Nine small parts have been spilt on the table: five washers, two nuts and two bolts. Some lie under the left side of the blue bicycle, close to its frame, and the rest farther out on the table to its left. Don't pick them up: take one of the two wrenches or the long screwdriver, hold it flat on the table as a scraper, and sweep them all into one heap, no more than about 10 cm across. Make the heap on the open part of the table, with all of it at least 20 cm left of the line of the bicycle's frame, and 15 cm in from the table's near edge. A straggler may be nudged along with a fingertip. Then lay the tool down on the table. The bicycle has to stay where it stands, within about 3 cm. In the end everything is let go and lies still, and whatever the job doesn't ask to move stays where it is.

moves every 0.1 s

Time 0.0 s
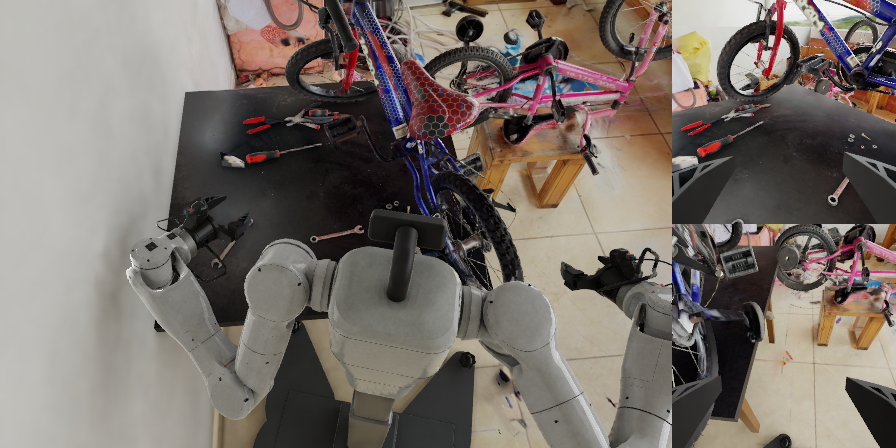C557 R637752383484559579598503518090e605719266 L437752426554528579583496445090e448764318

L500500501e498499500
L500499503500501502500e493497500
L499497507499502504500e484493500
L499496511498503505500e476488501
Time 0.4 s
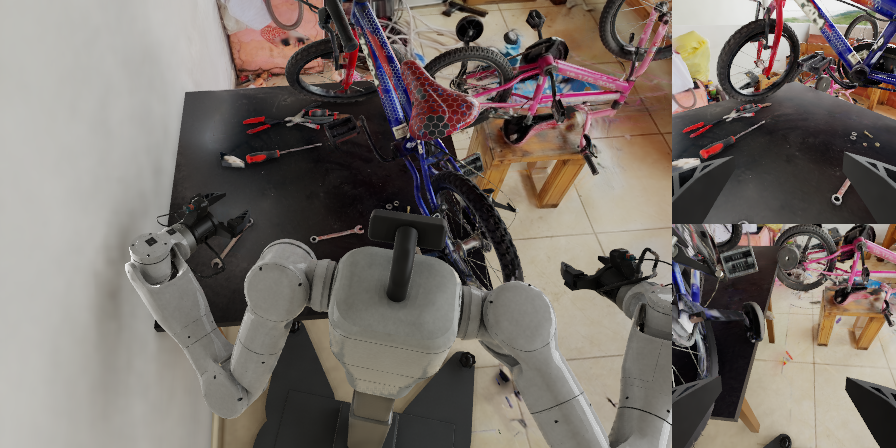C557 R637752383484559579598503518090e605719266 L437751428554531579583499444090e444762319

L501496514498505507500e470484502
L503497517497506508500e465479503
L506498520496507509500e461474506
L509501522495508510500e458469509
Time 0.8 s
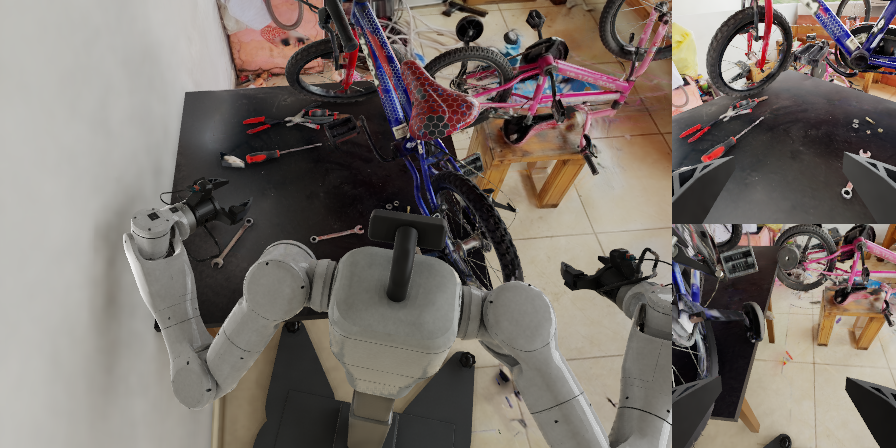C557 R637752383484559579598503518090e605719266 L438749436556540573578506437090e430753321

L513504524495508510500e458465513
L518508525494509511500e458460518
L523513524493510511500e460457524
L528519523492511511500e463455531
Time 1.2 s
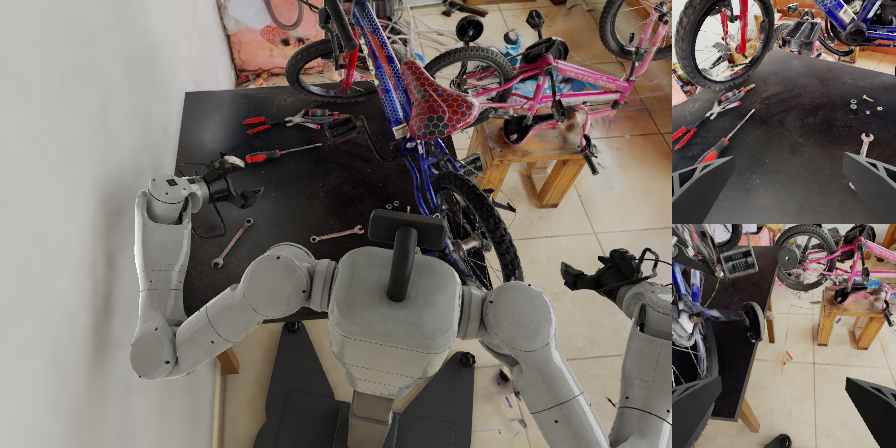C557 R637752383484559579598503518090e605719266 L446752447557553563568512428090e413737330

L531526520490511512500e468454537
L534531517490511512500e474454543
L537537513490511511500e480455547
L538543508489511511500e487458551
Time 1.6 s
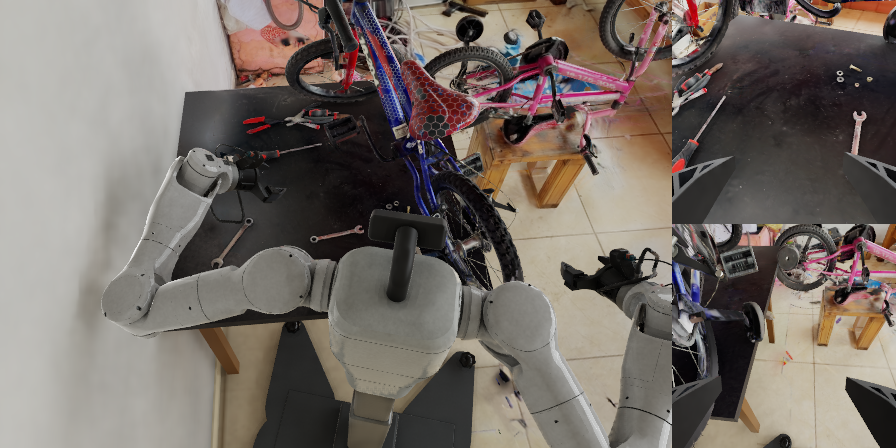C557 R637752383484559579598503518090e605719266 L460764454555569546555512417090e404719347

L537547502489511512500e494462554
L536549498489511512500e501467555
L535552492489510511500e507473555
L532551488490509511500e512478553
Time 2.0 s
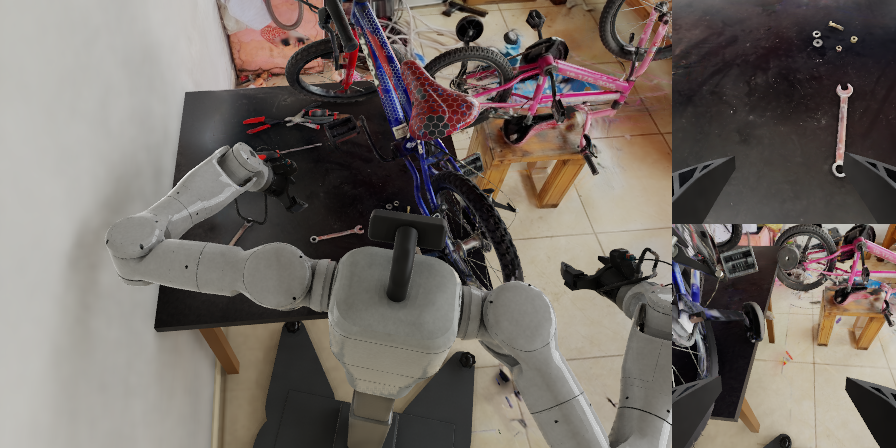C557 R637752383484559579598503518090e605719266 L474784454548583529542507409090e404706369

L529552483491509510500e516484550
L524547482492509510500e519487546
L521541483493508509500e520491542
L519538482494507508500e520495536
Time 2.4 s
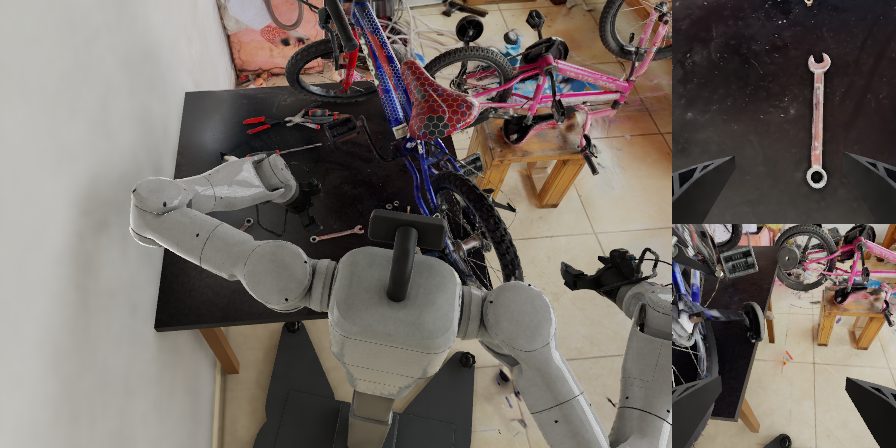C557 R637752383484559579598503518090e605719266 L484802448539591515531503405090e411701386

L514533482495506507500e519498529
L511526484496505505500e516499523
L507519488497504504500e512500516
L504512493498502503500e507501509
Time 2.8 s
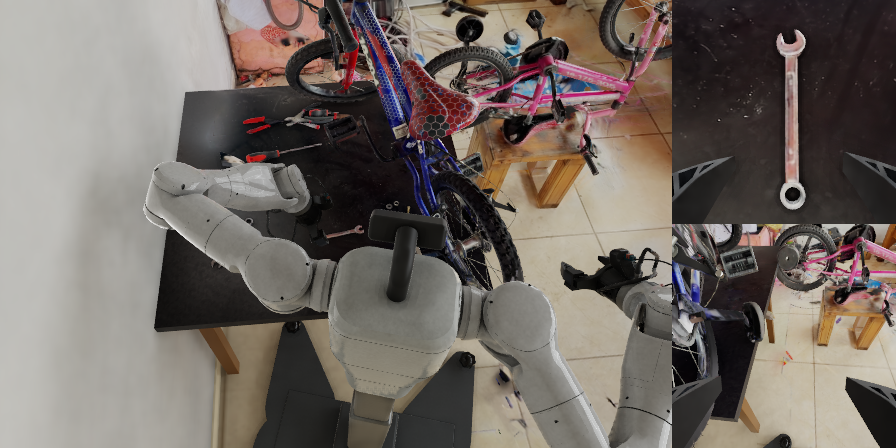C557 R637752383484559579598503518090e605719266 L488811442534594509525500403090e417701395

L501505497e503501504
hold
hold
hold
hold
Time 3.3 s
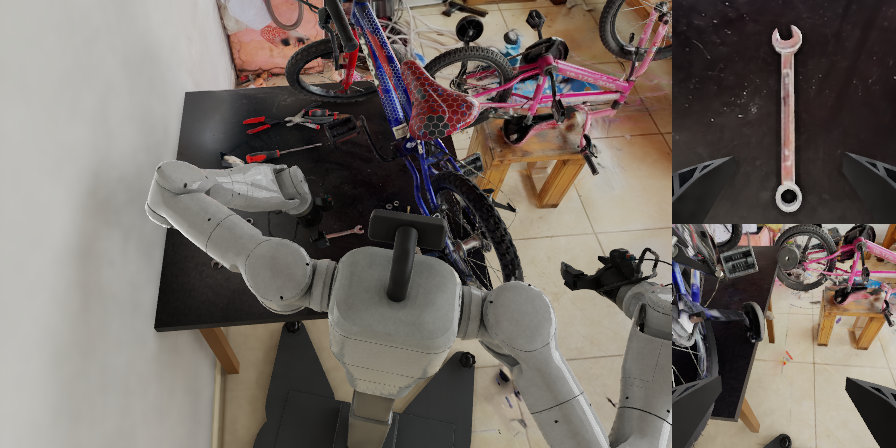C557 R637752383484559579598503518090e605719266 L488812442533594508524500403090e418701396

L499502500500500500460
L498503500501500500460
L498504499500500500465
L498504497500500500484e505490505
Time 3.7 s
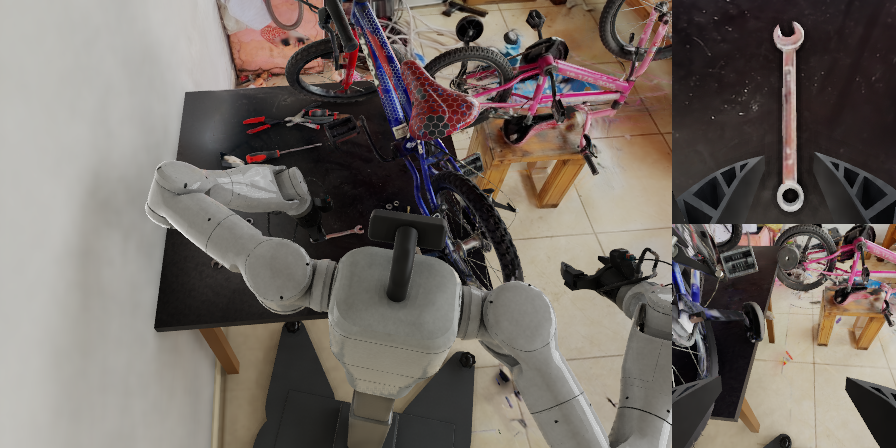C557 R637752383484559579598503518090e605719266 L487813441533594509525500403044e418701396

L498504497500500500494e507488507
L497501500
L499501500
L498502499
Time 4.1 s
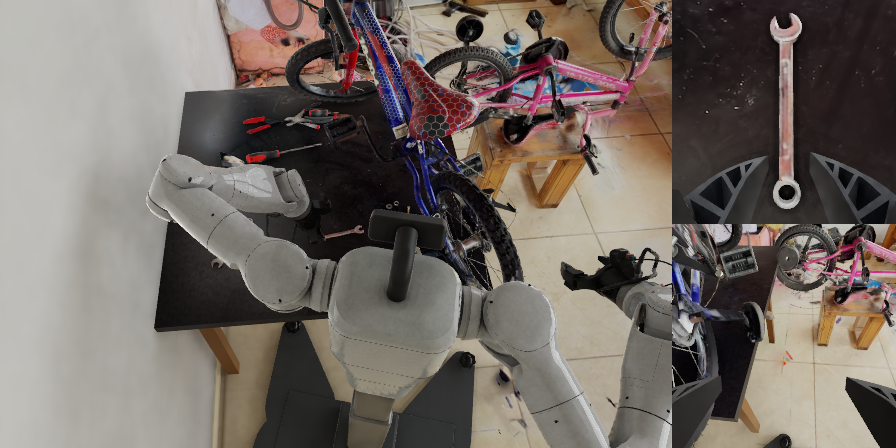C557 R637752383484559579598503518090e605719266 L487814441533594509525500403041e420698397

L498503500e505493505
L498504500e507492507
L499503501
L500503501
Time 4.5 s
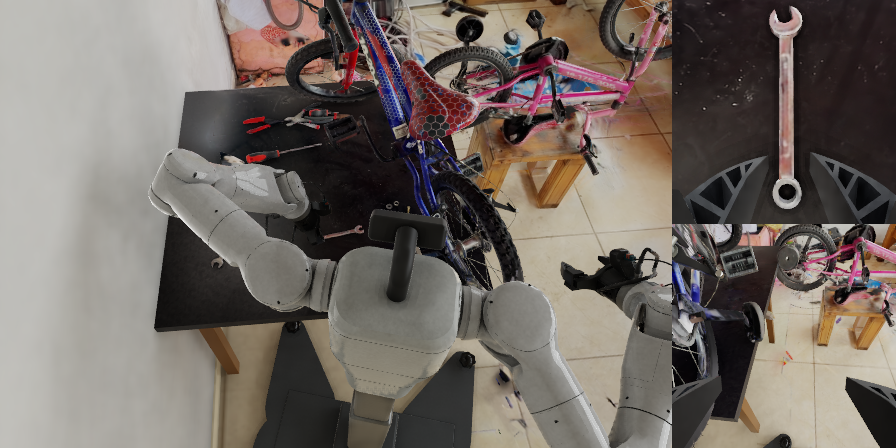C557 R637752383484559579598503518090e605719266 L486815441533594509525500403041e421696399

L500504500
L500504499
L500504499e507495506
L500504500e508493507
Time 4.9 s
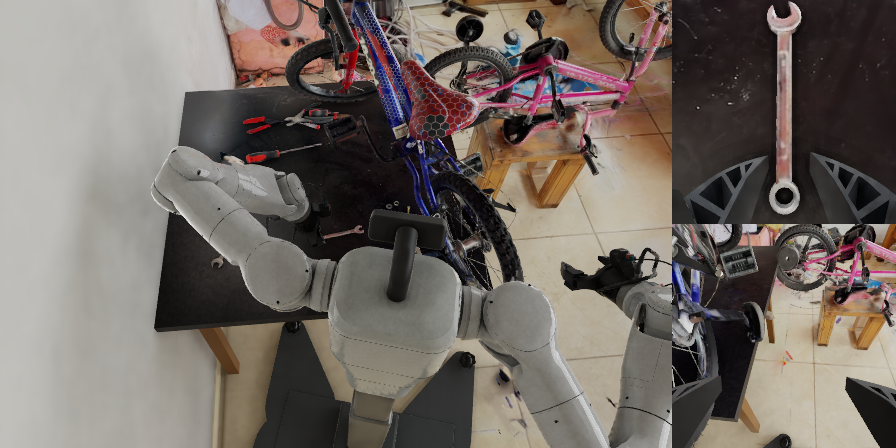C557 R637752383484559579598503518090e605719266 L486817440533594508525500403041e423696400

L499502501
L500501501
L500502501
L500503500
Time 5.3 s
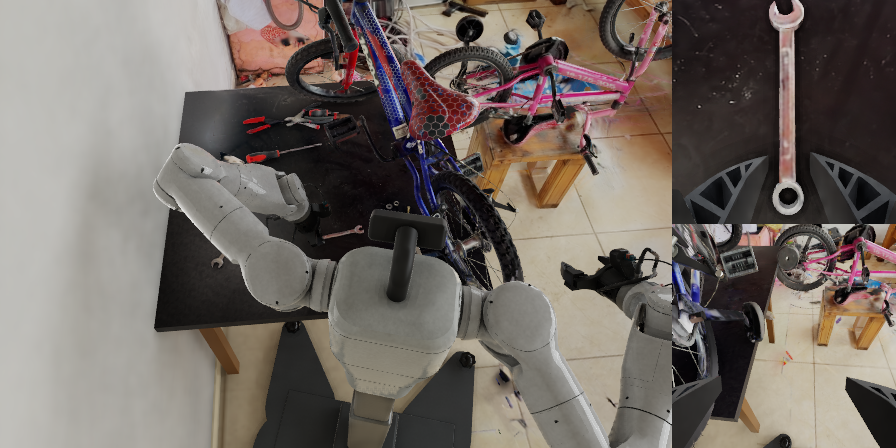C557 R637752383484559579598503518090e605719266 L486817441533594509525500403041e424695401

L500500500
L500500500
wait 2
L500499500
L500498500
hold
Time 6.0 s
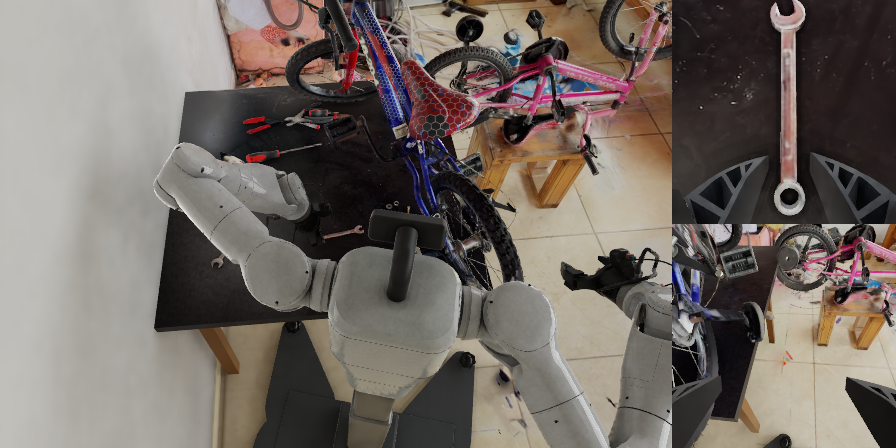C557 R637752383484559579598503518090e605719266 L486817441533594509525500403041e424695402

hold
hold
hold
L500500499500500500460
L500500499500500500460
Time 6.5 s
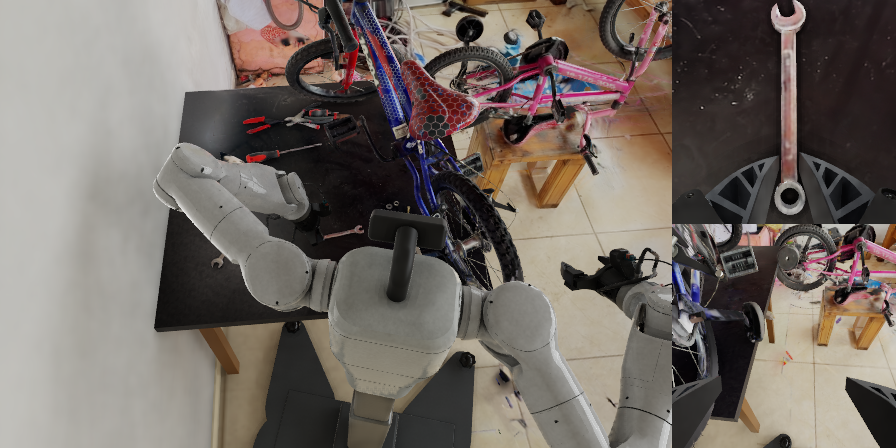C557 R637752383484559579598503518090e605719266 L486817441533594509525500403018e424695401

L500500499500500500476
L500500500500500500491
L500500500500500500491
L500500500500500500491
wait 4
L502495501
L504490501
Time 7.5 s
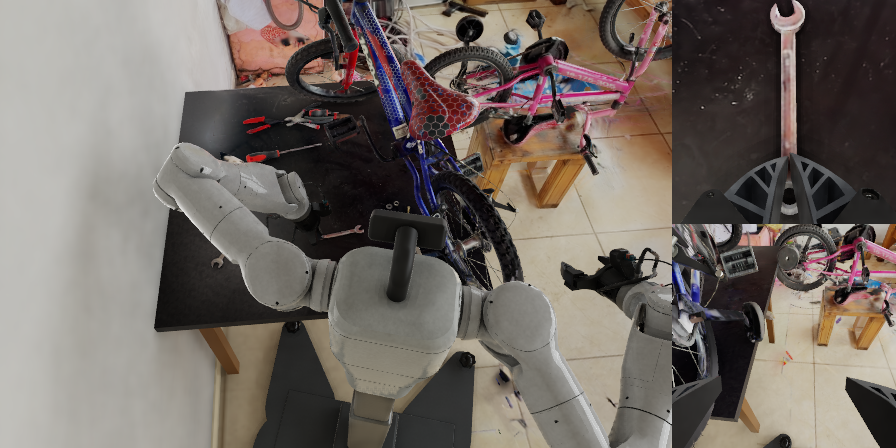C557 R637752383484559579598503518090e605719266 L486816441532594509525500403011e424694401

L510482502
L513477503
L525483507
L534492510
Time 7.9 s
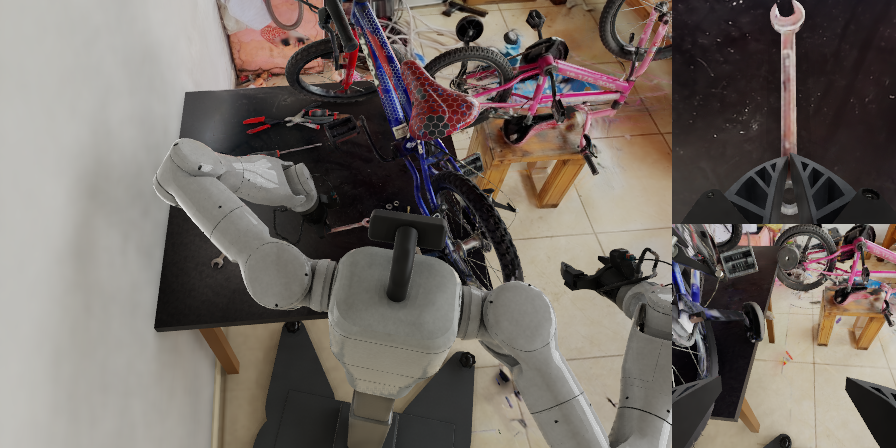C557 R637752383484559579598503518090e605719266 L494809443533594509525500403011e426692403

L547500508
L556505507
L557506501500501499491e545501529
L552505498e545499524
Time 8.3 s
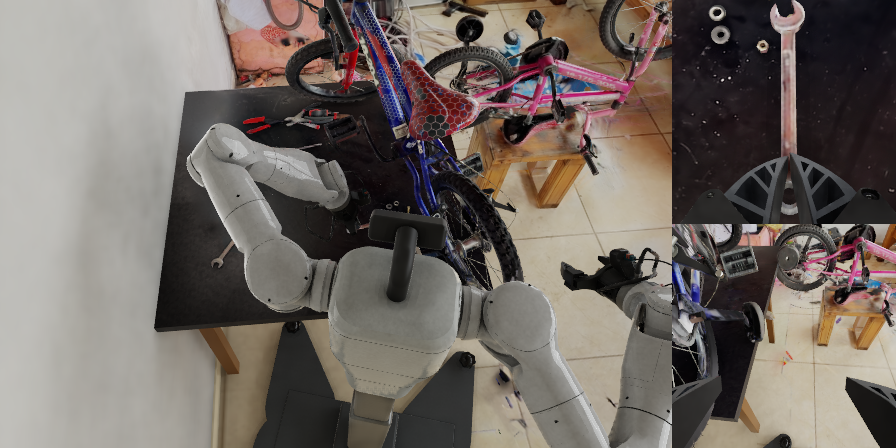C557 R637752383484559579598503518090e605719266 L515810445534594509526500404011e441693413

L545504498
L543502498500500501491
L537502497
L534502496e534497509
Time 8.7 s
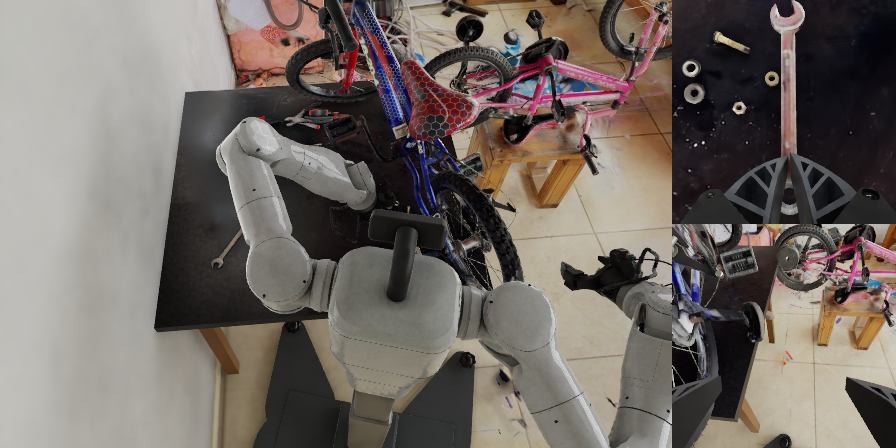C557 R637752383484559579598503518090e605719266 L532811444533594509527500404011e454694419

L524502497e530492506
L516500500
L508499503
L503500501
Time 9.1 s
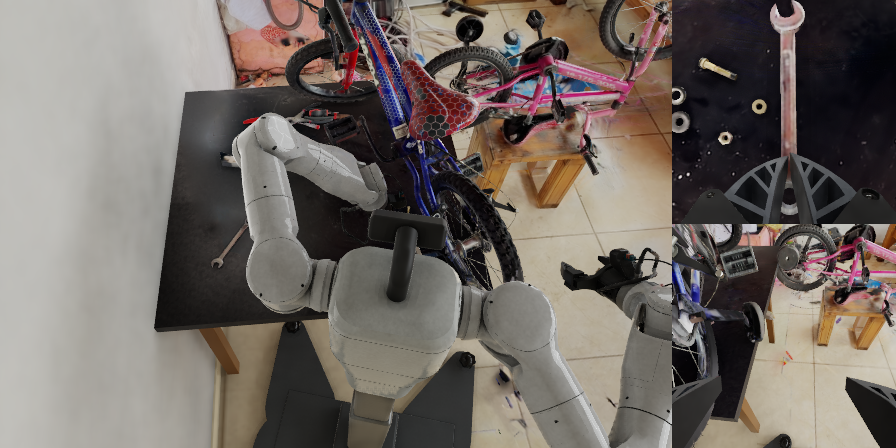C557 R637752383484559579598503518090e605719266 L537811444533594509526500403011e462693420

L501501500
L501500500
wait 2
L501506501
L501512502499499501491
L500516501
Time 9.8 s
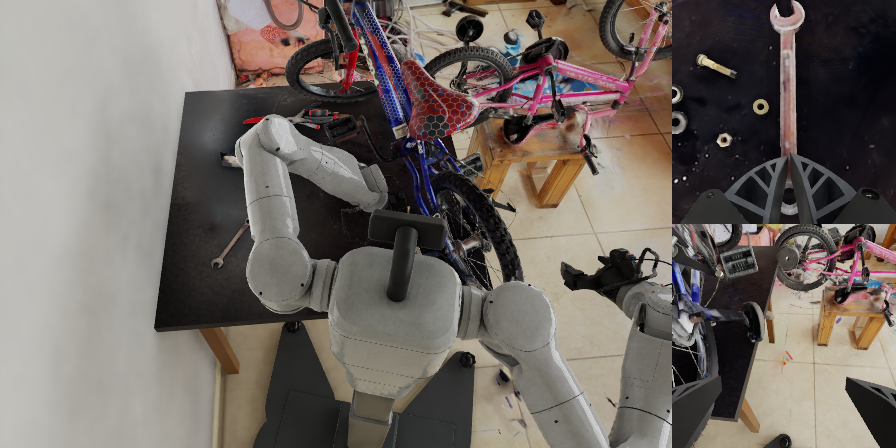C557 R637752383484559579598503518090e605719266 L537814445532594509527500404011e463694421

L500516499e519499502
L499510498e516495501
L498502501
hold
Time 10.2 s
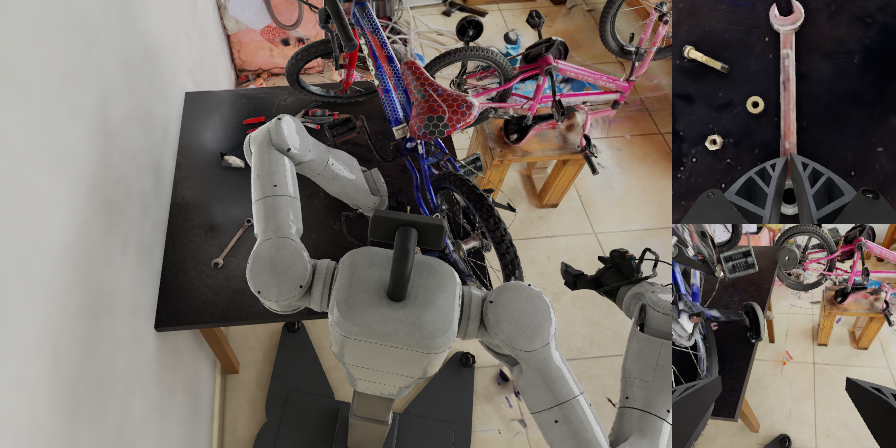C557 R637752383484559579598503518090e605719266 L538817444532594509527500404011e467694421

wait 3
L498500503
L498500505500498501490
L498500508501497501490
L499500509501497500490e511493500
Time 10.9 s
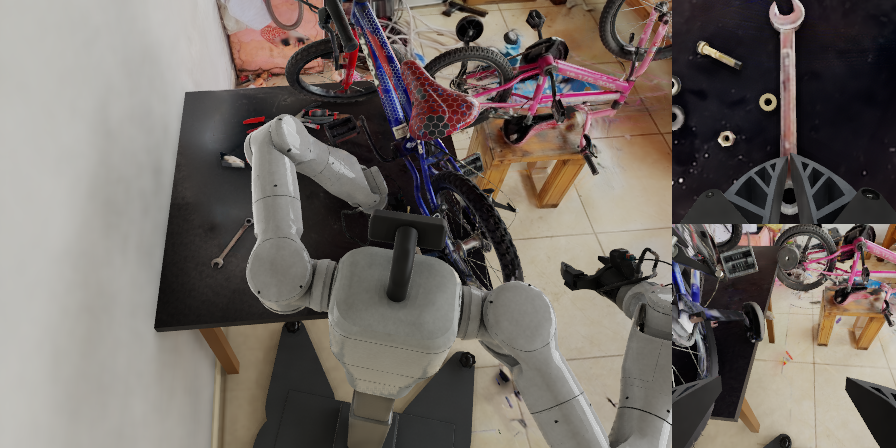C557 R637752383484559579598503518090e605719266 L537817446531594510530500405011e468694421

L500500507500493500490e512492499
L499500507500490501490
L499500508500484500490
L500500508500479500490
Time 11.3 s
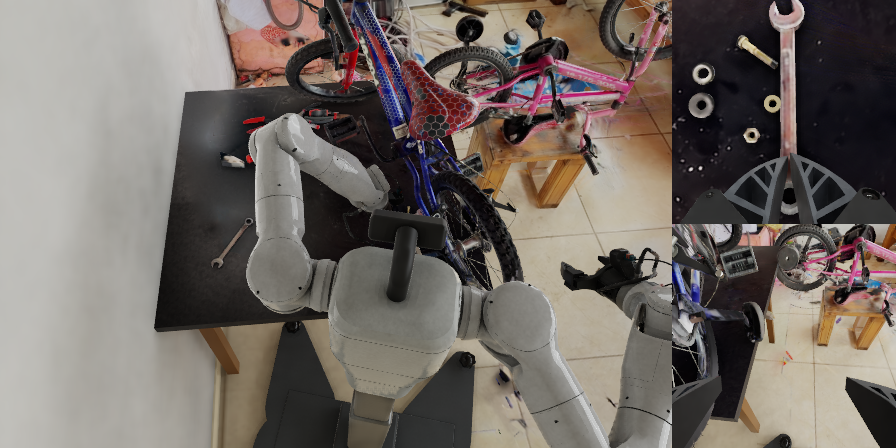C557 R637752383484559579598503518090e605719266 L536817451528595516549501413011e470693421

L501500505500479500490e508499500
L501500504499479499490e511497500
L498500506500480500490
L498500507500479500490
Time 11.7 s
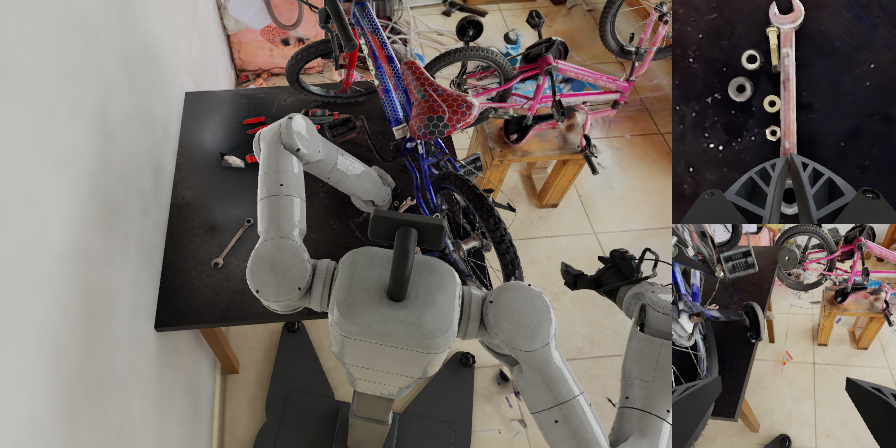C557 R637752383484559579598503518090e605719266 L535817454521595524574500433011e473693421

L499500505499479500490
L498500506500479500490e512499500
L497500507500479500490e514497499
L495500507500480501490
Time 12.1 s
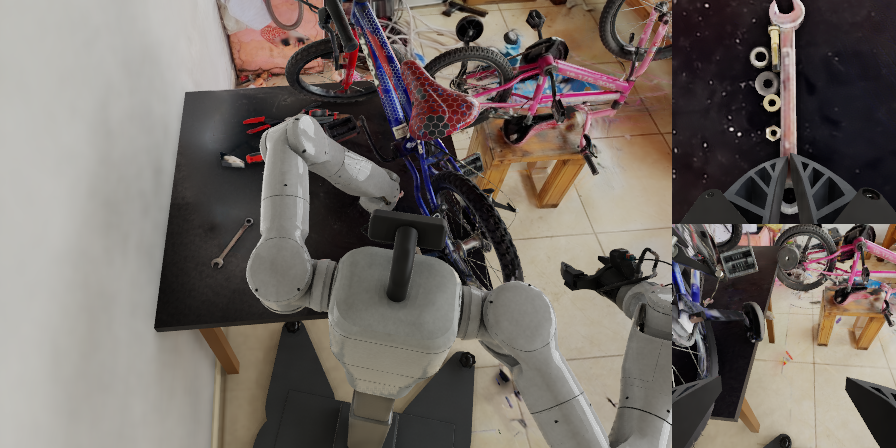C557 R637752383484559579598503518090e605719266 L533817457512595529592500461011e476694422

L494500507501479500490
L496501504500479499490
L494501503499482499490
L492500503500485500490
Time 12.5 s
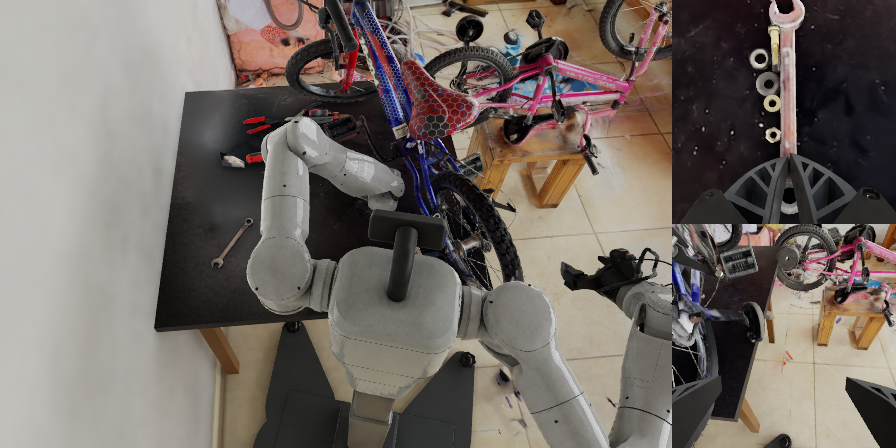C557 R637752383484559579598503518090e605719266 L530817459504595532599500488011e475696422

L489500502500491500490
L487500501499496500490e484506501
L485500501500497500490e481506500
L485501500500497499490
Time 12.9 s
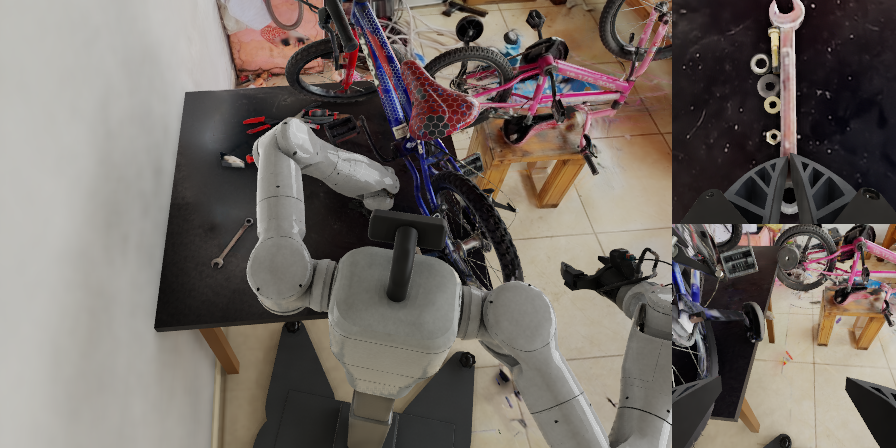C557 R637752383484559579598503518090e605719266 L525817460501595532600500496011e471697422

L485501499499497499490
L484501500499496500490
L483501500499496500490
L483501499499497500490
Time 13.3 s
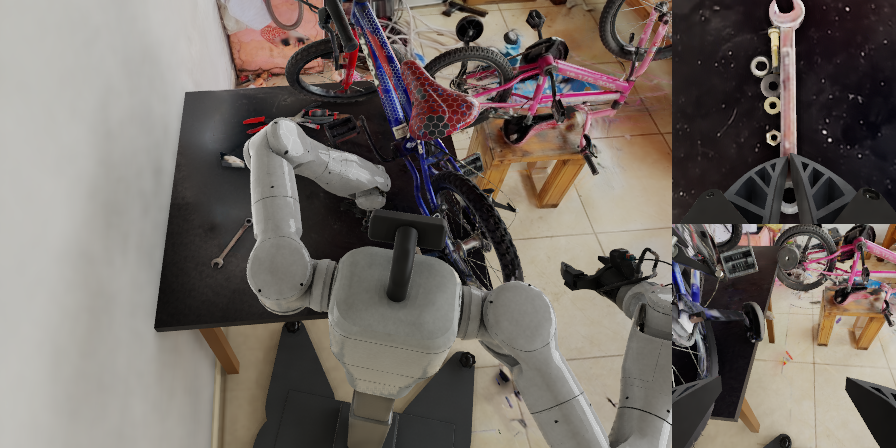C557 R637752383484559579598503518090e605719266 L519817461500595531600499501011e466697422

L483501499500497501490
L483501498500497501490
L483501498499497500490e484503498
L482501499499497500490e483503497
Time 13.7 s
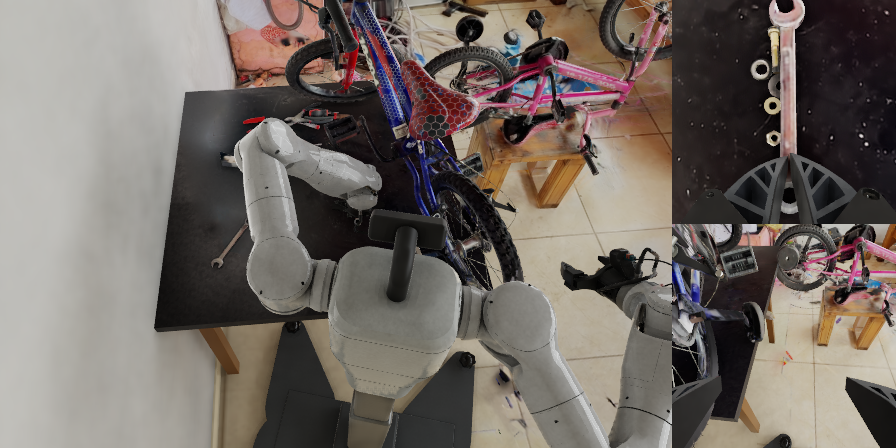C557 R637752383484559579598503518090e605719266 L512817461498595531600500505011e461697421

L484501498500496500490
L484501497500497500490
L483501497499497500490
L483501498499497500490
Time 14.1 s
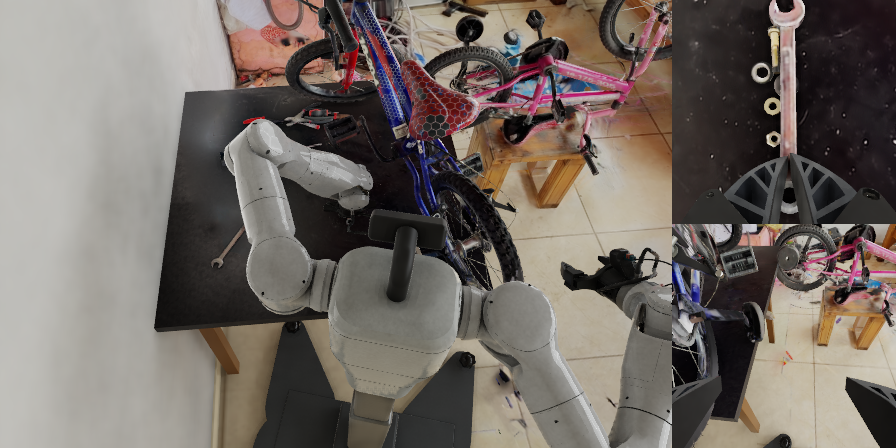C557 R637752383484559579598503518090e605719266 L506817461497595531600500510011e456697420

L484501498499497500490
L483501497500497500490
L483501497500497500490
L484501497499497500490
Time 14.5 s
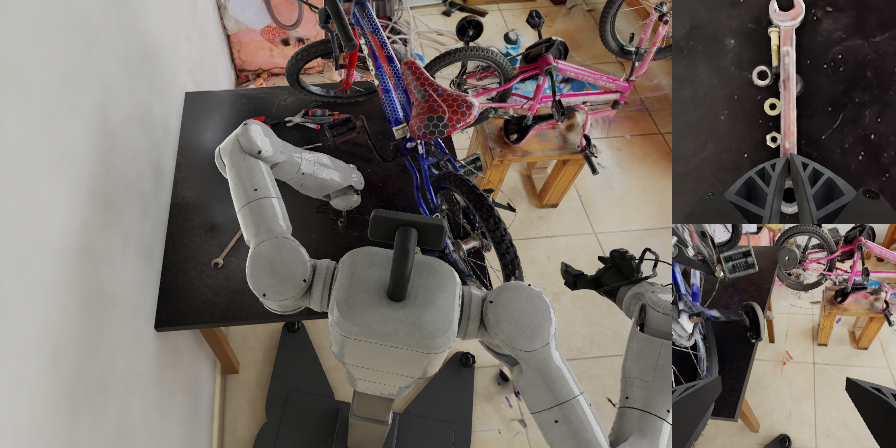C557 R637752383484559579598503518090e605719266 L499817460496595531599500514011e452696418

L484501497499496500490
L483501496499496500490
L483501495499497500490
L483501496500497500490
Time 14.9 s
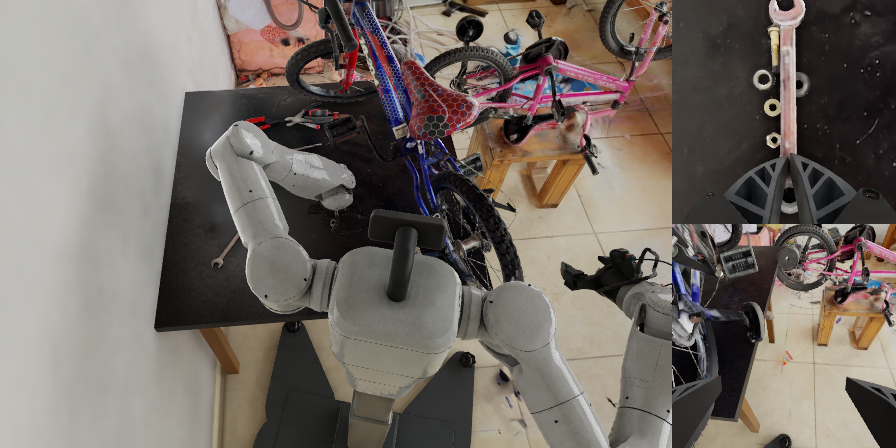C557 R637752383484559579598503518090e605719266 L493817460495595530598500519011e447695417

L484501496500497500490
L484501496499497500490
L486500496499497500490
L489500496
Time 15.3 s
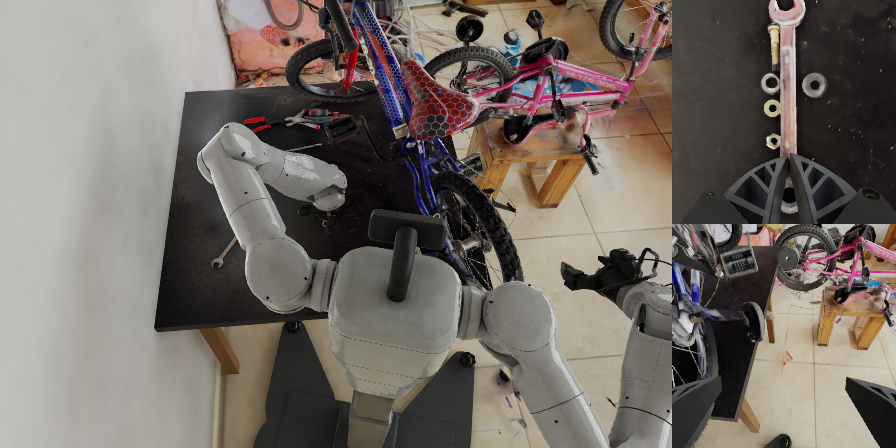C557 R637752383484559579598503518090e605719266 L487817459493595529597500523011e444695415

L494501497
L498501498
hold
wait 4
L502495499
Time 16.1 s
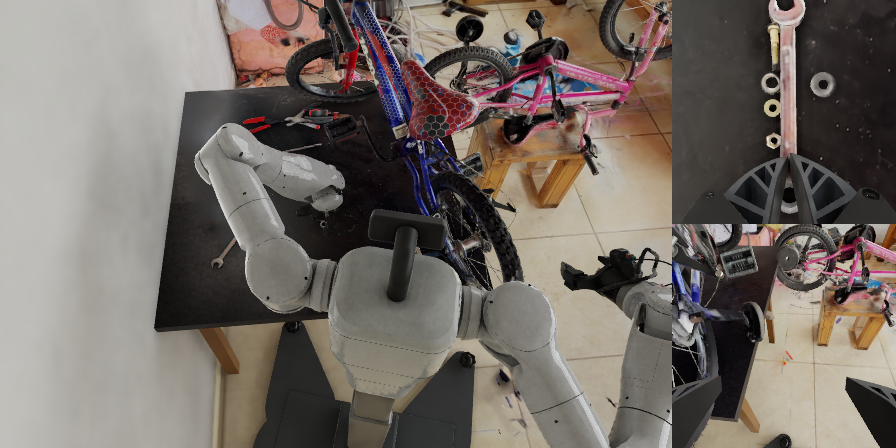C557 R637752383484559579598503518090e605719266 L486817458493595529597500523011e443694415

L505489500
L507481502501501500490
L508477503502502500490
L501483493501510500490
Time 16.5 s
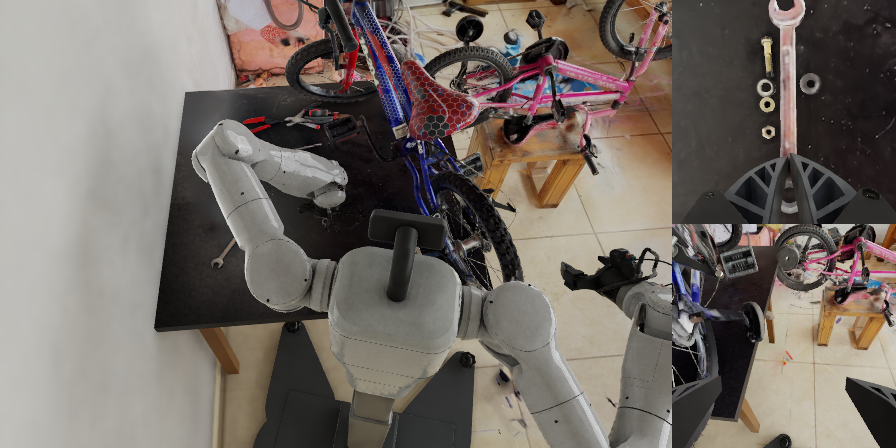C557 R637752383484559579598503518090e605719266 L488811457494595529598500519011e441691413

L494491484501518500490e477492485
L486496474501524500490e469492479
L484497468500528499490
L482496466500530499490
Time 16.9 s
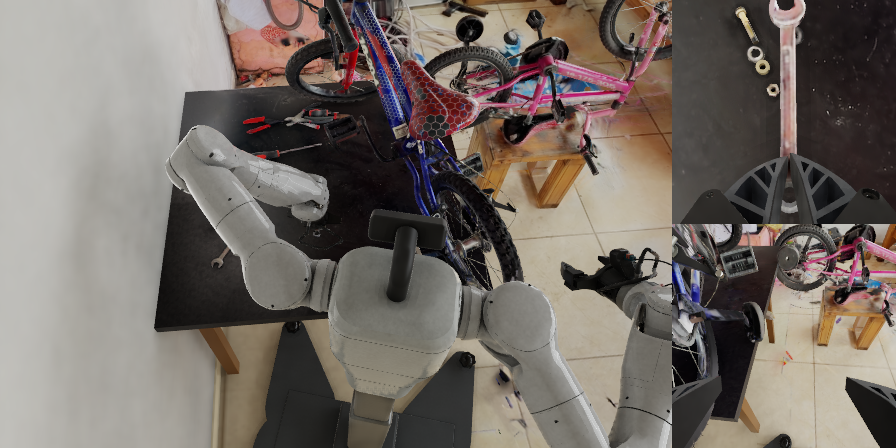C557 R637752383484559579598503518090e605719266 L483810444506595529598500479011e430687405

L482496468501530499490
L482497468501530499490
L483497468501530499491
L483498469501530499491
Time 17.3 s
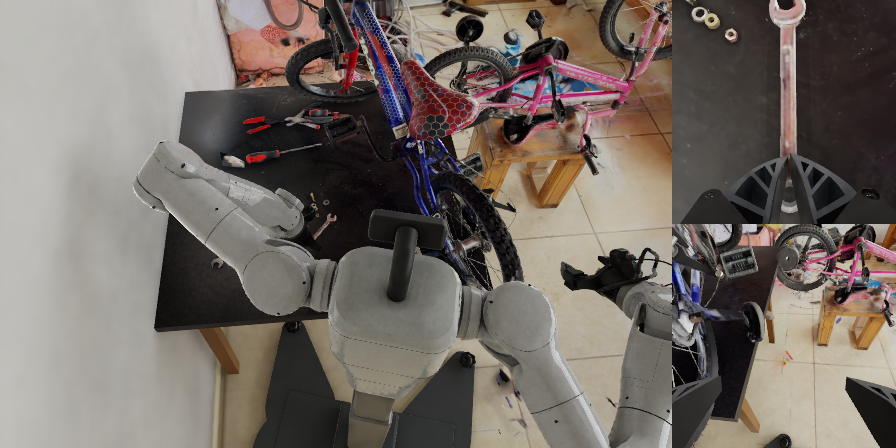C557 R637752383484559579598503518090e605719266 L475810429520595523577499436011e420683393

L483498469501530500491
L481498470501530500491
L481499470501530500491e505479493
L480500469501531501491e509481498
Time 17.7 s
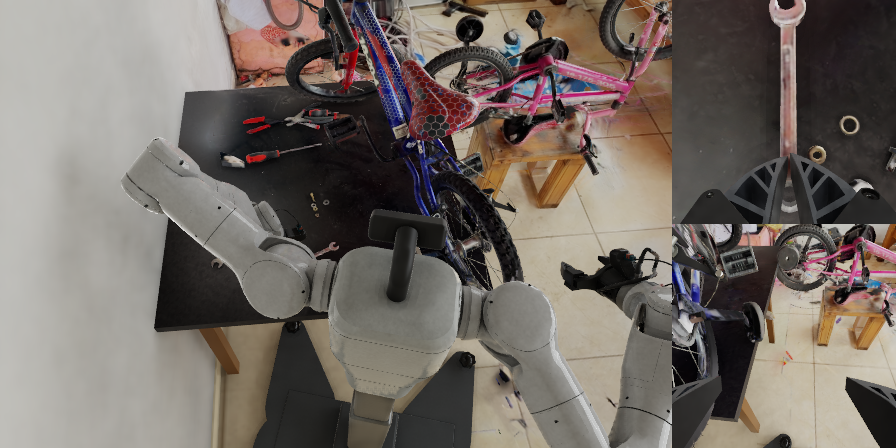C557 R637752383484559579598503518090e605719266 L469810414529595512540499408011e420676388

L481500467501531501491
L480501467501531501491
L481501466500531501491
L482502471499526501491
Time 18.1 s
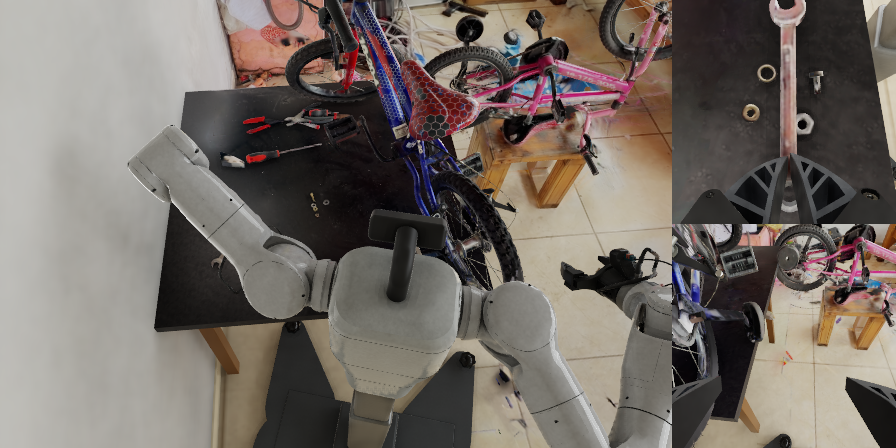C557 R637752383484559579598503518090e605719266 L462811400532595499495500400011e424670390

L485502475499522501491
L489501484500515501491
L493500491501509501491
L498500496501504500491
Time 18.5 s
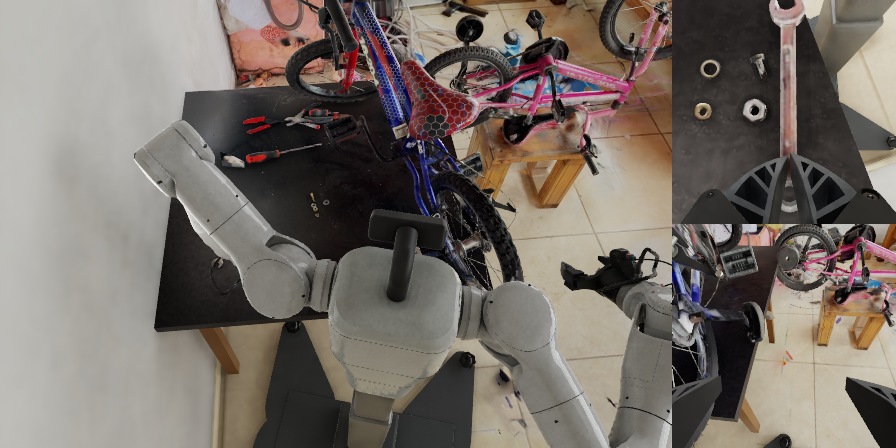C557 R637752383484559579598503518090e605719266 L458811393530595493476500403011e427669392

hold
hold
hold
L500505502500500501491
L500511502500500502491
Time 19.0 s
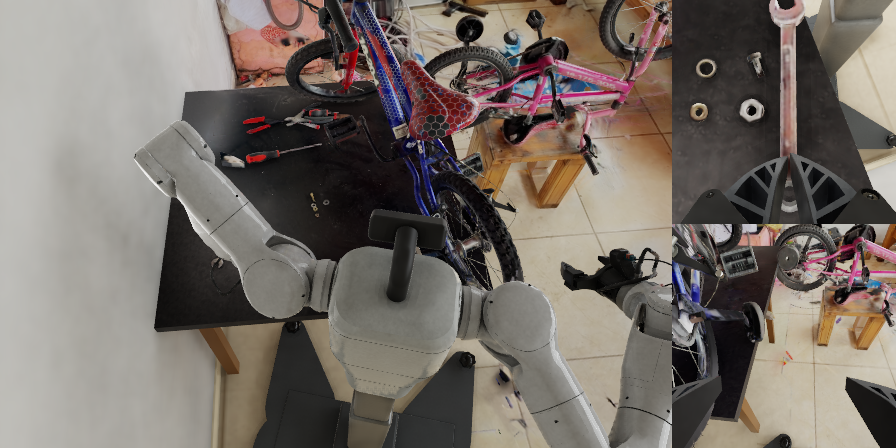C557 R637752383484559579598503518090e605719266 L458812393529596493475500403011e426670392

L500514501
L500515500
L501510506
L502504511
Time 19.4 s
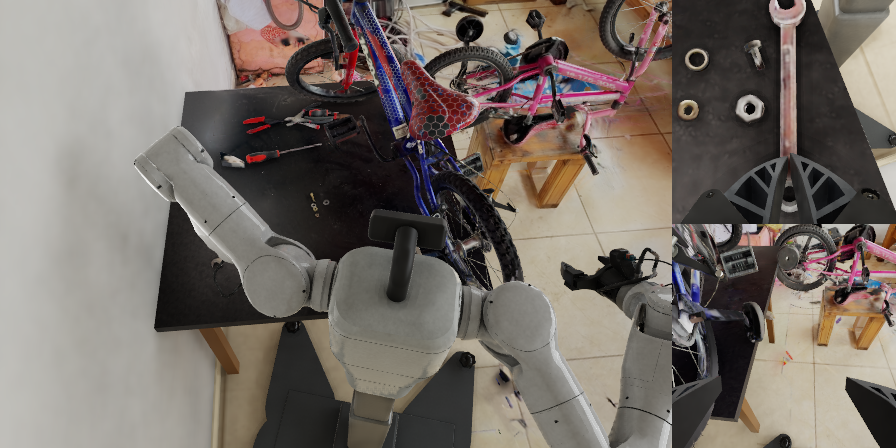C557 R637752383484559579598503518090e605719266 L458817394528596492475499403011e424675394

L503501515
L503500516
L503500517
L503500517
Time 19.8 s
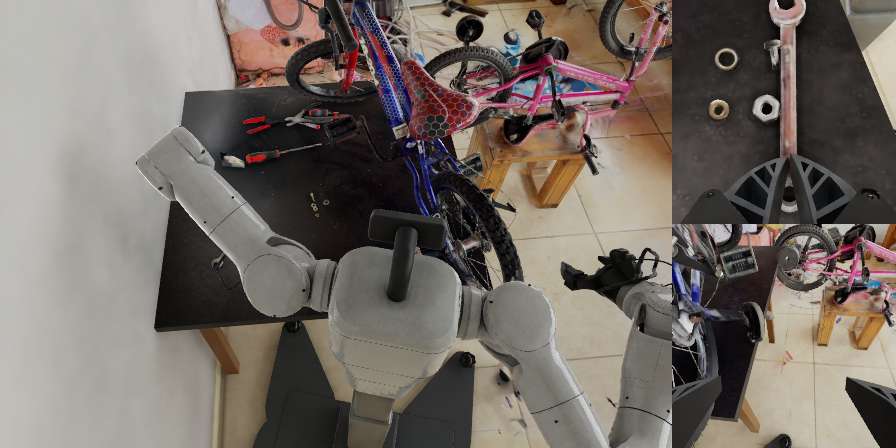C557 R637752383484559579598503518090e605719266 L460817400528596492475499403011e425676395

L503500517
L503500516
L503500516
L503500517
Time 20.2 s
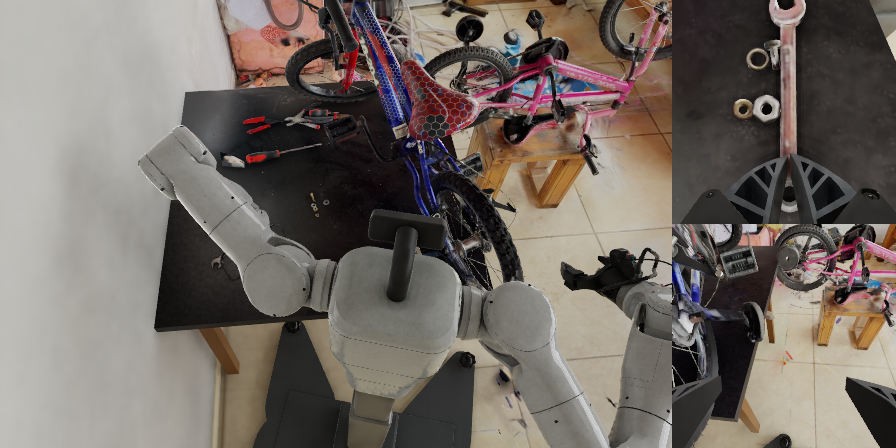C557 R637752383484559579598503518090e605719266 L461817406528596492475499403011e425677396

L503500517
L503500517
L503500516
L503500516501500501491
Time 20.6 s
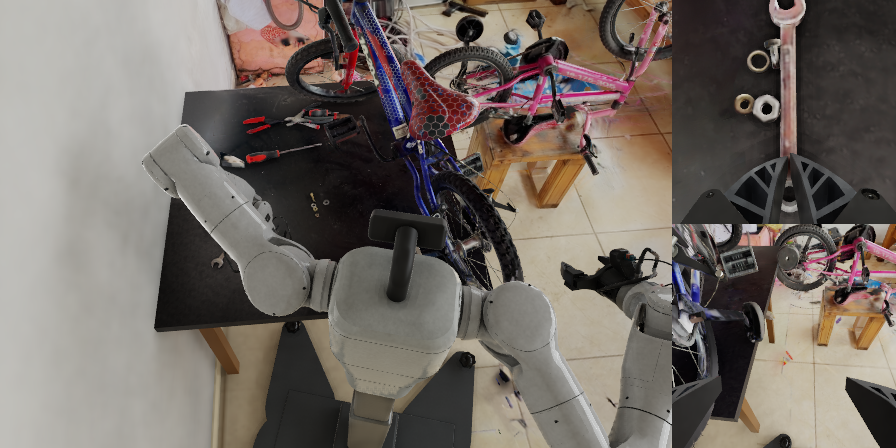C557 R637752383484559579598503518090e605719266 L463817412528596493475500403011e426678398

L504500516
L504500517
L503500517
L503500516
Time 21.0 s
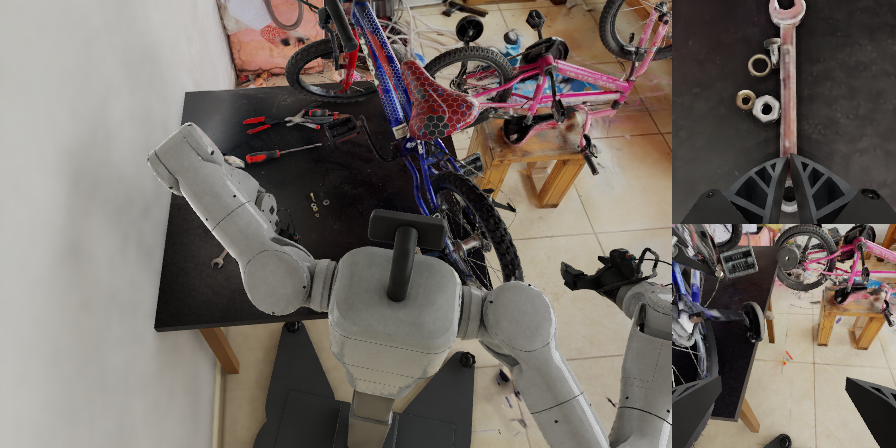C557 R637752383484559579598503518090e605719266 L464817419527596493475500403011e428679400

L503500516
L504500516
L504500517
L504500516
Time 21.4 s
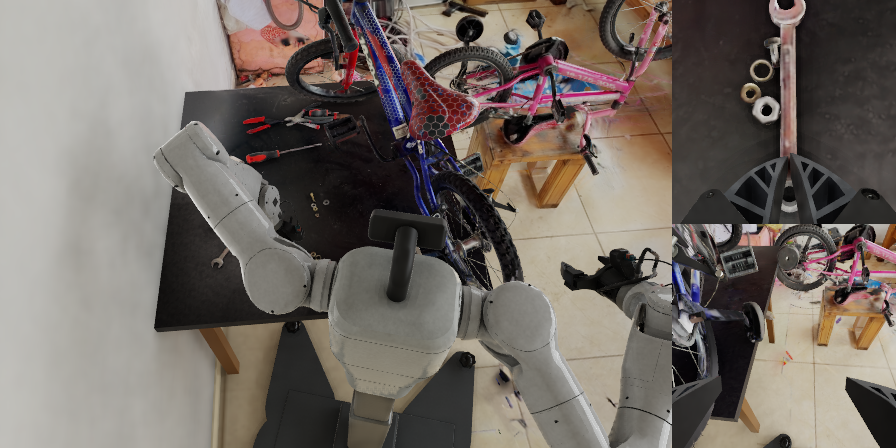C557 R637752383484559579598503518090e605719266 L466817425527596493475500403011e430680402

L503500516
L504500516
L504500517
L504500516
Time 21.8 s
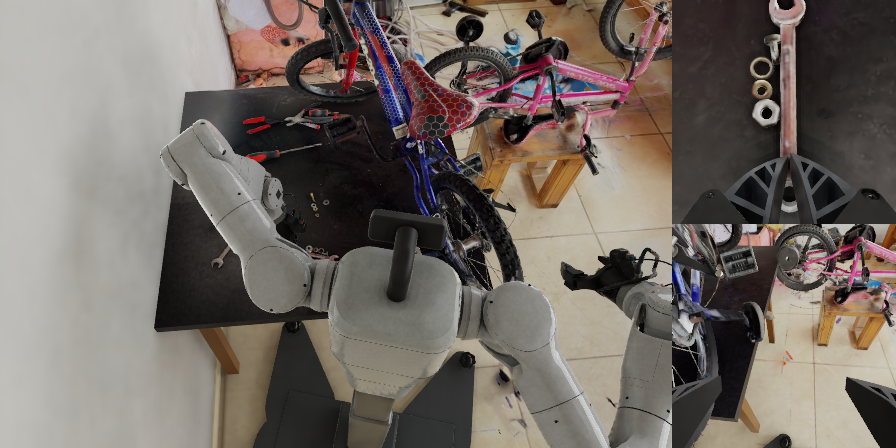C557 R637752383484559579598503518090e605719266 L468817431527596493475500403011e432682405

L504500516
L504500516
L504500517
L504500517500500501491
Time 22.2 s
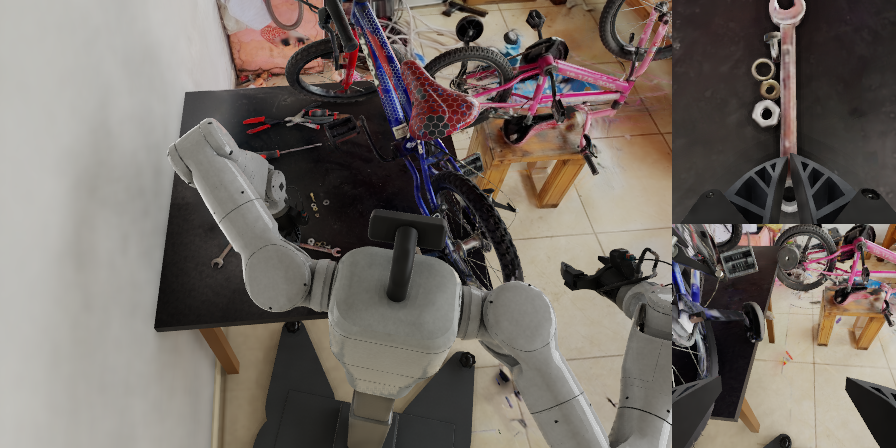C557 R637752383484559579598503518090e605719266 L469817437527596493475500403011e435683407

L504500517
L504500516
L504500516
L504500516
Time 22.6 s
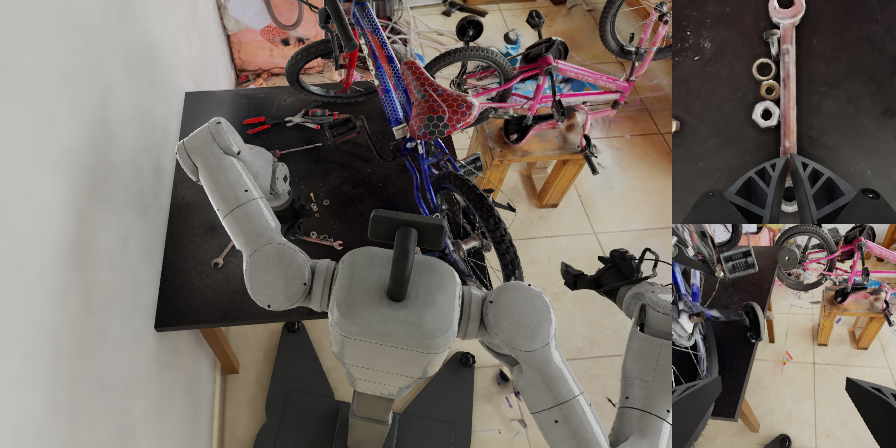C557 R637752383484559579598503518090e605719266 L471817443527596493475499403011e438685410

L504500517
L504500516
L503500514
L503500512
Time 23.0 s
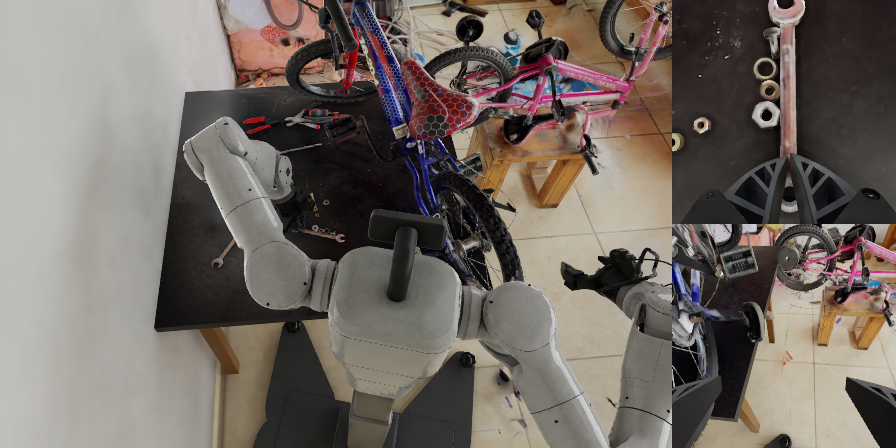C557 R637752383484559579598503518090e605719266 L472817448527596493475499403011e440687412

L502500508
L501500504
hold
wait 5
L501500504
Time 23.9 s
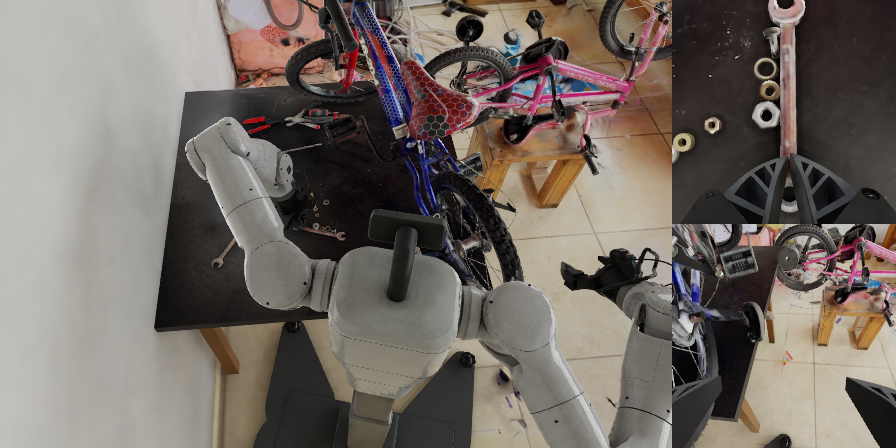C557 R637752383484559579598503518090e605719266 L472817450527596493475500403011e441687412

L502500507
L503500508500499501490
L503500508500497501490
L503500506500491500490
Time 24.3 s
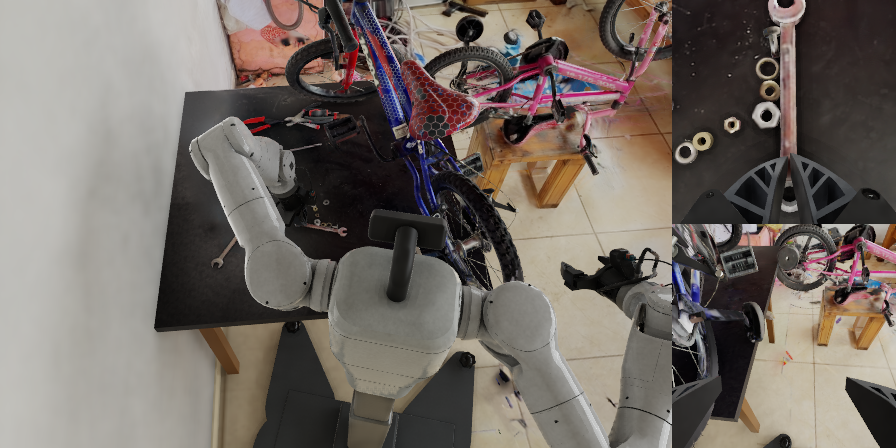C557 R637752383484559579598503518090e605719266 L473817453526596494480500402011e442688413

L502500503500485500490
L503500501500483500490
L504499500500483500490
L504499500500483500490
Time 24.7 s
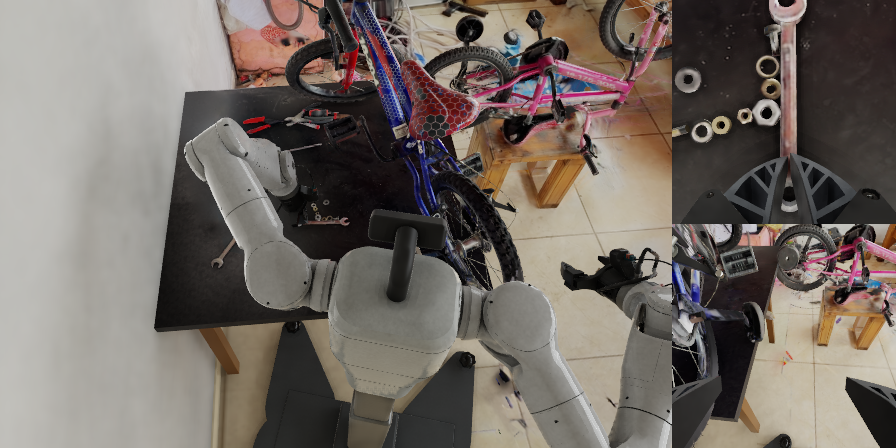C557 R637752383484559579598503518090e605719266 L474817455526597502505500400011e440688412

L503500500500483499490
L503500501500483499490
L503500501499483500490
L503499501499483500490
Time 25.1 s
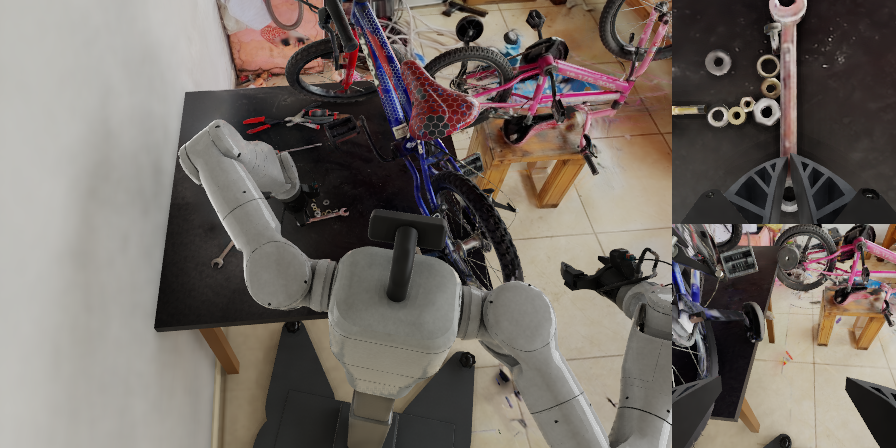C557 R637752383484559579598503518090e605719266 L475817456524597508531500405011e437688410

L503499501500483500490
L503500501500483499491
L503500502500483499491
L502500502500482500491
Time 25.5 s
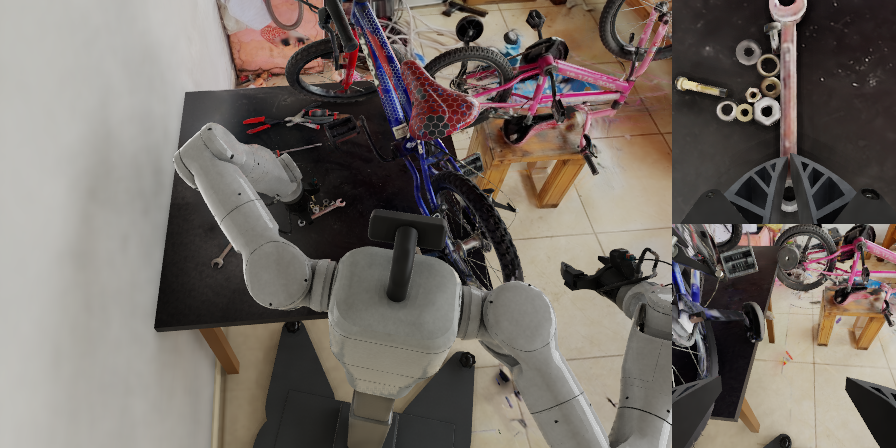C557 R637752383484559579598503518090e605719266 L475817458521597515555501417011e435689409

L502500501499483500491
L502500501499483499491
L501500502500483499491
L502500502500483500491
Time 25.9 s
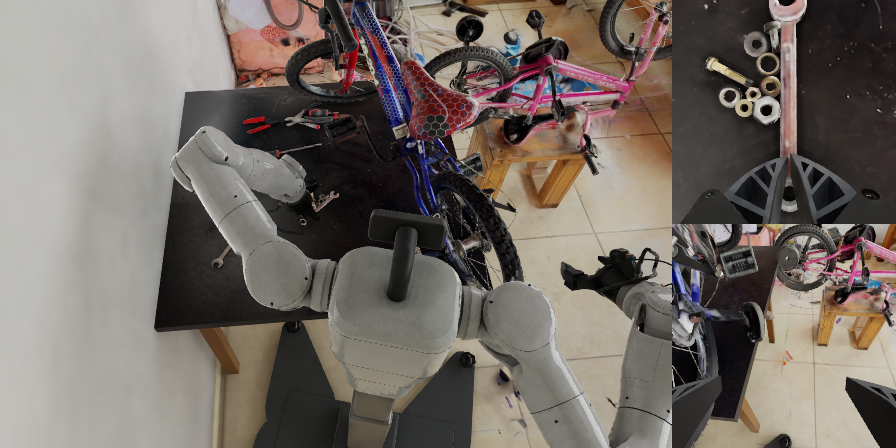C557 R637752383484559579598503518090e605719266 L475817460516597520576500434011e433690408

L502500502500483500491
L502500501499483499491
L500500501499483499491
L504498500500489500491
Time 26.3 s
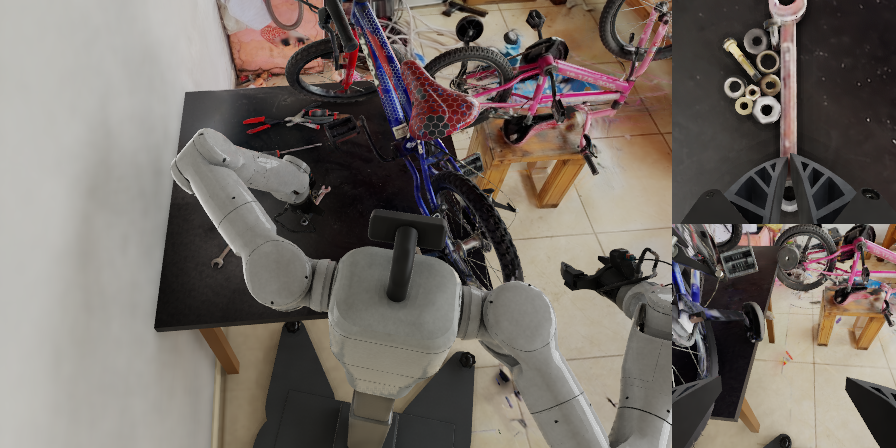C557 R637752383484559579598503518090e605719266 L475817461511597522589500455011e433692408

L508497497501494500491
L518498493
L526499488e514494508
L525500488e516494509
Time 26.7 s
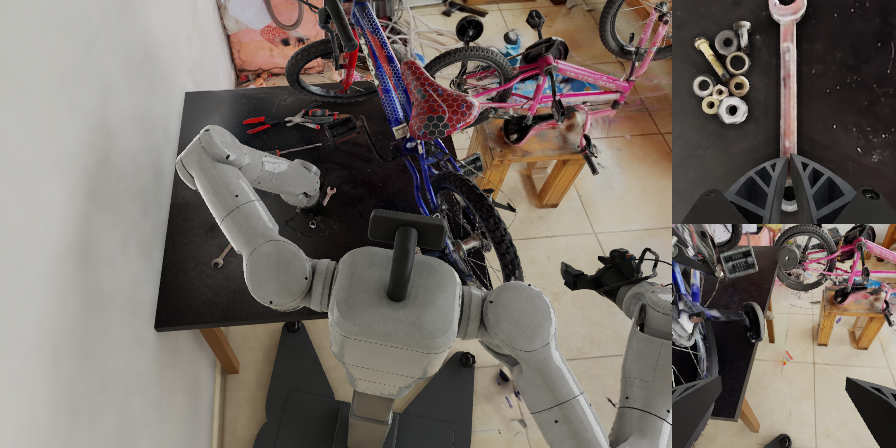C557 R637752383484559579598503518090e605719266 L482817457510597524591500459011e436691410

L518500492
L509499497
L504499498
hold
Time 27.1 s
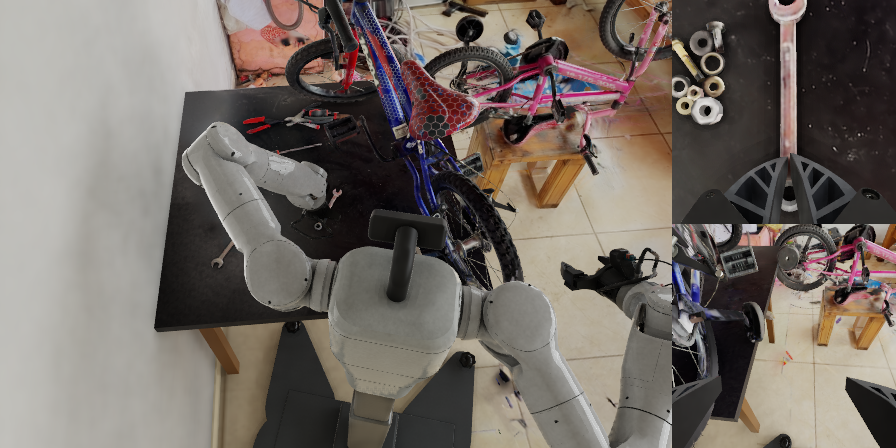C557 R637752383484559579598503518090e605719266 L486817456510597524591500458011e438690411

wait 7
L500501500500500500536
L500501500500500500536
L500495500500500500526
L500488500500500500507
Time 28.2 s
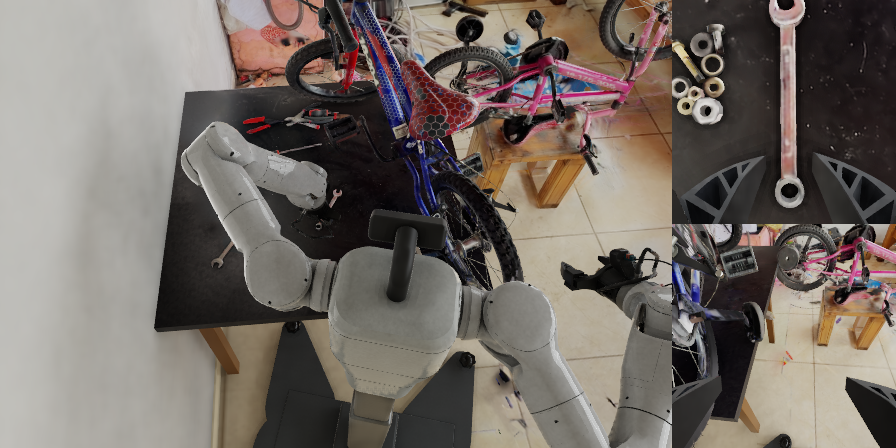C557 R637752383484559579598503518090e605719266 L486815456510597524591500458045e437689410

L497474493
L493465486
L492459482
L491457480
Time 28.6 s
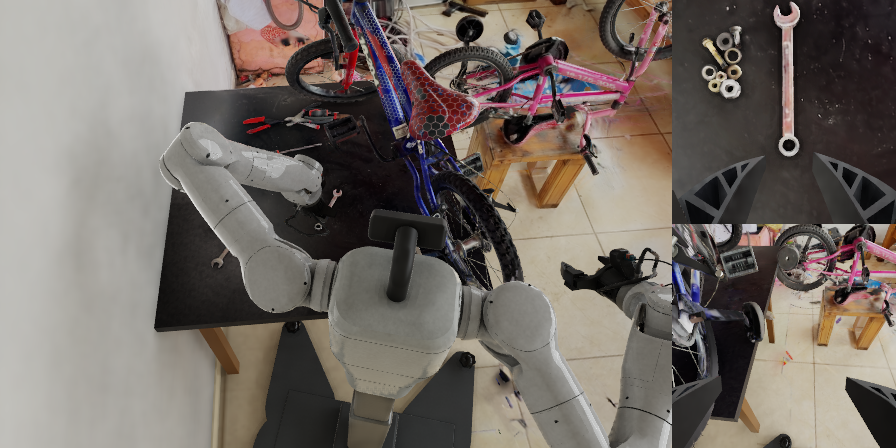C557 R637752383484559579598503518090e605719266 L482802449510597523591501458045e430682403

L494467486
L498478493
L499490497
L500497500
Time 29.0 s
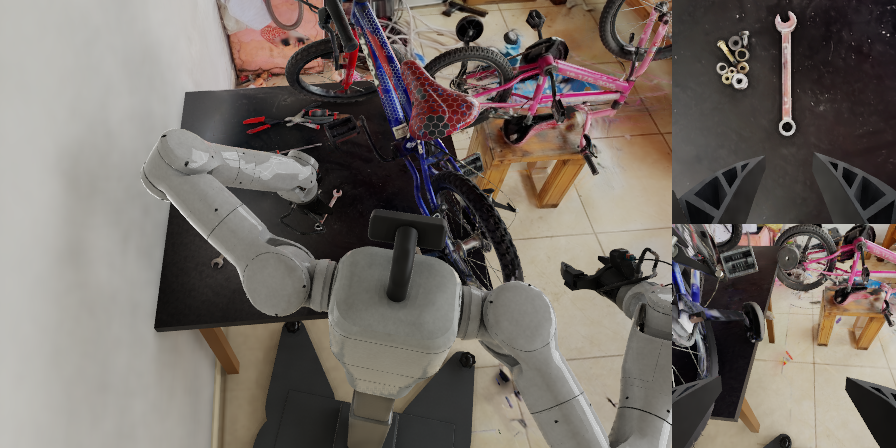C557 R637752383484559579598503518090e605719266 L481794446511597524591500458045e424679396

hold
hold
hold
hold
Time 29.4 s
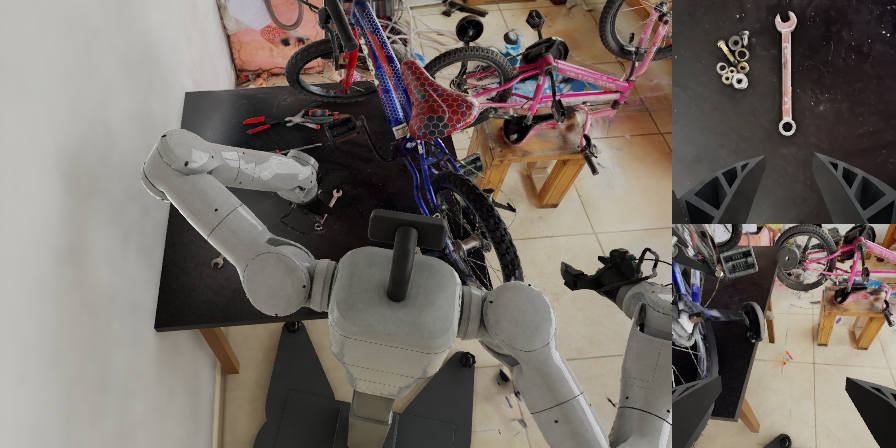C557 R637752383484559579598503518090e605719266 L481794446511597524591500458045e424679396

hold
hold
hold
hold
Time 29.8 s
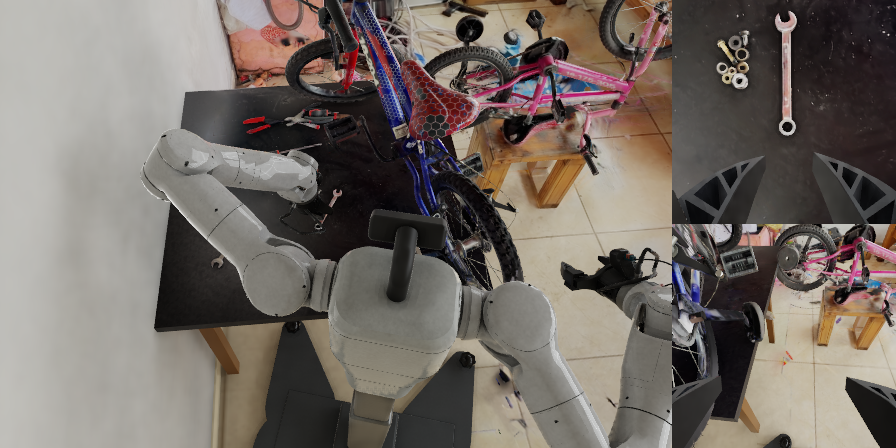C557 R637752383484559579598503518090e605719266 L481794446511597524591500458045e424679396

hold
hold
hold
hold
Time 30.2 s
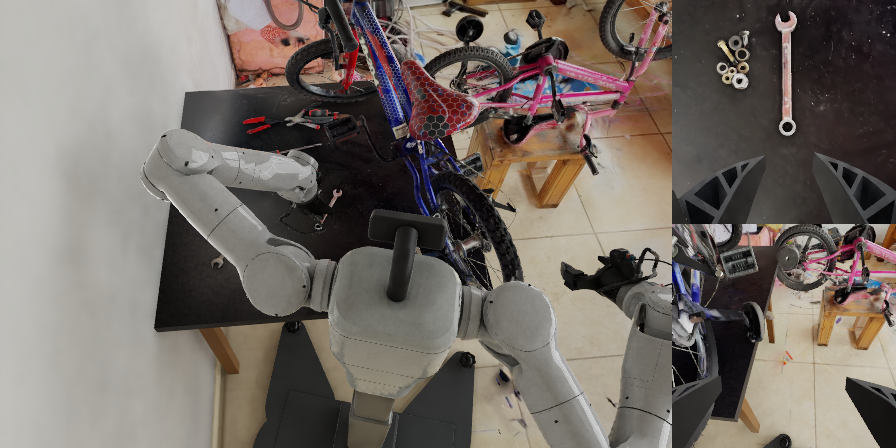C557 R637752383484559579598503518090e605719266 L481794446511597524591500458045e424679396

done
